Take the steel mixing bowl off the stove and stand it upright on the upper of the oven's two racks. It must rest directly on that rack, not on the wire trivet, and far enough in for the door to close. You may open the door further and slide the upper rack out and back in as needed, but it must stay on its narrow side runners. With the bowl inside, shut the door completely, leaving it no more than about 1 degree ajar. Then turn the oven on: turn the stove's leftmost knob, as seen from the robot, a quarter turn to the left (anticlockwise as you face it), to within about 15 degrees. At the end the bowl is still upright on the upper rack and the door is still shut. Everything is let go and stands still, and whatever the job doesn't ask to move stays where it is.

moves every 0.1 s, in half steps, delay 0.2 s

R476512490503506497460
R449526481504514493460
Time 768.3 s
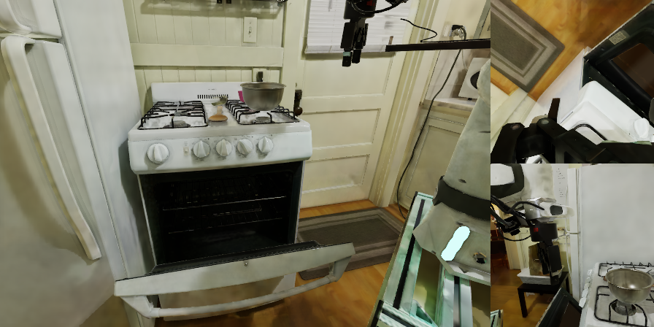C523 R576500436504600509439509421087e632424326

R432534475506518491460
R419542471508520492460
R415546470508522492460
R417548471508524492460
R435538478507520496468
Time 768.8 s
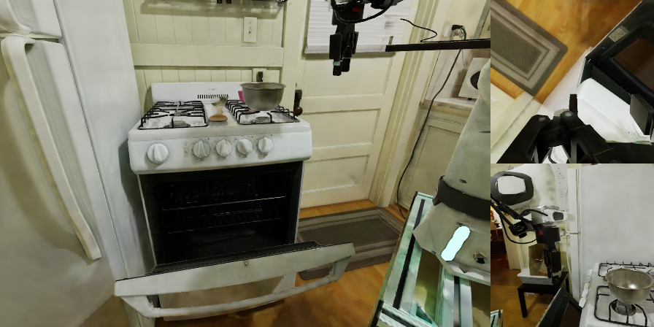C523 R567504433509599511434514426052e629423327

R435540480507518496477
R433542479507520498486
R424546475509522496495
R435538478507518498500
R434542477507518498500
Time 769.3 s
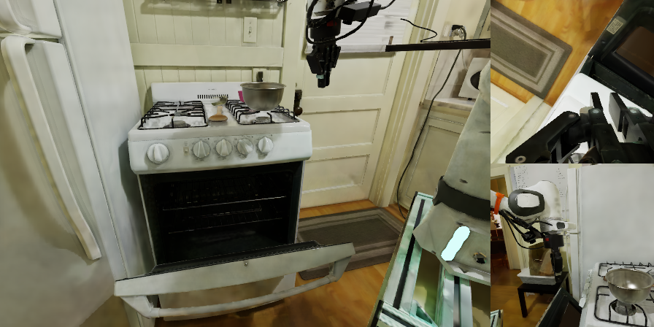C523 R554512428515598515427521435015e622421331

R433546481509518498500
R425550479511520499500
R438542484509516498500
R435544486511514499500
R435544490513516499500
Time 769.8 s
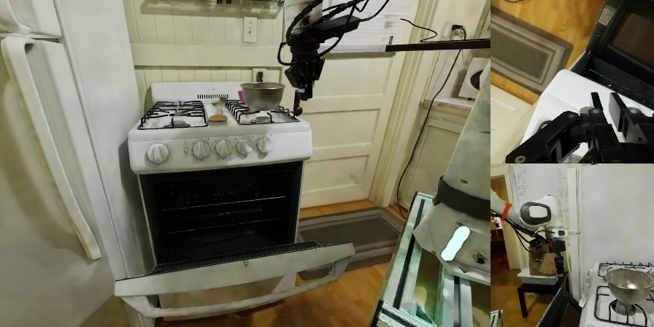C523 R543519424517597518422525443015e616419335

R426548490515516498500
R438540493511514497500
R436544492513512499500
R431548495514514501500
R425554494516514502500
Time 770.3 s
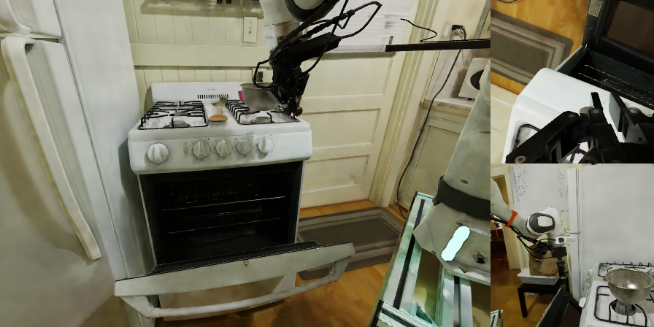C523 R531529420520595523417529452015e607418341

R437546495512512501500
R435550494512512501500
R433554498514512503500
R427560496517512504500
R439550497514508503500
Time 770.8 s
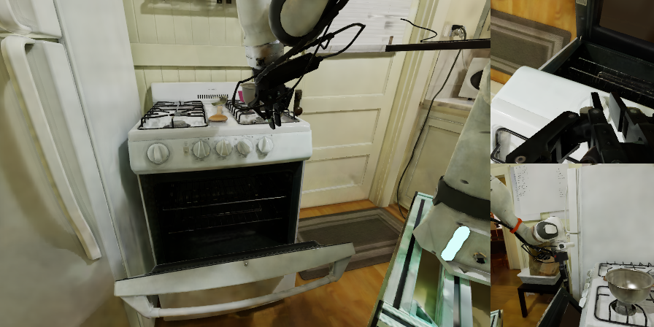C523 R520539418520594529414531460015e598419348

R437556495514508503500
R435558498515508506500
R428566499518508509500
R439556497515508508500
R439560497515506508500
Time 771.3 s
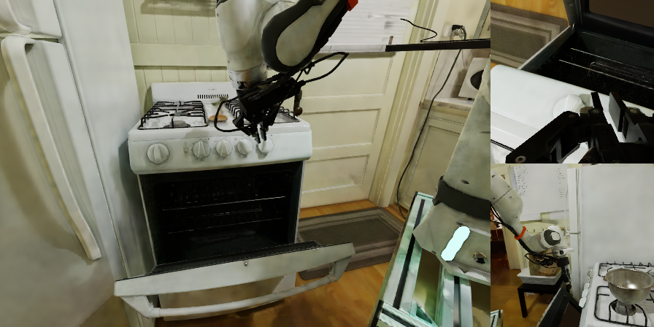C523 R510549416519591537411532468015e588421356

R436564499518506509500
R432570501520506511500
R442560500516504510500
R442566502516504510500
R440568508519502513500
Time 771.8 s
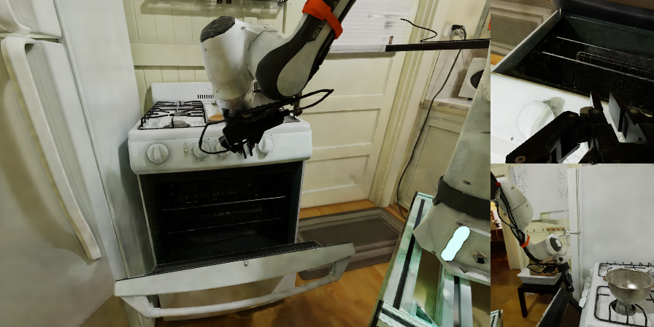C523 R500560415516587546409530473015e577426364

R437576511523502514500
R449564508517502513500
R448570510517502513500
R445572515521500516500
R440578518525498516500
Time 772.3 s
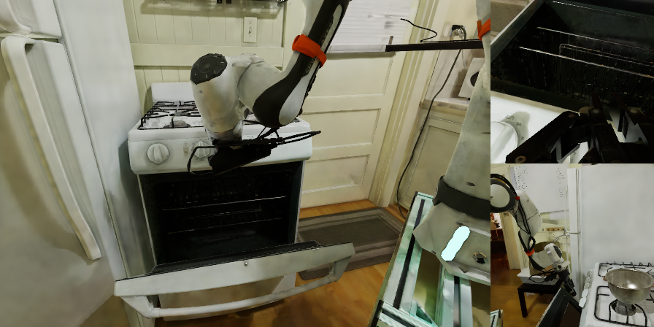C523 R491573414510583555406527477015e566433369

R451566515519500513500
R453570521519500515500
R453570532520500517500
R451574541524500518500
R460562535521500516500
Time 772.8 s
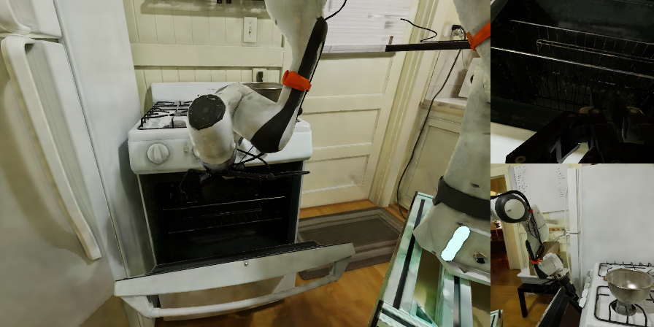C523 R484584415503577563405521478015e556441372

R461564542520500517500
R461562550520500519500
R461560556520500519500
R466556553518500519500
R470548546516500516500
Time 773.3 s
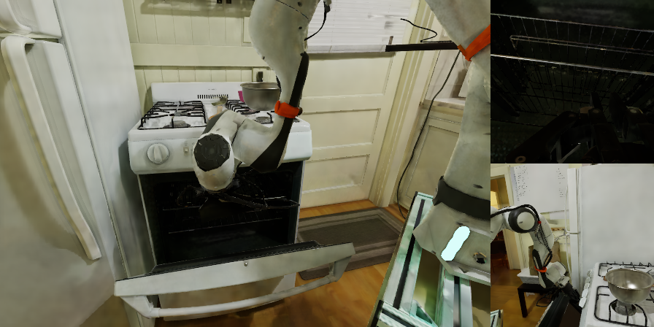C523 R478598422493569572403512479015e546453374

R473538541513500514500
R477528533511500513500
R480520530510500511500
R483514527510500509500
R486512523508498508500
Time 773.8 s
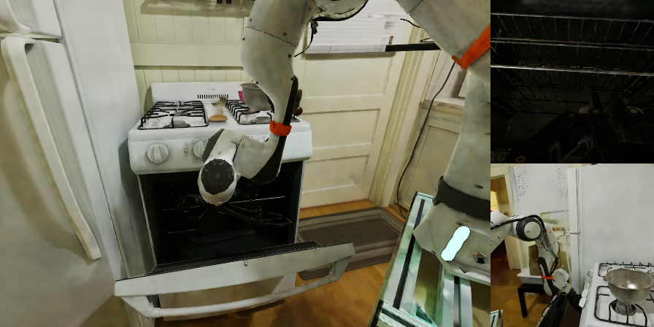C523 R474606428488564576402506480015e541462376

R486510521508498508500e495522513
R488510522508498508500e496522516
R491512520507500506500
R492510516505502505500
R493506511
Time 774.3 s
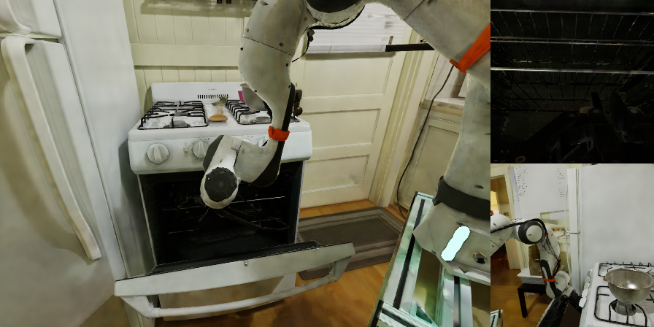C523 R472609432484560578402502479015e539466377

R494502507
R495500505
R497500505
R497500505
R499500504
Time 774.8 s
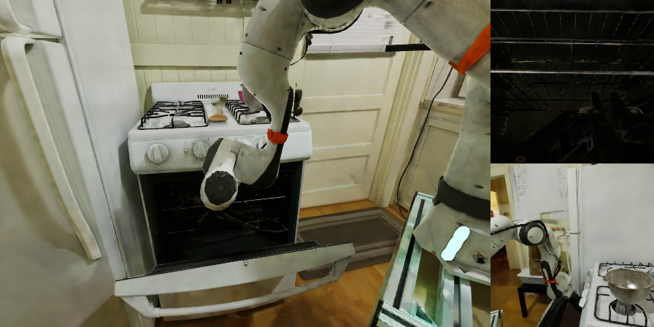C523 R472610433484560579402501480015e538468377

hold
hold
hold
hold
hold
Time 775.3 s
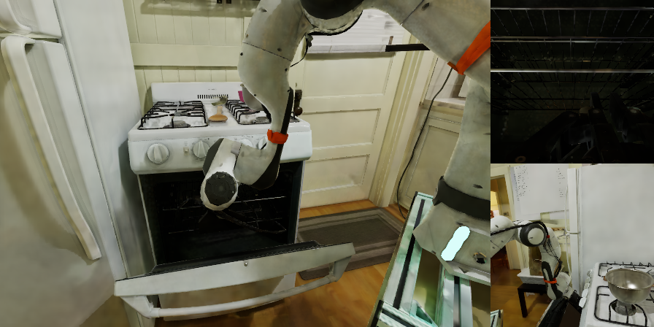C523 R472610434484559579402500480015e539468378

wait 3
R496510524502498500500
R490520549506498501500
R486534573508500502500
R487542585510500502500
R487544577508500500500e497566538
R486544563506500500500e499564539
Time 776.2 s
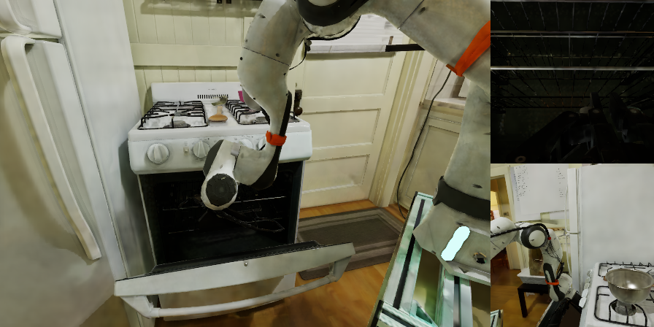C523 R471611439483556581402500479015e539471380

R486542548
R484536537
R486526523
R487522517
R489520512501496496500e507526522
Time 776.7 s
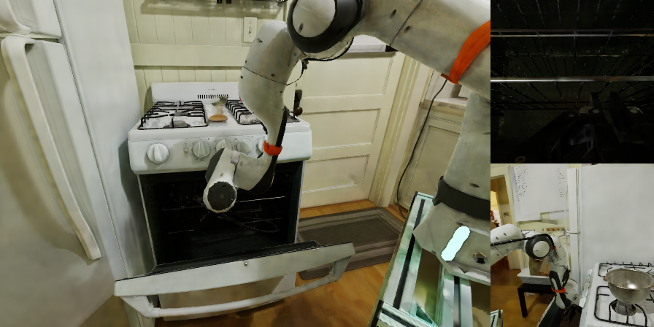C523 R470618450483553583402499481015e538481386

R491518512e510526525
R494520515
R496520517
R496520516
R493516511
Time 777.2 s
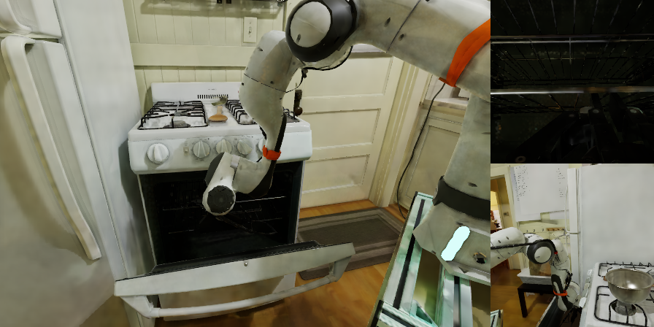C523 R468621452482553583402498480015e539485389

R495512505e508516516
R496508501500496494500e508512516
R498506501
R500504502500498494500
R500504500500498494500
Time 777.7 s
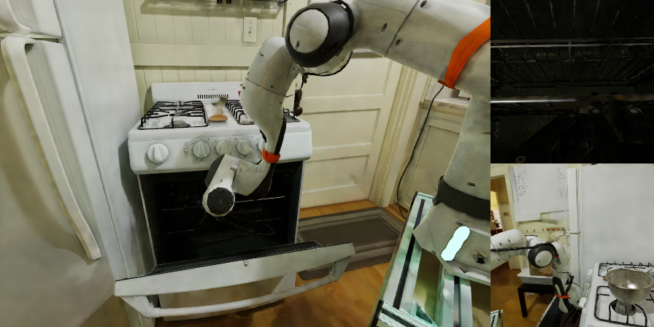C523 R468623454482552583402498480015e540488391

hold
hold
hold
hold
R502502499500500500485
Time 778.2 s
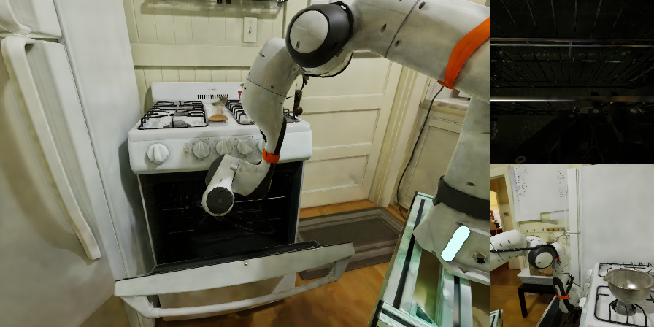C523 R467623454482553583402500479015e540488392

R502502499500502500485
R502500499500502500488
hold
R507502489e509498513
R509502482498500500500e513494516
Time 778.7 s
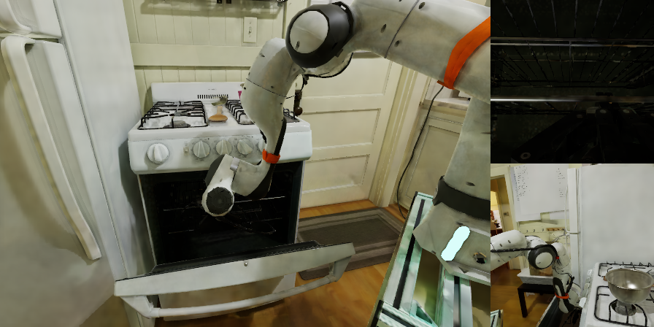C523 R467623454482553583402500479004e540488392

R513502474
R516502469496498501496
R518502461494498500496
R519502455492498500496
R523502434482498498496e519464515
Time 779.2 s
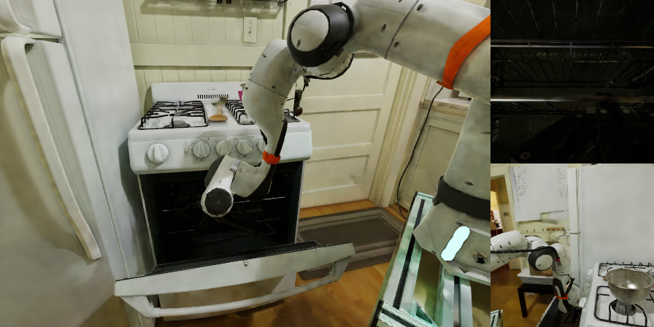C523 R468623453484553583402500480004e542488394

R527504416472498495496e526454521
R533504395461498492496
R536504381453498490496
R535504391457496491496
R539504386457496491496
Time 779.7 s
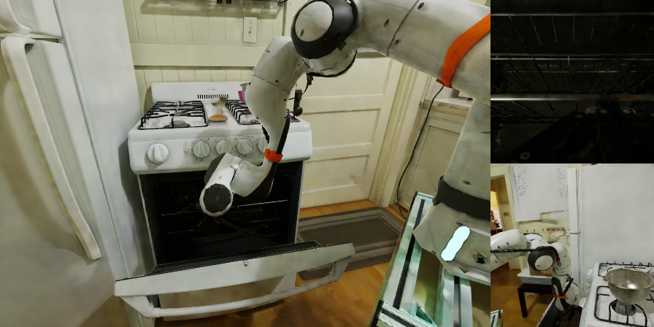C523 R469624445485560578402500481004e544486396

R541502385457498491496
R539502392461498492496
R540500390461498492496
R539500394465498493496
R539500401467498492496
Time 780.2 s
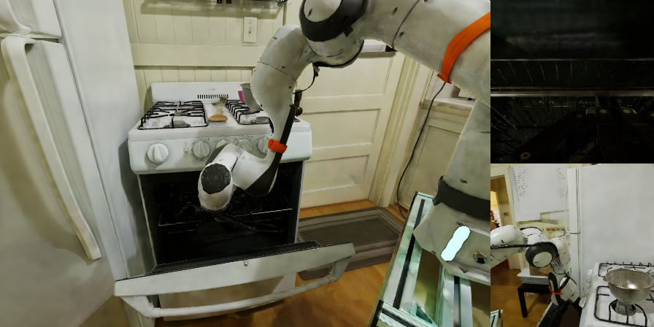C523 R471624430487577563402500480004e548479399

R536498414473498493496
R533498426477498494496
R531498435481500495496
R529498441482500498496
R528496445484500498496
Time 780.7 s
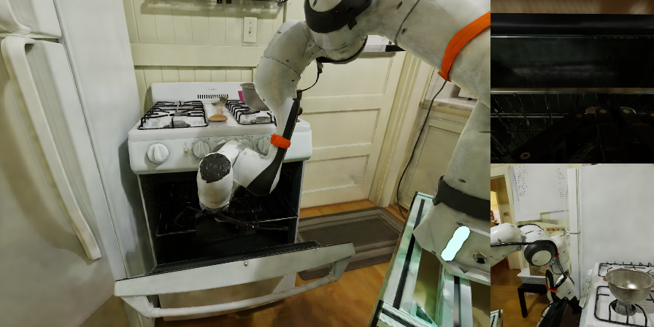C523 R473625418490585551402500480004e550477400

R529496450484500498496
R529496452486500497496
R528496453486500497496
R526496455486500497496
R525496459488498497496
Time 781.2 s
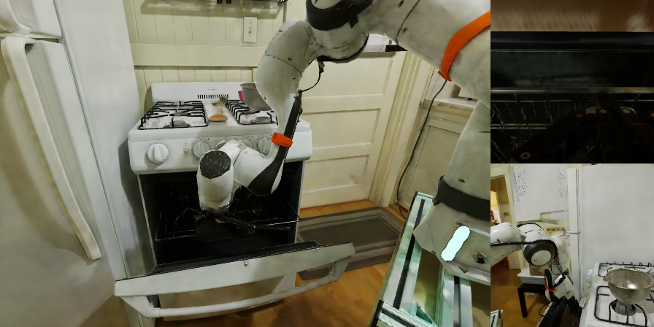C523 R474625413491588546402500480004e551476401

R523494467490498498496
R523494473492500498496
R520492476494500499496
R520492478494500500496
R520492478494500500496
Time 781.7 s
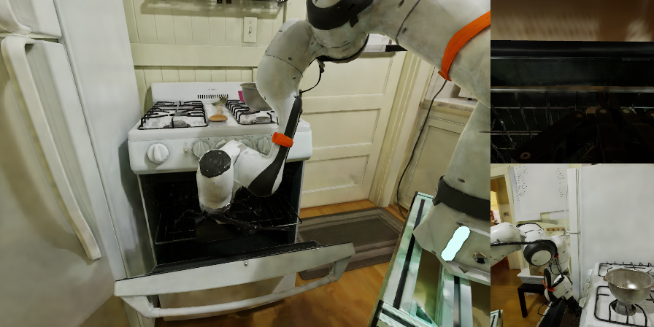C523 R475625410491590544402501480004e551476401

R519492482
R515492489
R509494498
R505496505
R500496510
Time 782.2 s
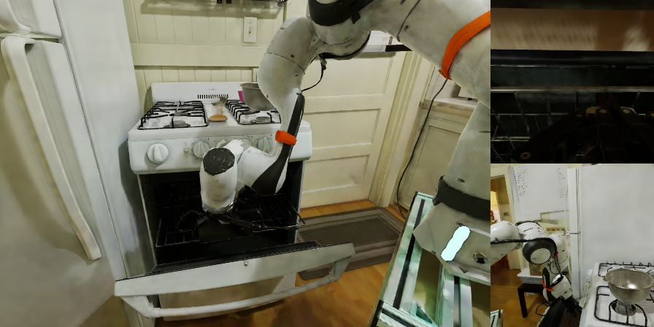C523 R477625406491591540402500479004e552474401

R497496512
R497496512
R497496512
R497496512
R495496511
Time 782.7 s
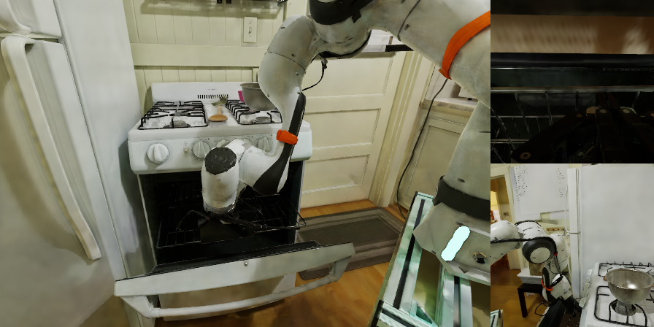C523 R478625405491591540402500479004e552473401

R495496511
R494496509
R494496507
R493496504
R493496502
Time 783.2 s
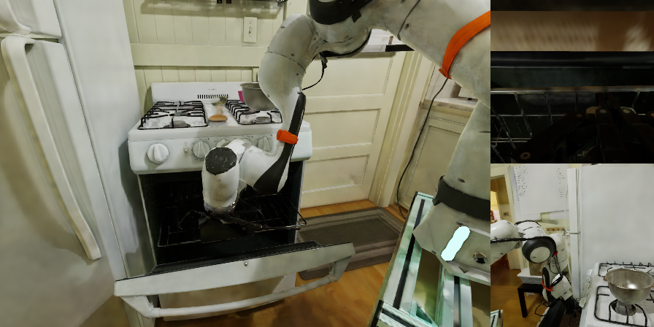C523 R479625407492591540402500480004e552473400

R491496502502498500514
R493494502502498500511
R494496500502498500509
R501504494
R510488478
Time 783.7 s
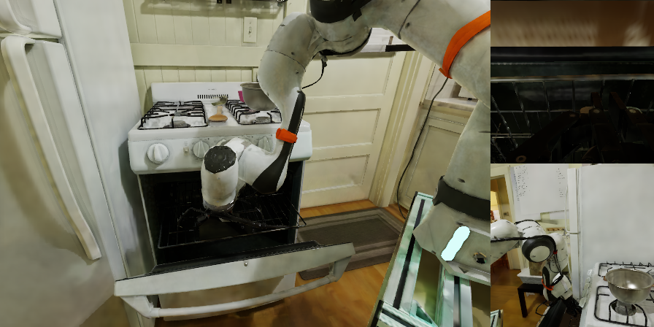C523 R477623408491590542402499480015e552472400

R515468467
R516436463
R517408463
R520376470
R526354480497504495500
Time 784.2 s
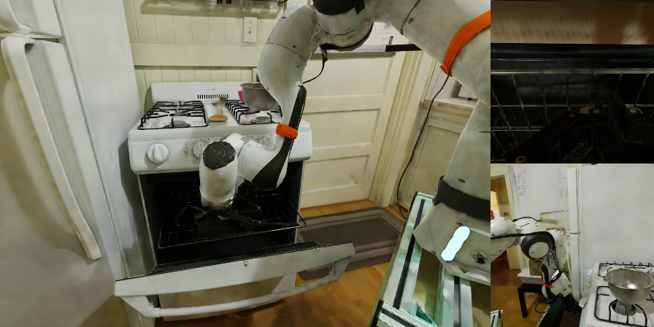C523 R476618405490590542402499479014e553468398

R532340489498504491500
R538336497500504490500
R543336502503506488525e579376433
R547340503503506486525e577384422
R550340506504510484522
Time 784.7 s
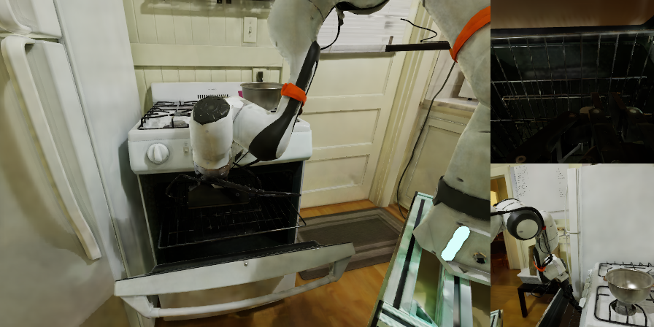C523 R476593402492590543401499483016e561450390

R550340506506512483513
R551340511506514483500
R550344513506514483500
R549346517506514483500
R547346518506514483500
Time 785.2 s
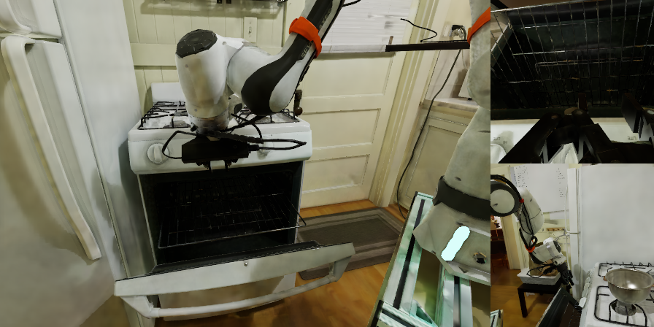C523 R481563404503588548400507494040e572432376

R545348526505516481500
R537348532504516483500
R530354547504516483500
R524360560502514482500
R519378579502514484500
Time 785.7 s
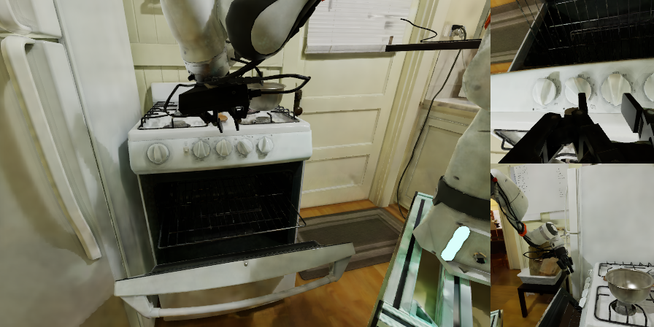C523 R490534408518582554402516509040e582423360

R515392597500514484500
R508422601497512487500
R500446605495508488500
R492466605494504490500
R486490579492502492500
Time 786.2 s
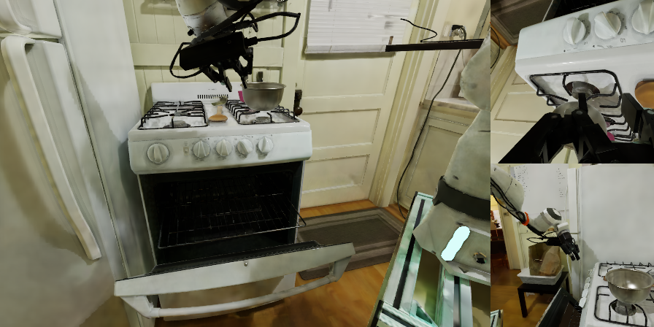C523 R495510423531575558405522522040e585422357

R483502582492500492500
R484504589492500492500e465528565
R483502601492500492500e462530569
R483506582492498492500
R481512584492498492500
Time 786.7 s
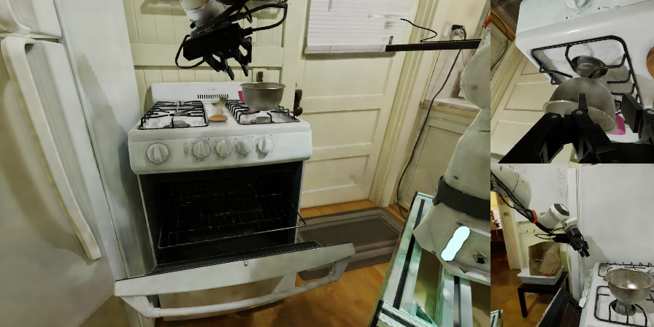C523 R496504437536572559407524527040e582424363

R480518588494498492500
R479518600494498490500
R481522584492498492500
R482524588492498492500
R481526594492498492500
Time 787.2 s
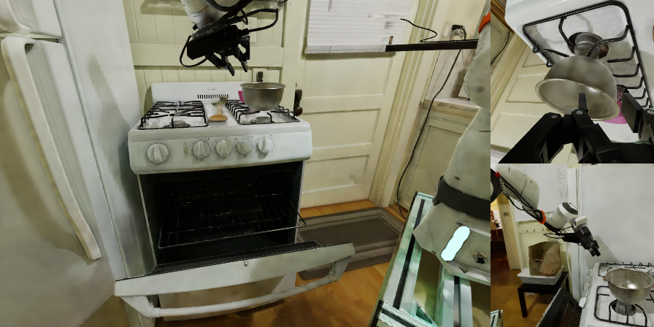C523 R496502452538570560408525529040e579427370

R482524605494498492500
R483526586492498492500
R483528591492498492500
R484528589494498492500
R484526589494498492500
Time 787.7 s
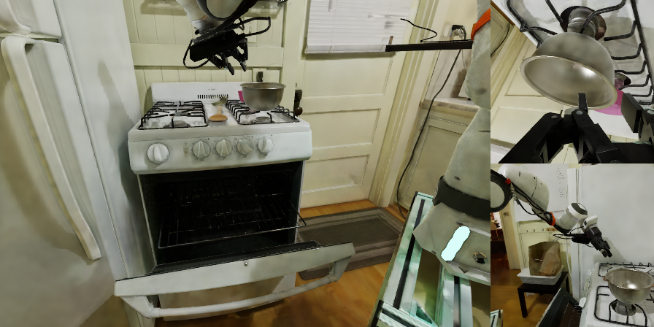C523 R495502466540568561409526531040e575431378

R487528585492498492500
R488530565491498494500
R490530557491498494500
R491528551491498494500
R492526548492498492500
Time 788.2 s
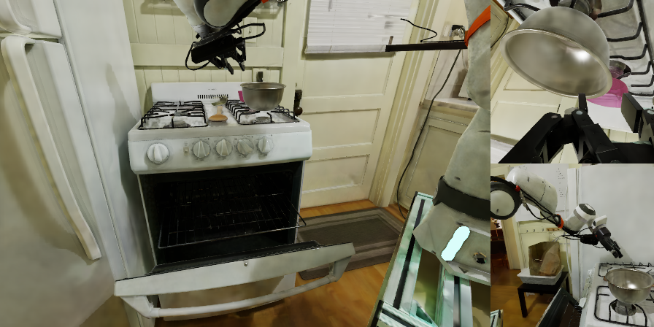C523 R494502477542566562409527532040e572436383

R493528546491498494500
R493530544491498494500
R496530542491498494500
R498530543492498492500
R498530541492498492500
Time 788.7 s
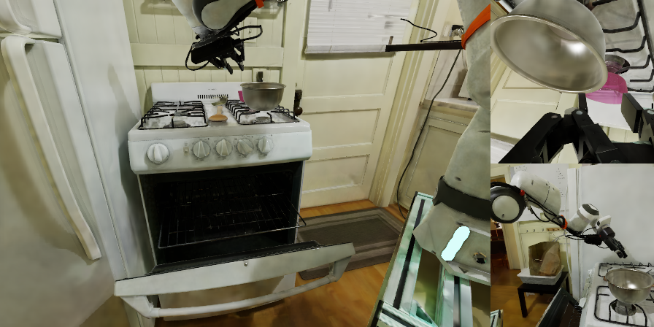C523 R493502483542566563409527533040e569439386

R497530536491498494500
R497530530491498494500
R500530525489498493500
R500530523489496493500
R501530521489496493500
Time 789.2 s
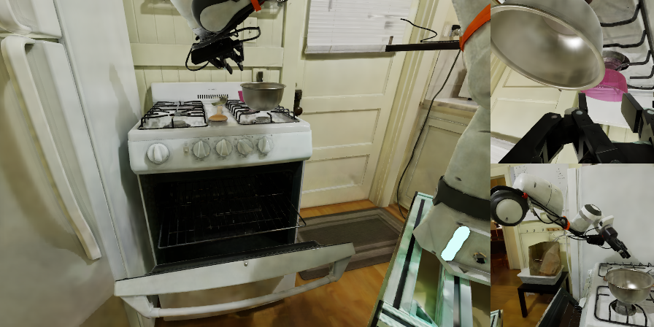C523 R492502486543565563410527534040e568441388

R501530521491496494500
R501528519493498496500
R500520515495500497500
R500510508
hold
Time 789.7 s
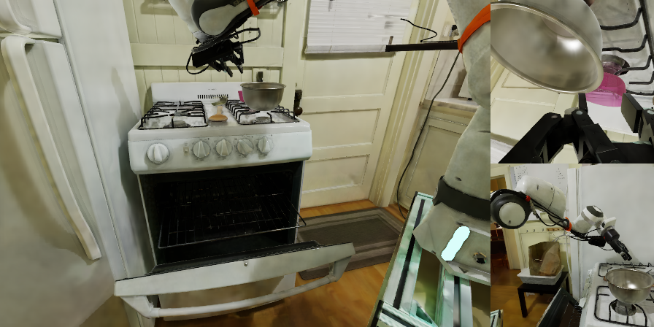C523 R492505487544566561410530532040e567443389

R499494498
R499492496
R500494494
R500498492
R501498494
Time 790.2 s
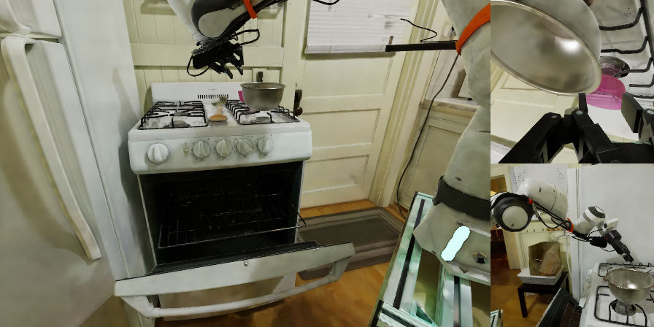C523 R492506489544567560410531531040e566445391

R503498495
R503500497
R504500499
R504500499
R512518503
R521538507498500500500
R527550517
R529552526
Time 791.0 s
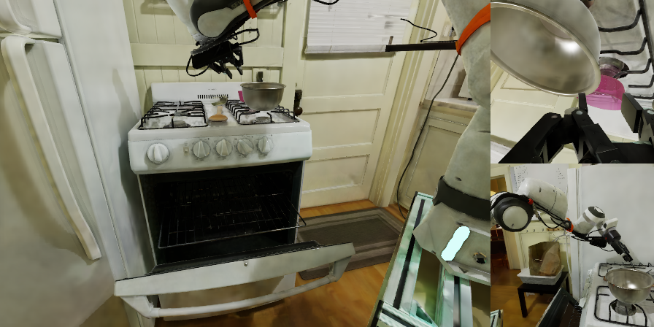C523 R492507488544567560410532531040e566445391

R523546531
R514536526500498506500
R509532523502500507500
R505528522502500507500
R505526520502500507500
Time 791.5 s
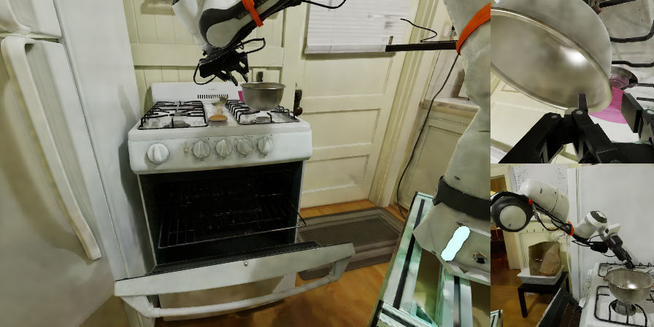C523 R497513491546567559411534530040e568445393

R505526522502500507500
R505526522503500505500
R504526524503500505500
R501524521502500507500
R498522516502500507500
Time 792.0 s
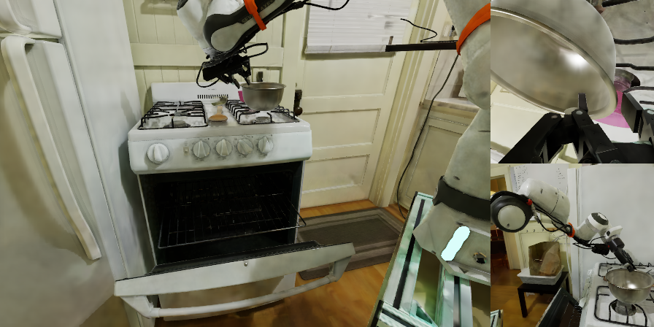C523 R499516493546567559411534530040e569445393

R497518514502500507500
R495514511502500507500
R495514511502500507500
R495514511502500507500
R498512510
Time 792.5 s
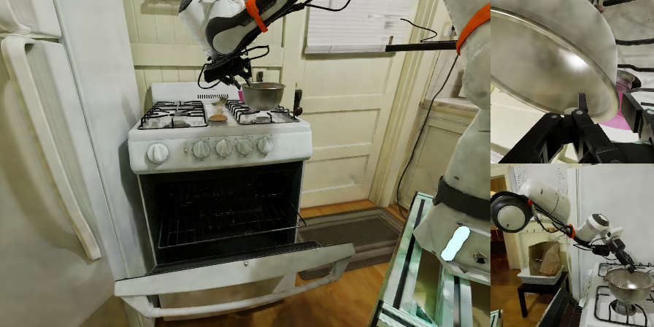C523 R499517494545567559411534530040e569445394

R498508508
R499504504
hold
hold
hold
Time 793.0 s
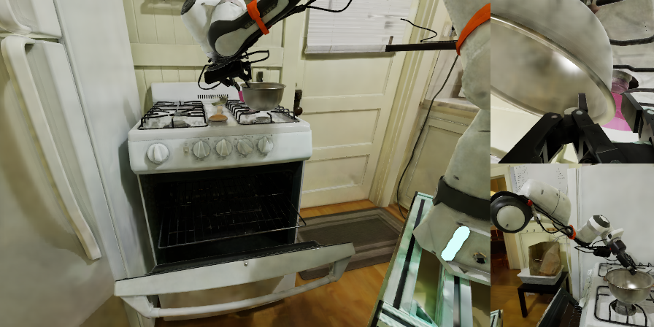C523 R499519495543568560410531530040e570445394

R499498498500500498460
R499498498500500498460
R499498498500500498464
R499498498500500500473
R499498498500500500482
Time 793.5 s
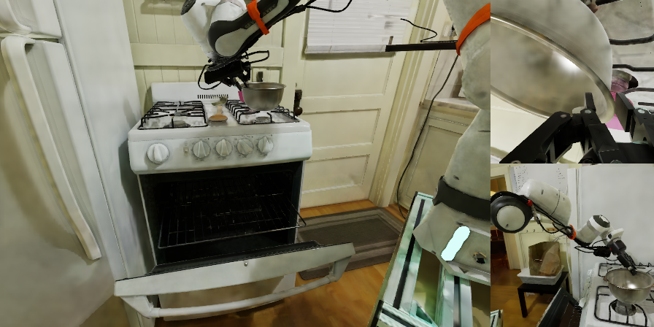C523 R499519496543567560410531530027e570445394

R499498496498500500490
R497498495498500500490
R497498495498500500490
R499474487
R499450481
R500426473
R505406470
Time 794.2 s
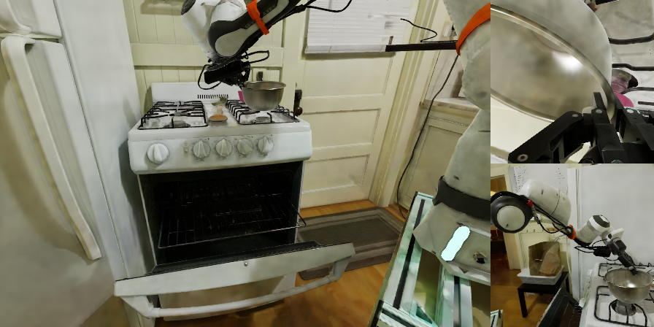C523 R499518495543567560410531530010e570445394

R510420476
R513442483
R513468489
R514484493495500495490
R511490497
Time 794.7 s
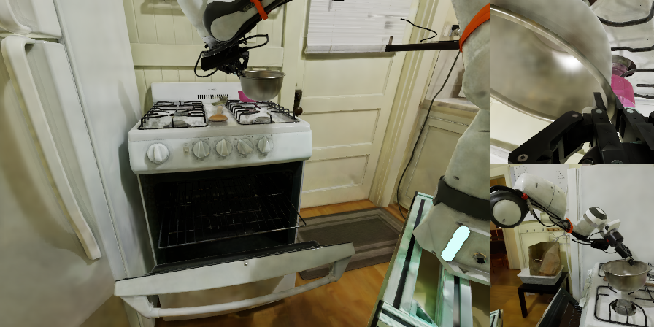C523 R498508492542567561410529531010e571442391

R506492500
R502494500
R502494500
hold
hold
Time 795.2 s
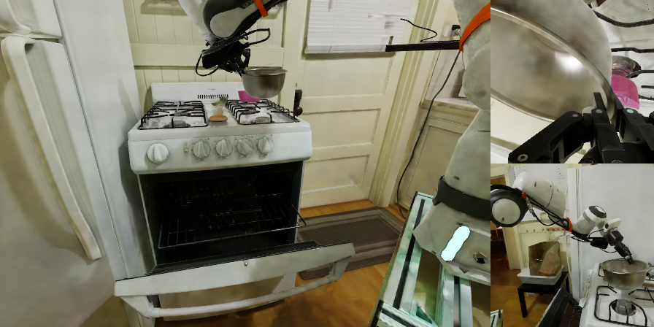C523 R499506491544567560410532530010e571441390

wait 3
R497502472
R491502444498498501490
R488502417
R488500398500496500490
R490498390502496500490
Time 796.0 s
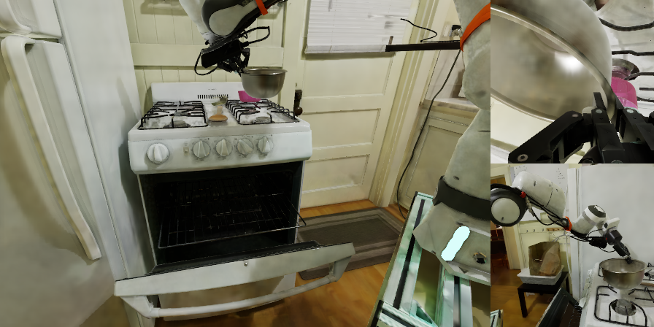C523 R498506488543569559410532529010e571440389

R499498415
R502500416504498499490
R502500416
R501504405502500500490
R501502424
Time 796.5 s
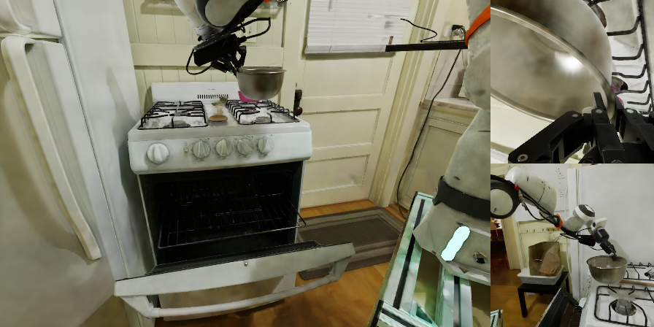C523 R494506472541570559409533524010e573435383

R500500419504500501490
R498498417504500501490
R497500406503500503490
R498498425
R499498421505500503490
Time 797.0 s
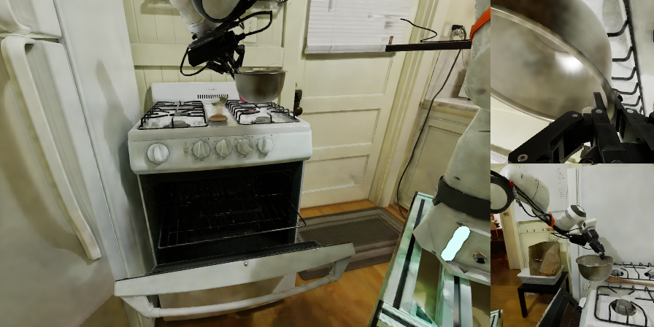C523 R493507458540571558409534522010e575431377

R498498419503500503490
R496498408503498503490
R498498427
R499500423
R499504421504500501490
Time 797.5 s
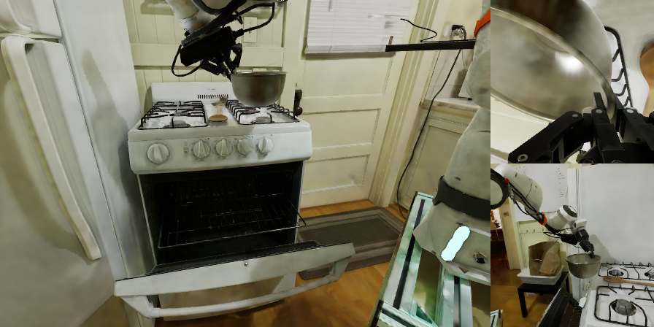C523 R491507444539572558408534519010e576429372

R498508411503498503490
R497506429e505488462
R499514430505498503490
R500522428503496503490
R499532421503494503490
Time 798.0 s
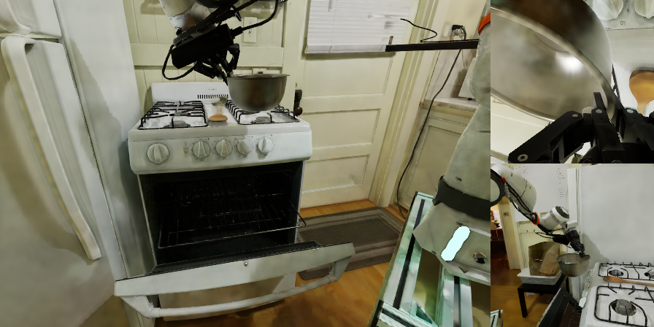C523 R489509428537572558408535515010e577427366

R499526440503496505490
R498538444504494507490
R497550446504492507490
R498564442502488507490
R499552454502492507490
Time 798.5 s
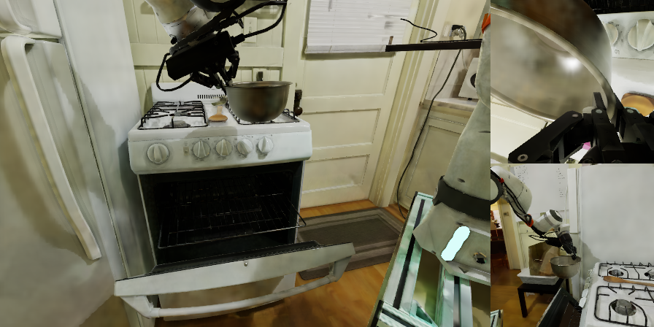C523 R489514415536572559408537511010e577426362

R500558461504490507490
R498564468504488507490
R498578468506486508490
R497562479506488508490
R496568483506486508490
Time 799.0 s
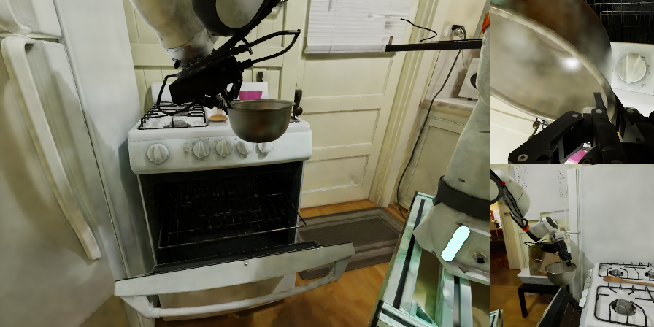C523 R489526407532573560407537504010e576425361

R493578486506486508490
R491590485504484507490
R491576487504488507490
R491582487502486507490e476514515
R488586489502486509490
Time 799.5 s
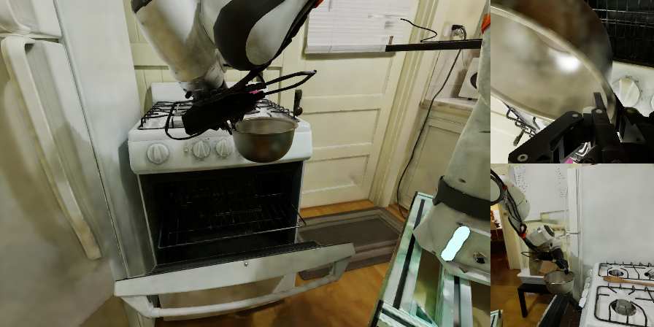C523 R492539404527572564407537497010e575426362

R490596489502484509490
R490578489502488509490
R491584487502488507490
R491588487502486507490
R489598485502484509490
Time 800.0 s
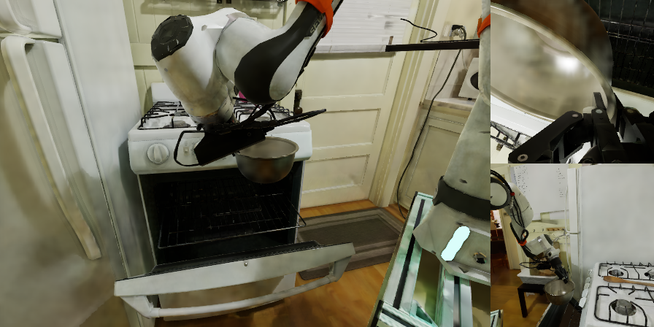C523 R493553402522573565408537490010e571429366

R489582485500486508490
R491588485500486508490
R491590485500486508490
R492600482500484508490
R492584482500488506490
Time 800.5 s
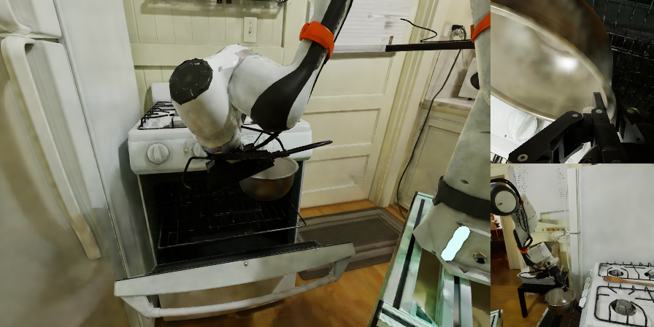C523 R494567401516572567409537482010e566433370

R492590482499488506490
R489594485498486508490e451544515
R488604489498484508490e447552516
R490584489498488508490
R487584503498488508490
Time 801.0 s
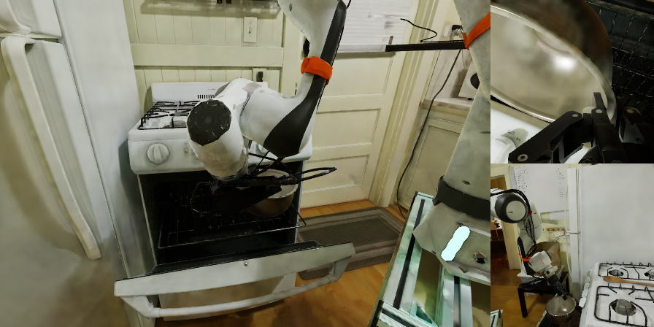C523 R495580400511572569410537476010e560439374

R481582520498488508490
R476578529498488508490
R474572547498492508490
R468564560496494507490
R468552552496496507490
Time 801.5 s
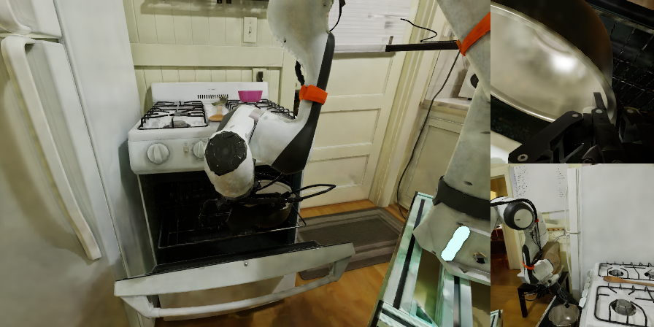C523 R496592404505571570412537469010e555445378

R467540560496496507490
R467532564495496505490
R469528556495494503490
R472526555495494503490
R474526547495494503490
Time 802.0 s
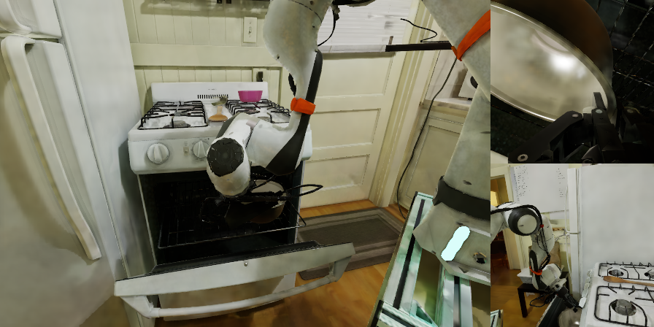C523 R493598418504571570412536469010e553451384

R476526537495494503490
R478526530495494503490
R478524523495494503490
R481524512496494501490
R482528506496494501490
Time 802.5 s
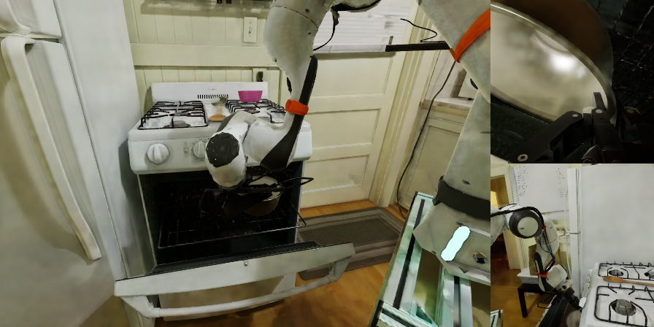C523 R491599428504571570412535469010e554453387

R483532502495494503490
R485536502495494503490
R487538503495494503490
R486538505495494503490
R485534500495494503490
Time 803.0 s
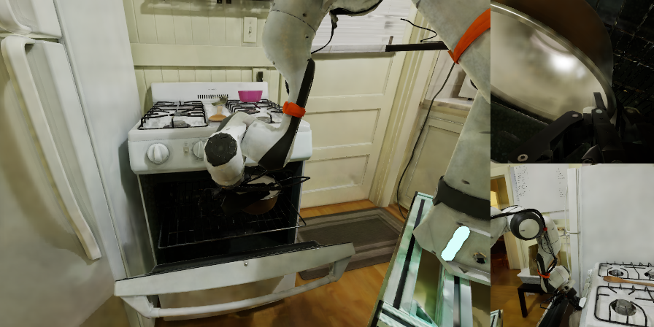C523 R490600431504571570412535469010e553455389

R486530499495494503490
R487526495495494503490
R487522493495494503490
R488522491495494503490
R490520491495494503490
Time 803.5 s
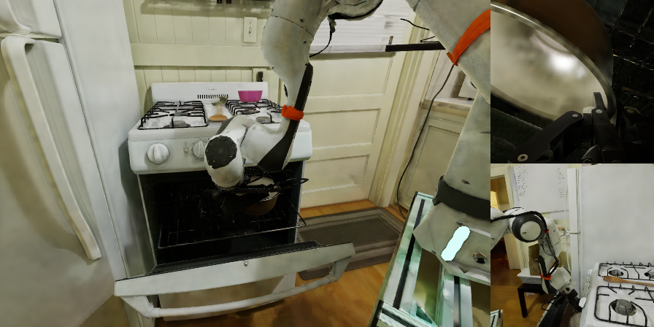C523 R489602433504571570412535469010e552457390

R491518494
R495514497
R496508499
hold
hold
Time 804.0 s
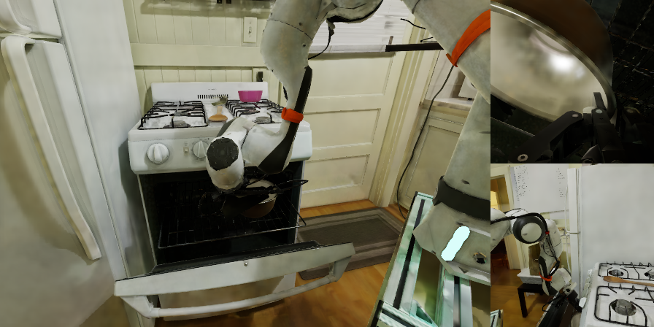C523 R488604432501572569413534466010e552458390

hold
R500504498
R500504498
R500504498
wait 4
R500502498500502500530
R501502496500502500530
R502500499500500500529
R502496500500500498520
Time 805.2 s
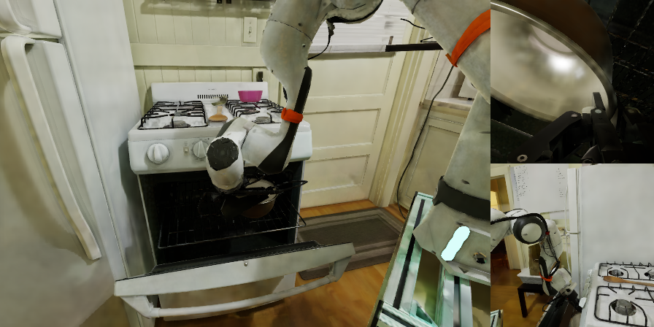C523 R488604432501572569412534466011e552458390

R500490502502500499512
R500488502
R501468480
R502446457
R503424431500500498500
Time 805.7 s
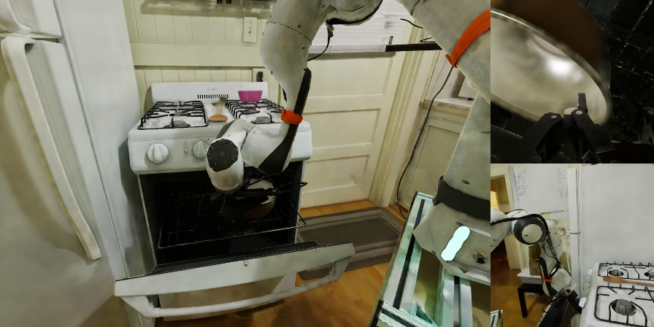C523 R488606432501573568412533466040e552458390

R510404412499502498500
R525420401491506502500
R540442399483510504500
R547466419483510504500
R553490420475514508500
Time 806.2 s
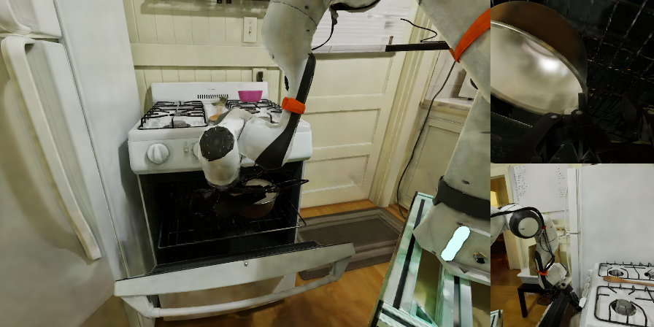C523 R485598419499576565410528466040e554453387

R553506419468518511500
R548508432471516509500
R547510427470518511500
R547512421468518513500
R541508428472516512500
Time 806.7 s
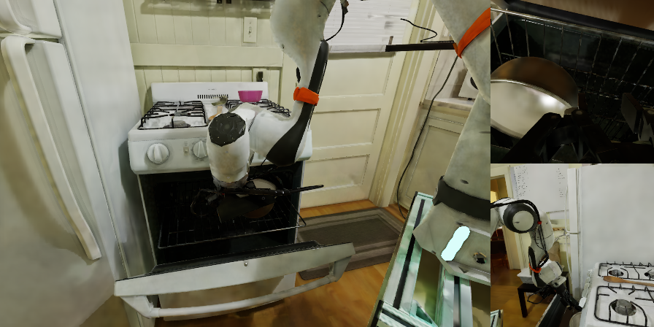C523 R490599405499586552407518468040e558448385

R539522435472516512464
R535538441472518512464
R530548446473516510468
R522570468478512507477
R515586489483508504486e474564539
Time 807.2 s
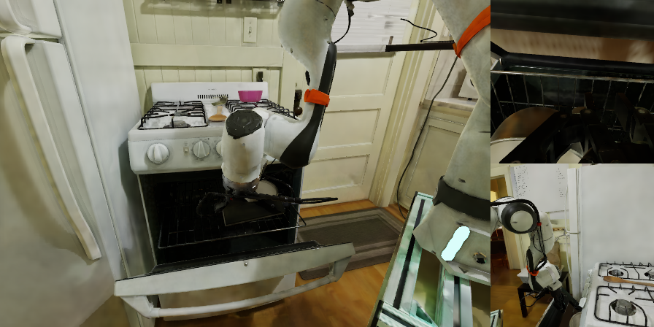C523 R495605393496593535403505476023e560448389

R505600505487506503495e467578541
R498578508491504502500
R490580508494502500500
R485582509
R481574518
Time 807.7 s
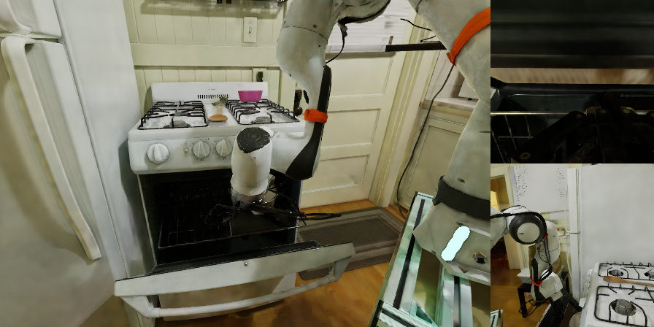C523 R499618392495596526402501480004e557458395

R481568526
R481544536501500502496
R479522542503500503514
R478506554509498504500
R478498563514496503500
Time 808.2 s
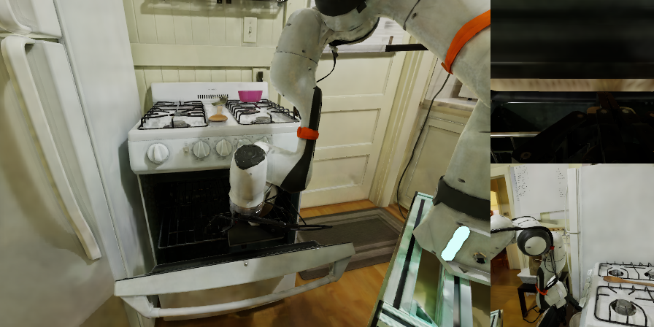C523 R498629397496597526402501481003e554467400

R479498577521496505492
R477498591530498505486
R478498597532500506490
R477498608536502505500
R474498611540502506500
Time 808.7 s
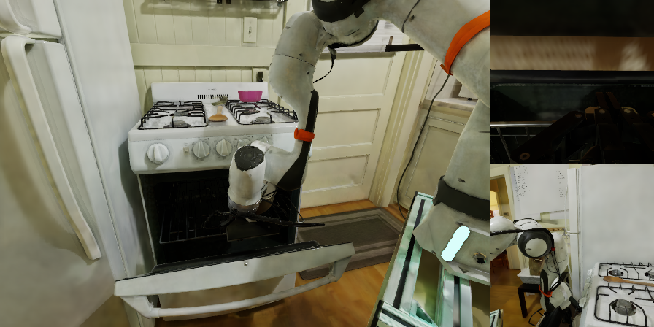C523 R494629408492594533402499479005e554469400

R474498605537502507500
R472496604539502508500
R471494608541502508496
R472494596537502507514
R472494594537502507500e491532504
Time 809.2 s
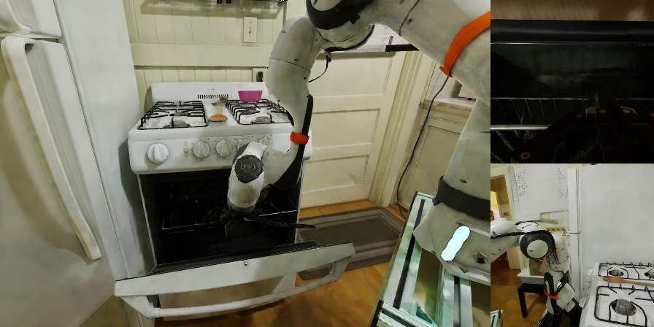C523 R492630423489587549402500479004e552472400

R474492588535500507500e496534509
R476492581533500508492
R477492566527502507486
R478492556523502506490
R479490550519502505500e510526519
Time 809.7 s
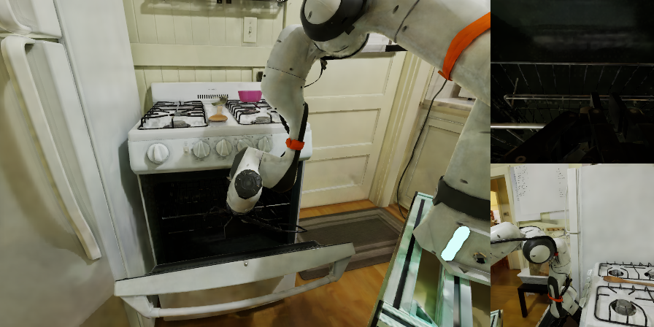C523 R489630439486573567402501479010e550477400

R481488545519500505500e513524522
R484490539515500506500
R487490536513502505500
R489488536513502505495
R487486534514502503514e517520523
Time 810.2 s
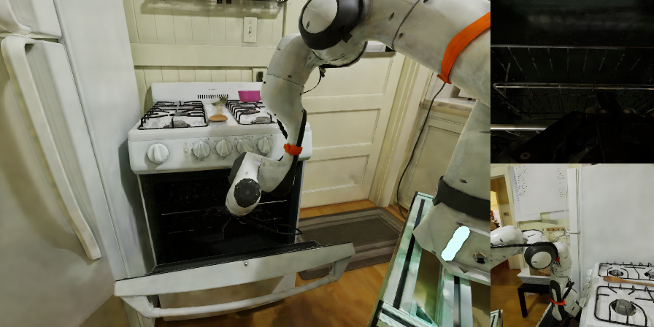C523 R487630446485567573402501479004e550481402

R488486530514502503500e520520526
R490486524510502502500
R491488520508502502492
R492488516506500501486
R492486515506500500489
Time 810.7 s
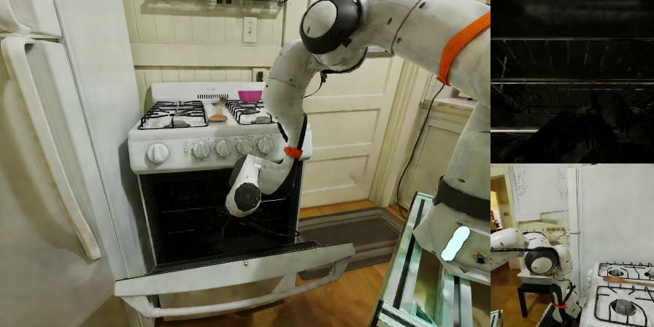C523 R486630449484563576402500479017e552484404

R495486513506500500500
R495486513506500500500
R495486513
R495488511
R496490507
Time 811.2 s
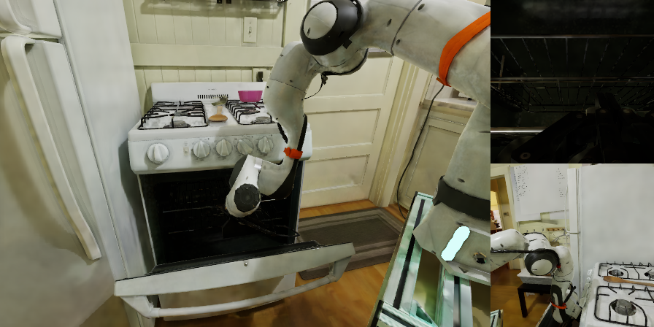C523 R486630450484562577402499480004e552485405

R495492503
R496496499
R497498497
R499498496
hold
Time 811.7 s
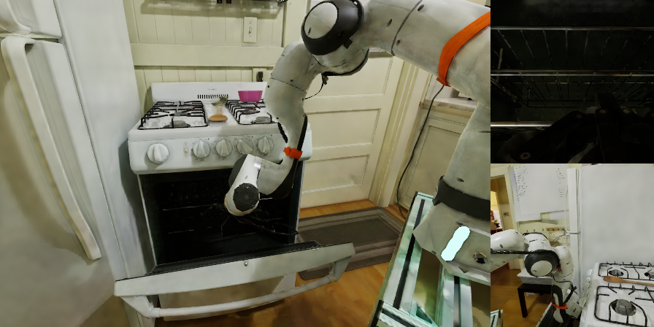C523 R485629451484561578402500480004e553485406

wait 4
R503496486
R506494475
R509480455
R516468436e512464501
R517444407494502499496e519440497
R518426385488502497514
R518414372481504495500
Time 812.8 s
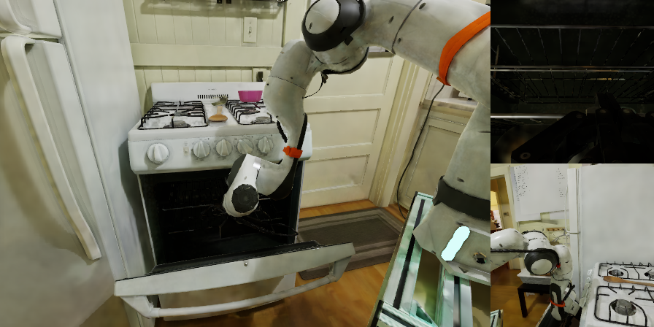C523 R484625447482560578402500478004e553482405

R515404368477504492500
R516414380479502495491
R517430393481502495486e529424484
R520448404480502497490e529442491
R526472430483504496500
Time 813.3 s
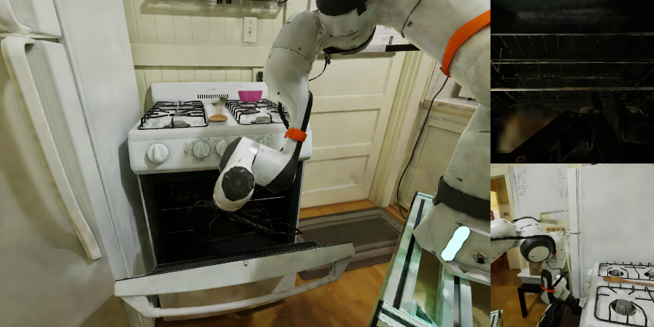C523 R480612427482566573402498478014e555470402

R523480432482504498500
R518482426480504497500
R512478412478504499500
R510480426480504499496
R507478421479502501514
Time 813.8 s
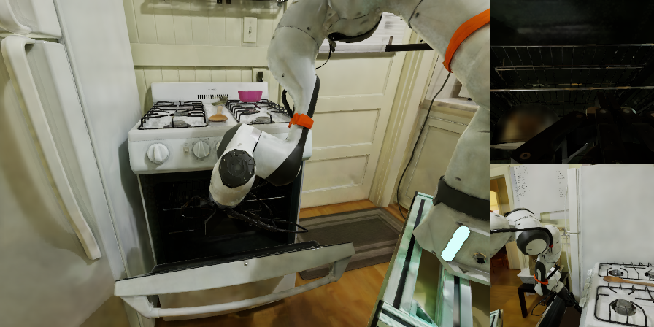C523 R479603412482571568403496477004e558463400

R506478419479502501500
R504478408477502502500e516478496
R506482425479504501492e515484500
R507486421479504501486
R510490420478506499490
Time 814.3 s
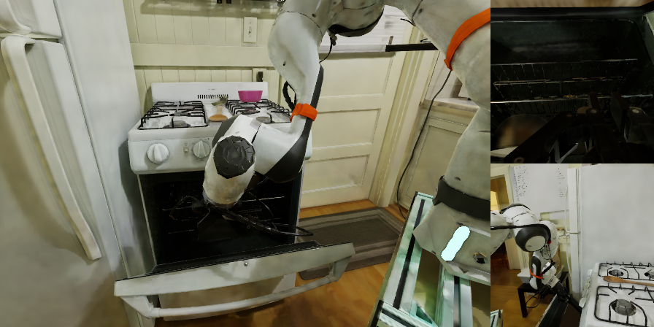C523 R476598396480577561403493477016e558459398

R509490407478506499500
R507492423480506499500
R508500419482506498500
R509508414483506494500
R511514400484508492496
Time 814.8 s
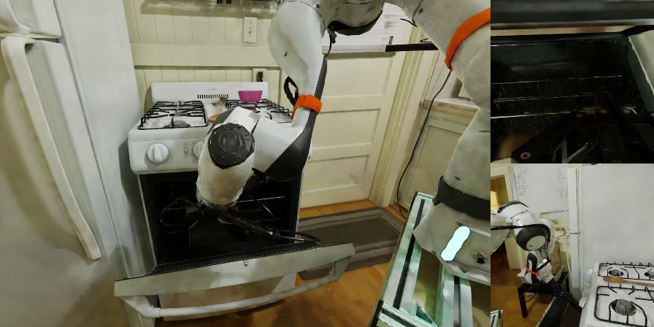C523 R475595382479582554403490477004e558458397

R507514415485508492514
R510524412488508491500
R510534412489512487500
R512544404487514484492
R506540419489514487486
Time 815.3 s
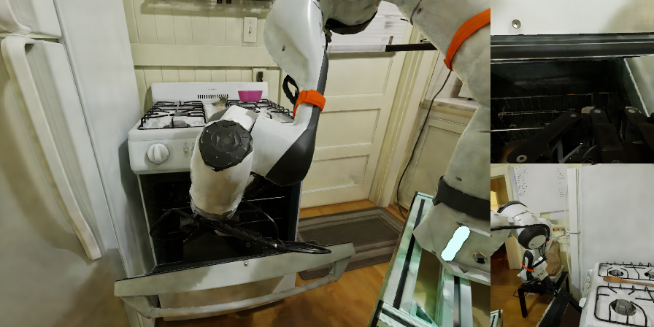C523 R477595368482585550403493477015e555458393

R506546417489514485490
R511552416492514484500
R513558408490516481500
R511552422492514484500
R512556420492514482500
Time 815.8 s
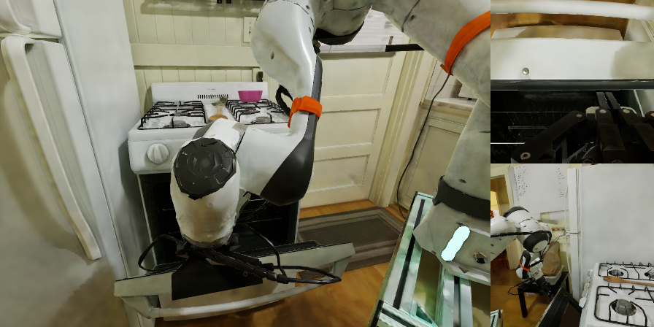C523 R478599354490587548402500480004e547464389

R514562419492514482496
R516570413493514480514
R514562429494514482500e454558453
R513578441494514482500e452566451
R510590451496514483492
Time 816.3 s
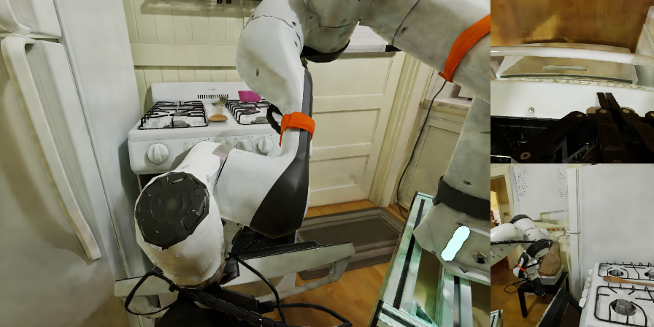C523 R480606341499588547402508483008e540472383

R508588461496512484486
R506600475496512484489
R505610487495510486500
R505594495495510488500
R502598507496508491500
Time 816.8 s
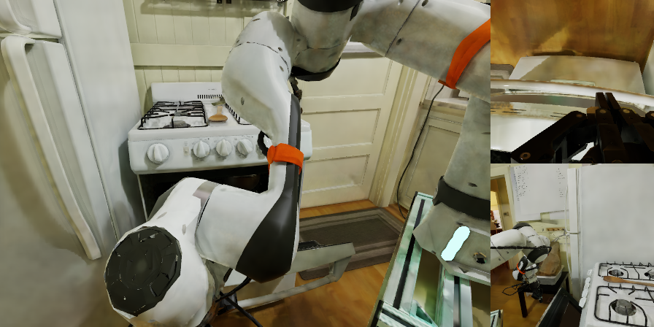C523 R481617334506588547402514485004e533482376

R499602514496506493500e484564480
R495586511495504497496e486552480
R494592515494504499514
R492596516
R492572523
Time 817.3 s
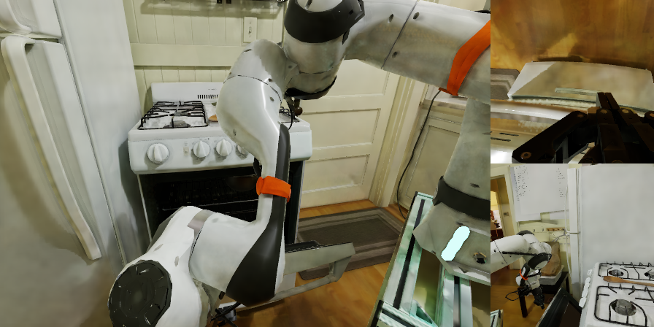C523 R481630337511588546403519488003e531491375

R493548529496502499492
R493520529496502499486
R493500527494502499490
R494482533494504500500
R494468540494504500500
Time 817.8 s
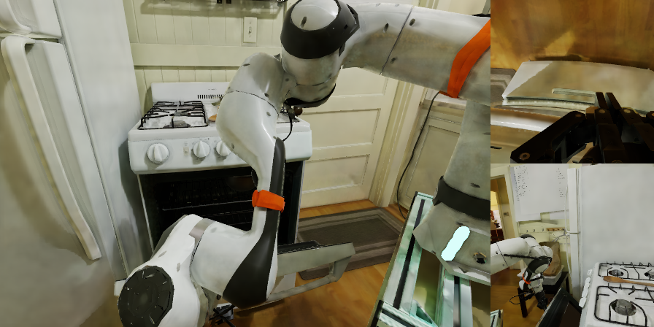C523 R480637343511588547403519488005e531495375

R493444560
R489420586e528418538
R485402610e535400542
R481392625
R484412612506500501495
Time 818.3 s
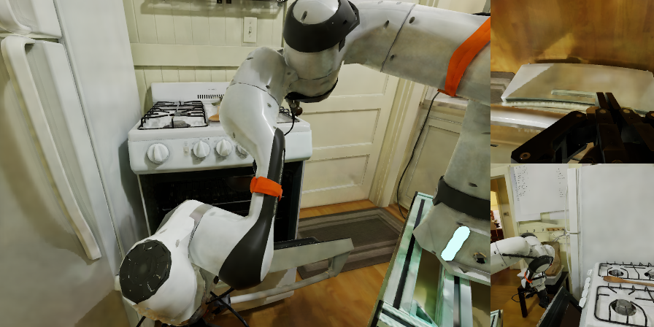C523 R478633346512590543403519488004e533492380

R485418616506500501514
R487422616
R490424621
R496424633505504497492
R503430637505504495485
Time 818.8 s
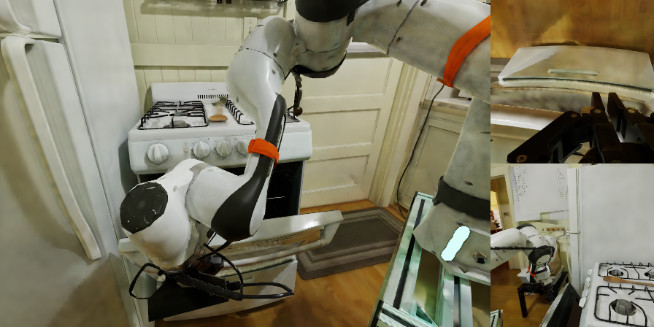C523 R473619360510590543402517487015e538480385

R501434634505504497488
R501446612e535446517
R499450603e530450512
R498456598
R501464587
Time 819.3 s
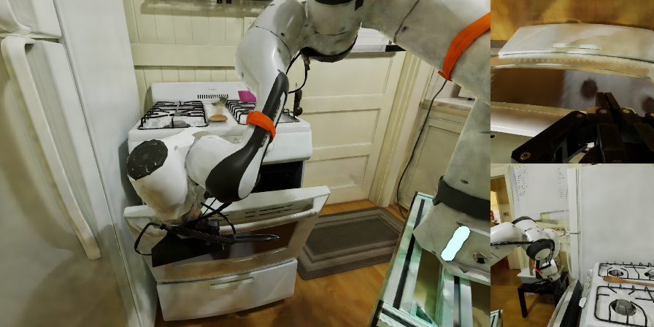C523 R470608379511589545403518487004e544472391

R499466597
R497466604
R497470596
R496474598
R495478594
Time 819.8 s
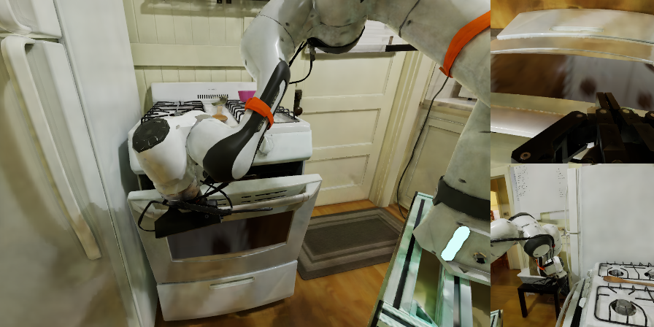C523 R468602392510589545403518487004e548468394

R496482583
R497488571
R498492559
R498494549e501490494
R498496541496504499496e500490494
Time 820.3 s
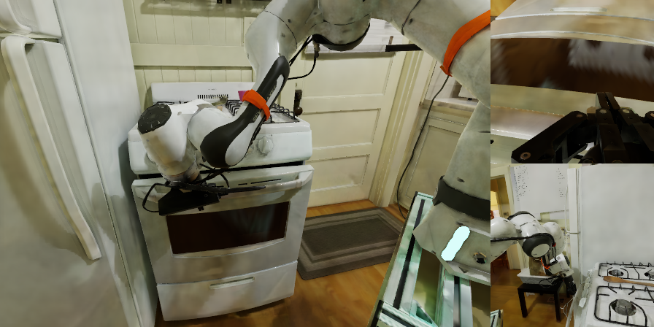C523 R466597405511588546403519487004e551467396

R499496537496504499514
R498496534
R496496534
R496498532498504501492
R499498531498504501486
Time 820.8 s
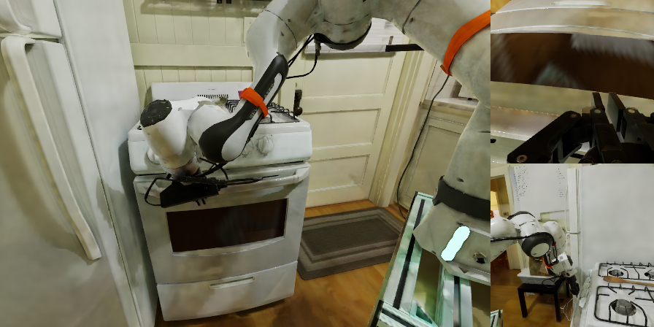C523 R465596410512588546403520487015e552467397

R498500524498504501490
R498500518
R499500514
R499500512
R499502512
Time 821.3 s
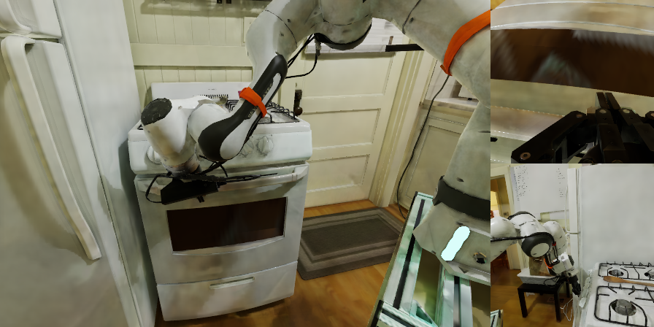C523 R465596413512588546403520487004e552467397

R500500510
R500500508
R501502504
hold
hold
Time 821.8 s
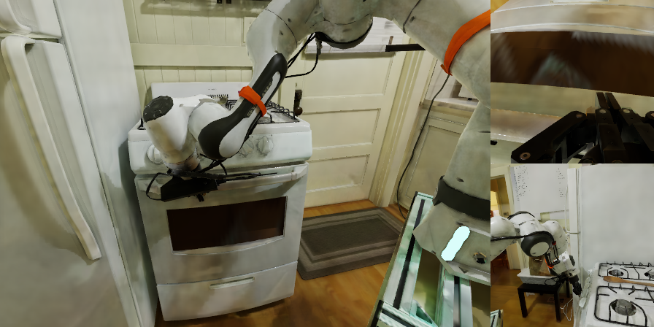C523 R465596414512589544402519488004e552466397

hold
R504504493
R504508483
R507510473
R507512463
R504492443
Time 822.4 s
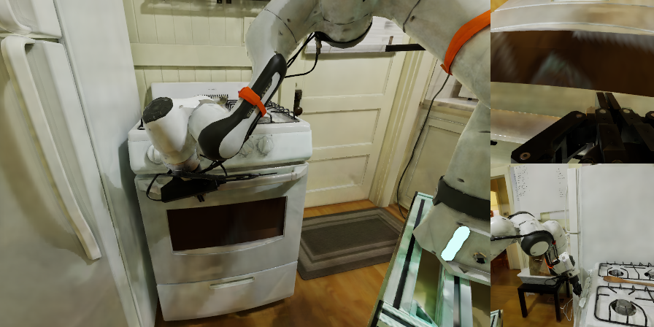C523 R465596414512589544403519488004e552466396

R504474425
R488440423513500507540
R473410425526498513540
R461394443537496517538
R451388459545494519529
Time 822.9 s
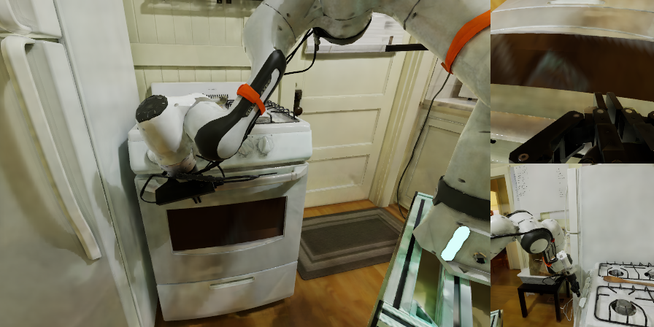C523 R462593408510588547403518487012e550464393

R447394472548492522521e486452424
R447402483549492525512e485462428
R447408491549492525500
R444410492549492525500
R441414498548492524500
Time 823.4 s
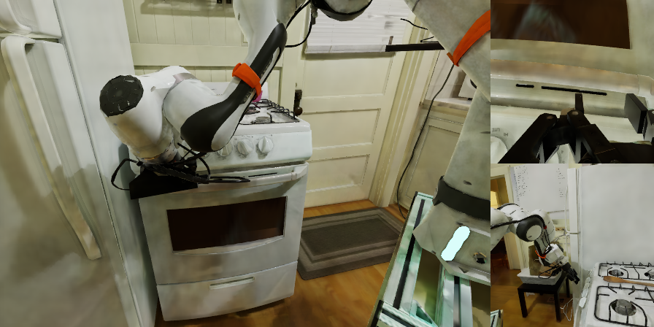C523 R450571403497573569402510485046e548455380

R436418500546490524500
R446450519536492519500
R457482532525494516500
R469508540516498512500
R480522530508500508500
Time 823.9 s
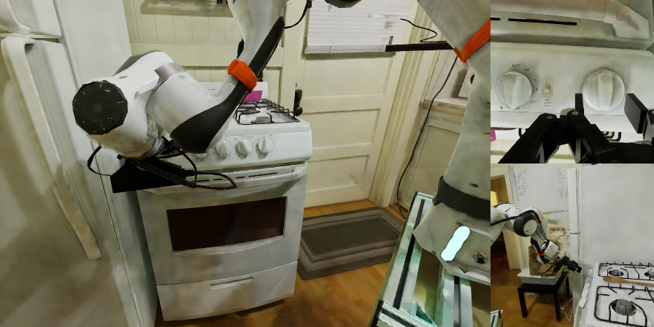C523 R439553405484549586402503480046e545452371

R484536521502500507500
R485544511
R484548506
R484550504497498503500
R485552502495498505500
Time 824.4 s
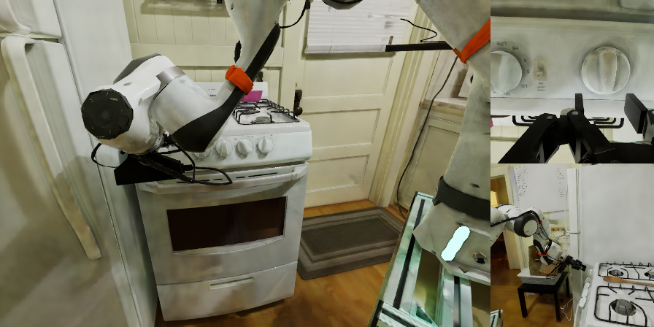C523 R437550413483543589402502481046e545453371

R485552502495496505500
R485552502495496505500
R485550502495496503500
R488548497493498502500
R488546491493498502500
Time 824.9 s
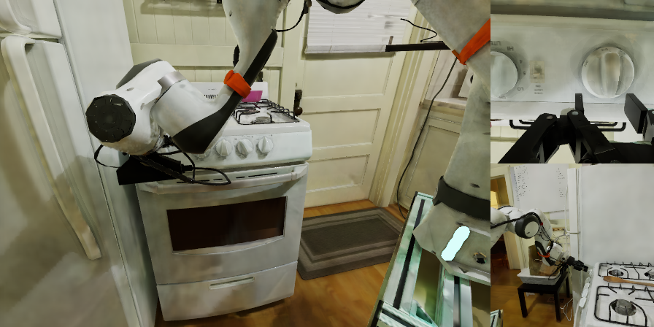C523 R436552417483542589402502481046e544455372

R489546487493496502500
R491544485493496502500
R491544485493496502500
R491544485493496502500
R493540488495498503500
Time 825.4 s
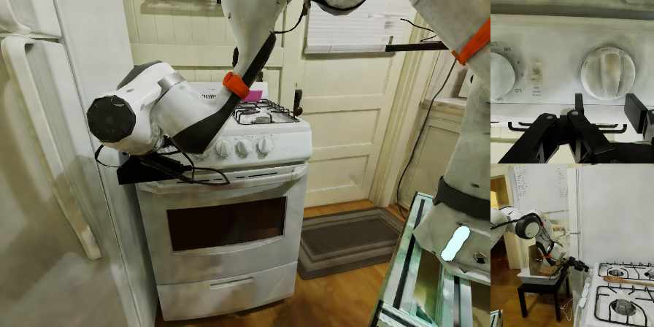C523 R435553418483542589402502481046e543456372

R496530491
R497516495
R499502498
R500492500
R500490498
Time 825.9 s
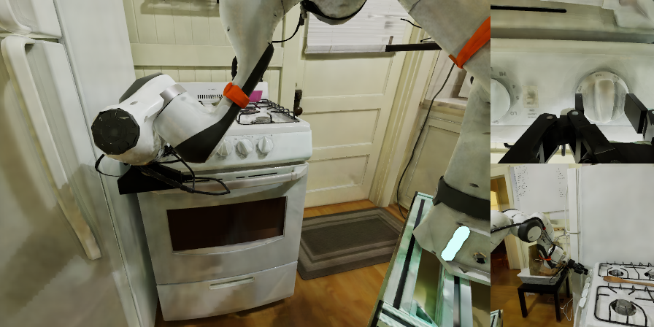C523 R434559416482544588402500479046e542459374

R502492499
R504494499
R506496500
R506496501
R506496500
R504496499
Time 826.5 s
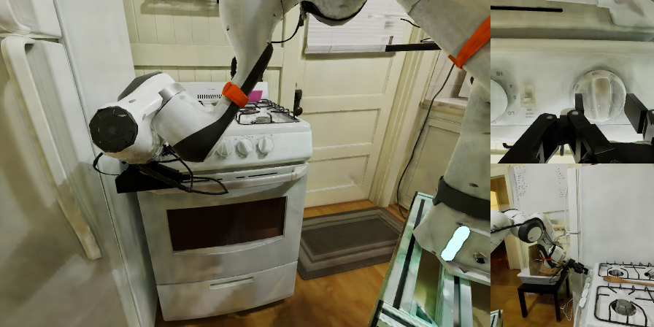C523 R433558416481544588402499480046e542459374

R504498499
R505498497
R505498497
R503496497500498500460
R501496496500498500460
R500494498500498500460
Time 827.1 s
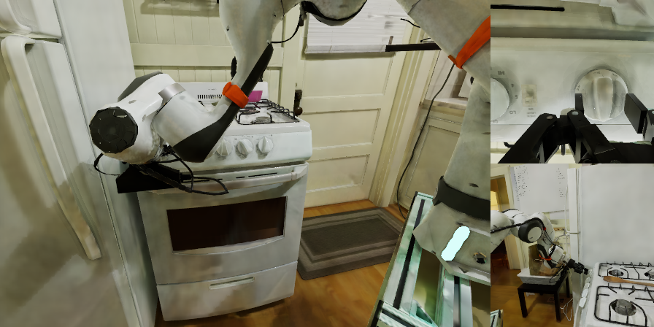C523 R434558416482544588402500480044e542459374

R500494498500498500467
R500494498500500500476
R504496501500500500485
R506496501506490477485
R506496501509478455485
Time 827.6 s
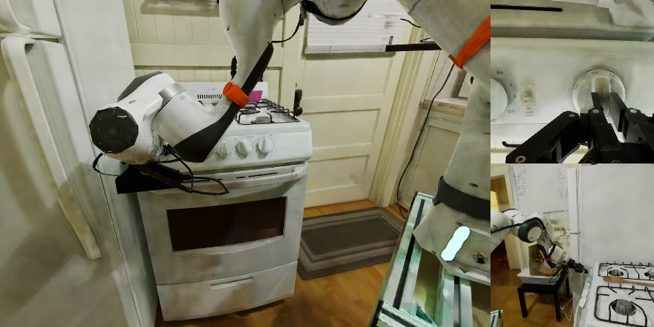C523 R433558416481544588402500479015e542459374

R504496501517462422490
R504496501521450398490
R503496503525442383488
R502500507527440375500
R502502507526438370500
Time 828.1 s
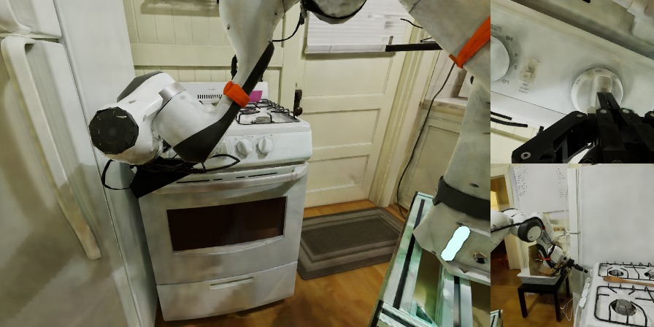C523 R434558415481543588415537463002e542458374

R500500500500500500500
R500500500500500500500
R500500500495508519500
R500502500496506516500
R500502500498504508500
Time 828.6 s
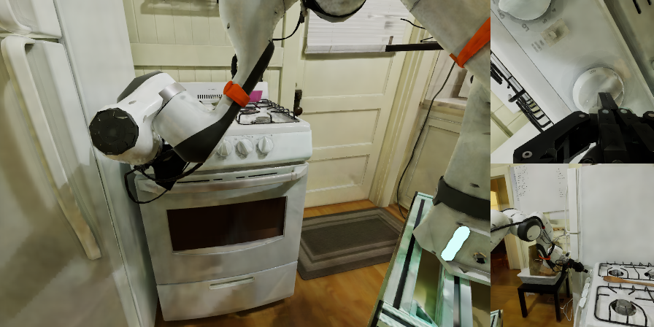C523 R434557415481543588450573454000e542458373

hold
hold
hold
hold
hold
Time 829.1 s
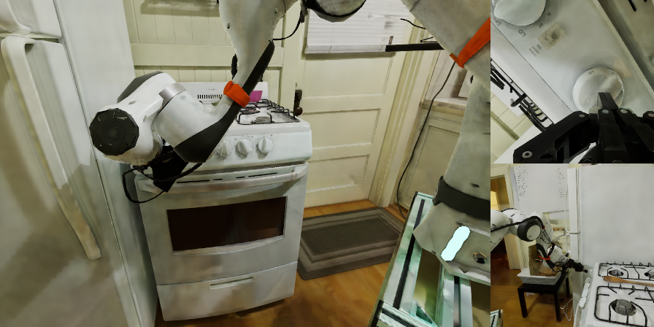C523 R434557415481543588446571454000e542458373

hold
hold
R496502499
R496502499
hold
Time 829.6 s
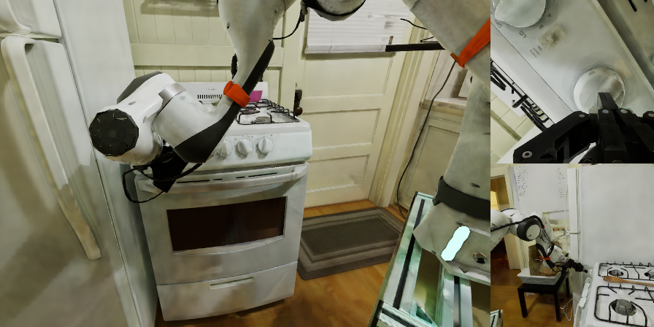C523 R434557415481542589445570455000e542458372

hold
hold
R498500500500500500540
R498500500500500500540
R499498498500500500540
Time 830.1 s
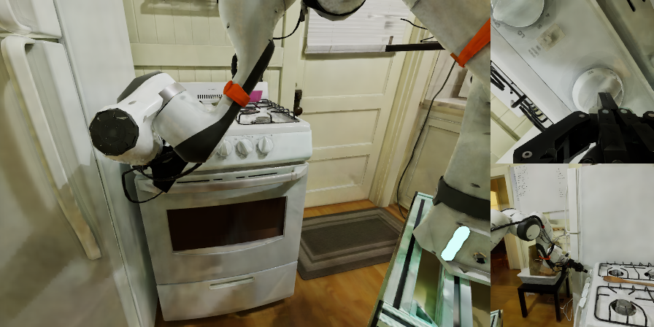C523 R434557415481543588445570454002e542458372

R499498496500500500534
R499498496491518537525
R501498496483536576517
R500498498478550606508
R500500498474556619500
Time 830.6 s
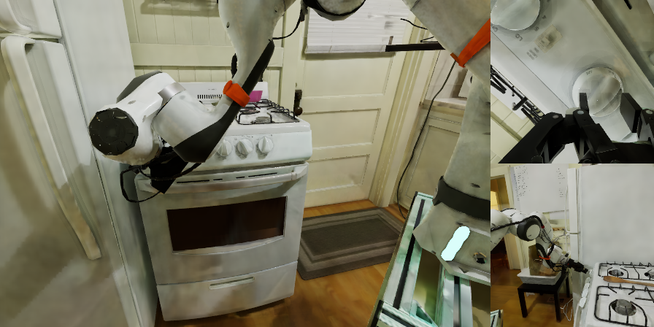C523 R434557415481543588437563456042e542457372

R500502502481542586500
R496506507487524550500
R495508511493510521500
R494512517496504509500
R494512515497502505500
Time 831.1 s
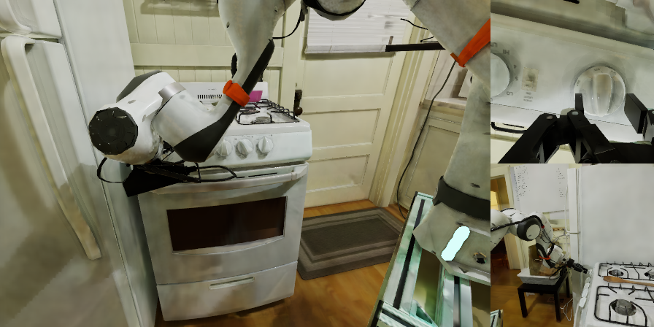C523 R434557415481543588405515472046e542457372

R493512511
R495512505
R493512502
R493514502
R493512502
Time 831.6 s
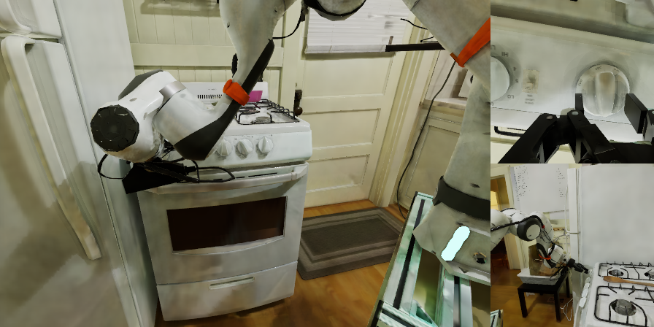C523 R434557417482543588404512474046e542458373

R493512502
R493510502
R494508500
R496504499
R498500500
hold
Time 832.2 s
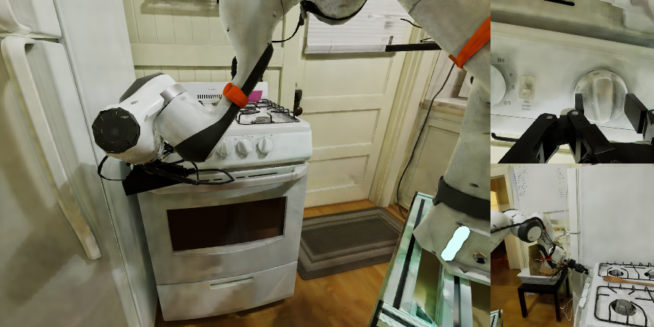C523 R433559417481544588404512473046e542459374

R502496499
R502496499
R504496501
R504496501
R504496501
R504496501
R504496501
R502496500
R502498499
hold
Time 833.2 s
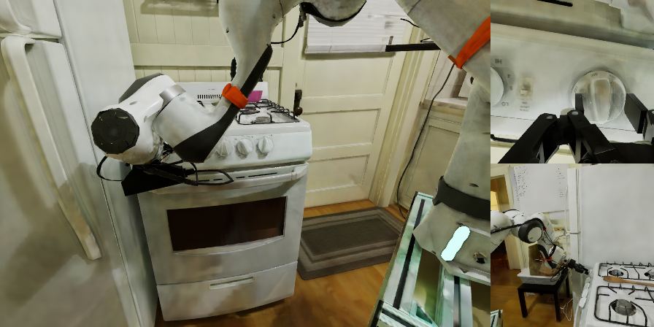C523 R433559417481544588404511474046e542459374

R502496500500500498460
R504496501501500496460
R504496501501500496460
R504496499501500496467
R502496499501500496476
R502496499501500496480
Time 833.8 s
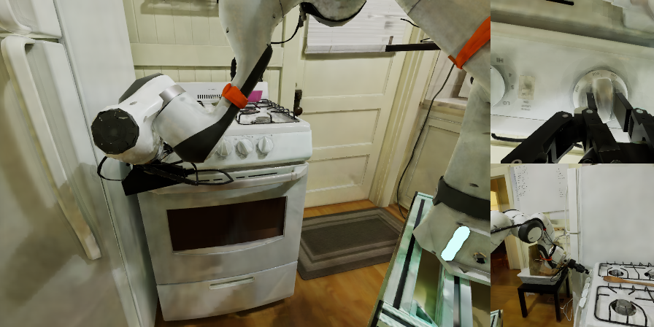C523 R433559418481544588404512474022e542459374

R502496499501500496480
R502496499501500496480
R502496499
R502496499
R502496499
R502496499
R502496499
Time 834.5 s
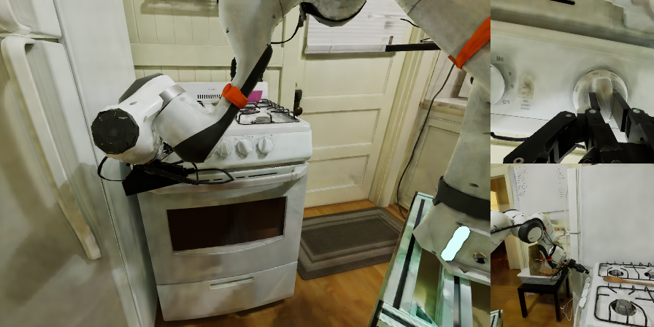C523 R433559418481544588404513473019e542459374

R502496499
R502496499
R502496499
R502496499
R502496499
R502496499
R502496499503492480490
R502496499508482459490
R502496499513466431490
R502496499518456410490
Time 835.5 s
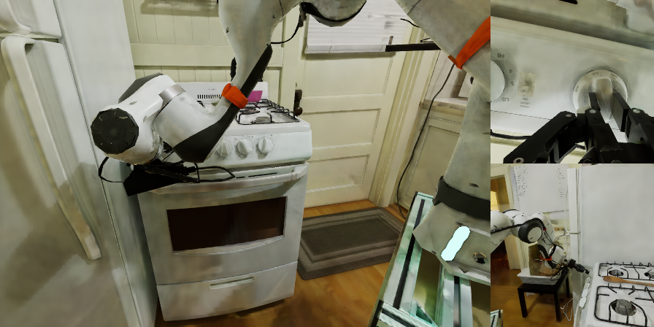C523 R433559418481544588405515472019e542459374

R502496499522448396490
R502496499523444390490
R500498498524442387490
R500498498523442384490
R499498498519448398490
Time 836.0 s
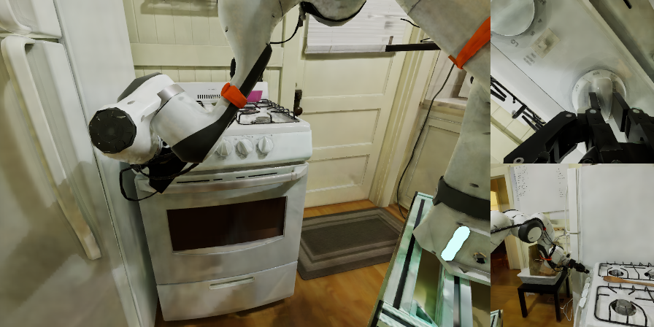C523 R434558418483544588445570455019e542459374

R499500498517454409490
R499500498510468443490e500488482
R499502498504480468490e500490484
R499502498501490488490
R499502498499494496490
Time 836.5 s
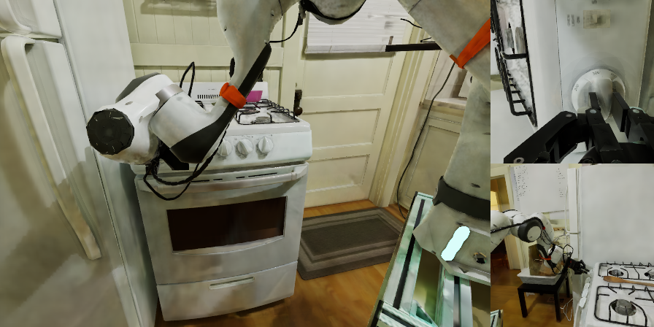C523 R434558418484543589506590457019e541459372

hold
R499502498498496501527
R499502498498496501527
R499502498498496501527
R500502500498498501519
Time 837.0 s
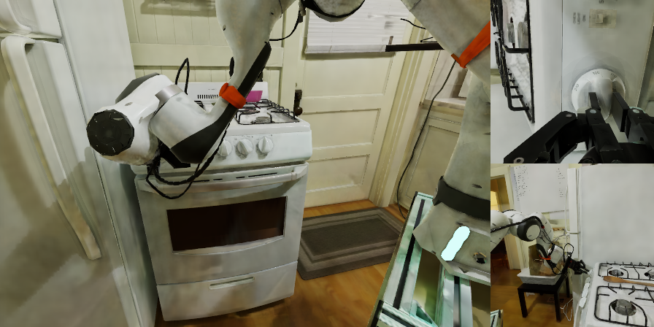C523 R434558417483543589511590458023e541458371

R506494485498500501510
R510486469
R512478451
R512474445
R511474447
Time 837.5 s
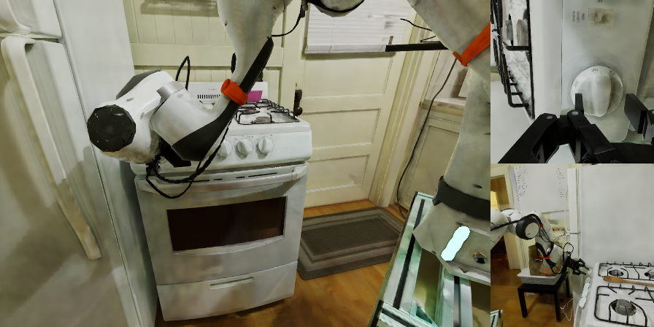C523 R434557415482544588511590457046e542456370

R513476456
R513484472
R513488481
R512490484
R511490482
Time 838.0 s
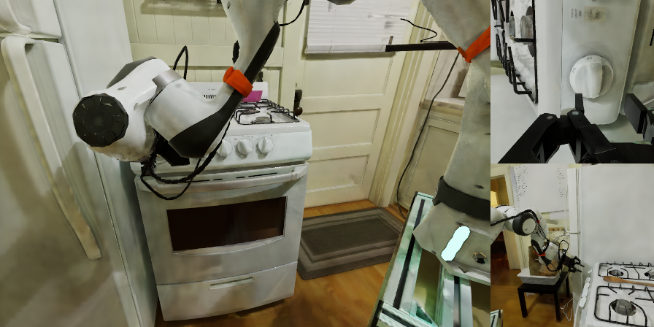C523 R435553407481545587512589457046e543453366

R509488480
R507488479
R507488479
R506490483
R507492489
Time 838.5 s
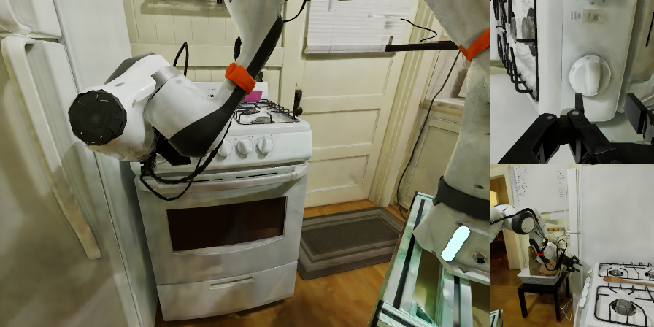C523 R436551404481545587512589457046e544451365

R506494493
R505496497
R505498497
R505498497
hold
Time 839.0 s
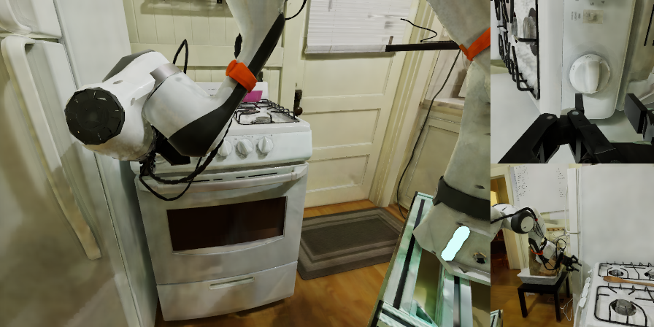C523 R436551402481545587512589457046e544451364

hold
R500504502
R497506505
R497506505
R495506503
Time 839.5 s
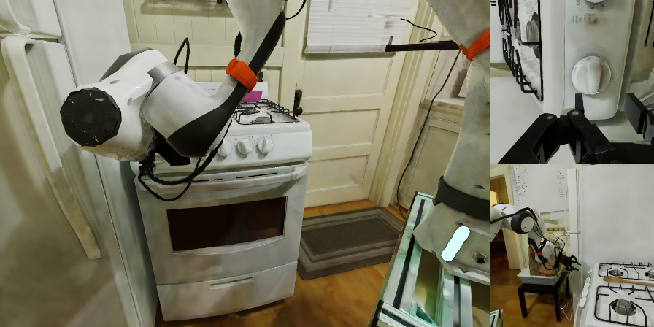C523 R437549401482544588510590457046e544451364

R494506499
R494506499
R492504498
R494500500
R492498500
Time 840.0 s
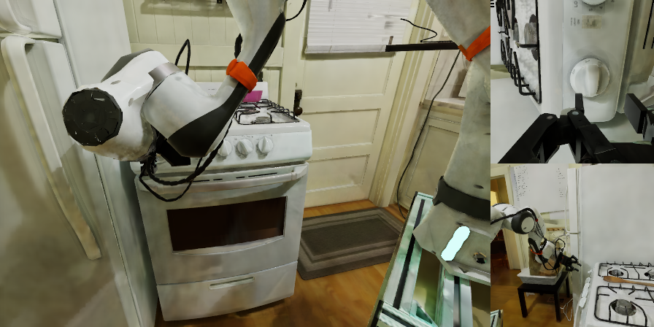C523 R438550402483544588510590457046e544451365

R492498500
R494498500
R496500501
hold
hold
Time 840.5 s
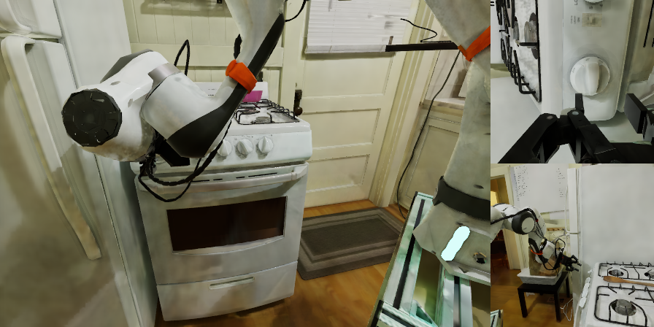C523 R437550402482544588510590457046e544451365

hold
hold
hold
hold
hold
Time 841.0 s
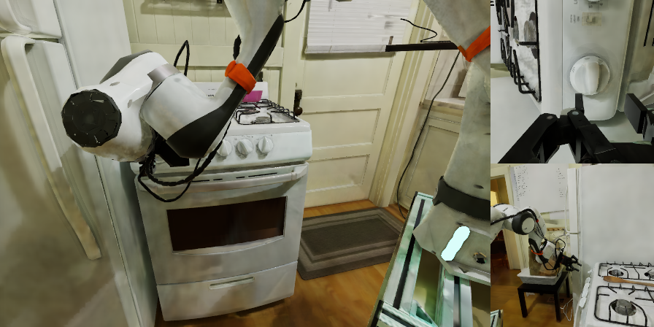C523 R437551402482544588510590457046e544451365

hold
hold
hold
hold
hold
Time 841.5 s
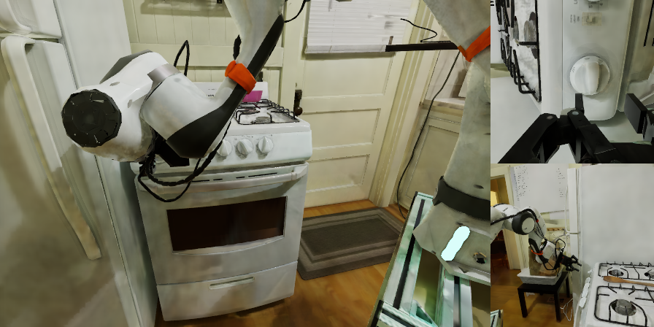C523 R437551402482544588510590457046e544451365

hold
hold
hold
hold
hold
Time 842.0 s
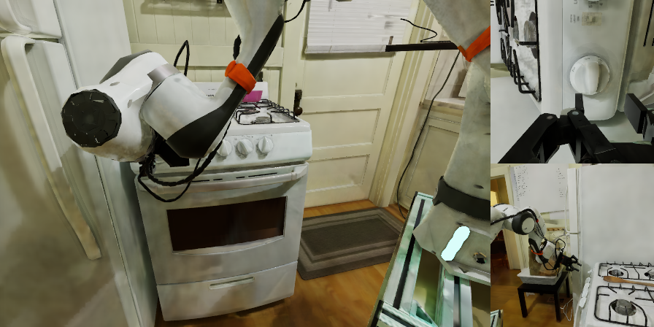C523 R437551402482544588510590457046e544451365

done
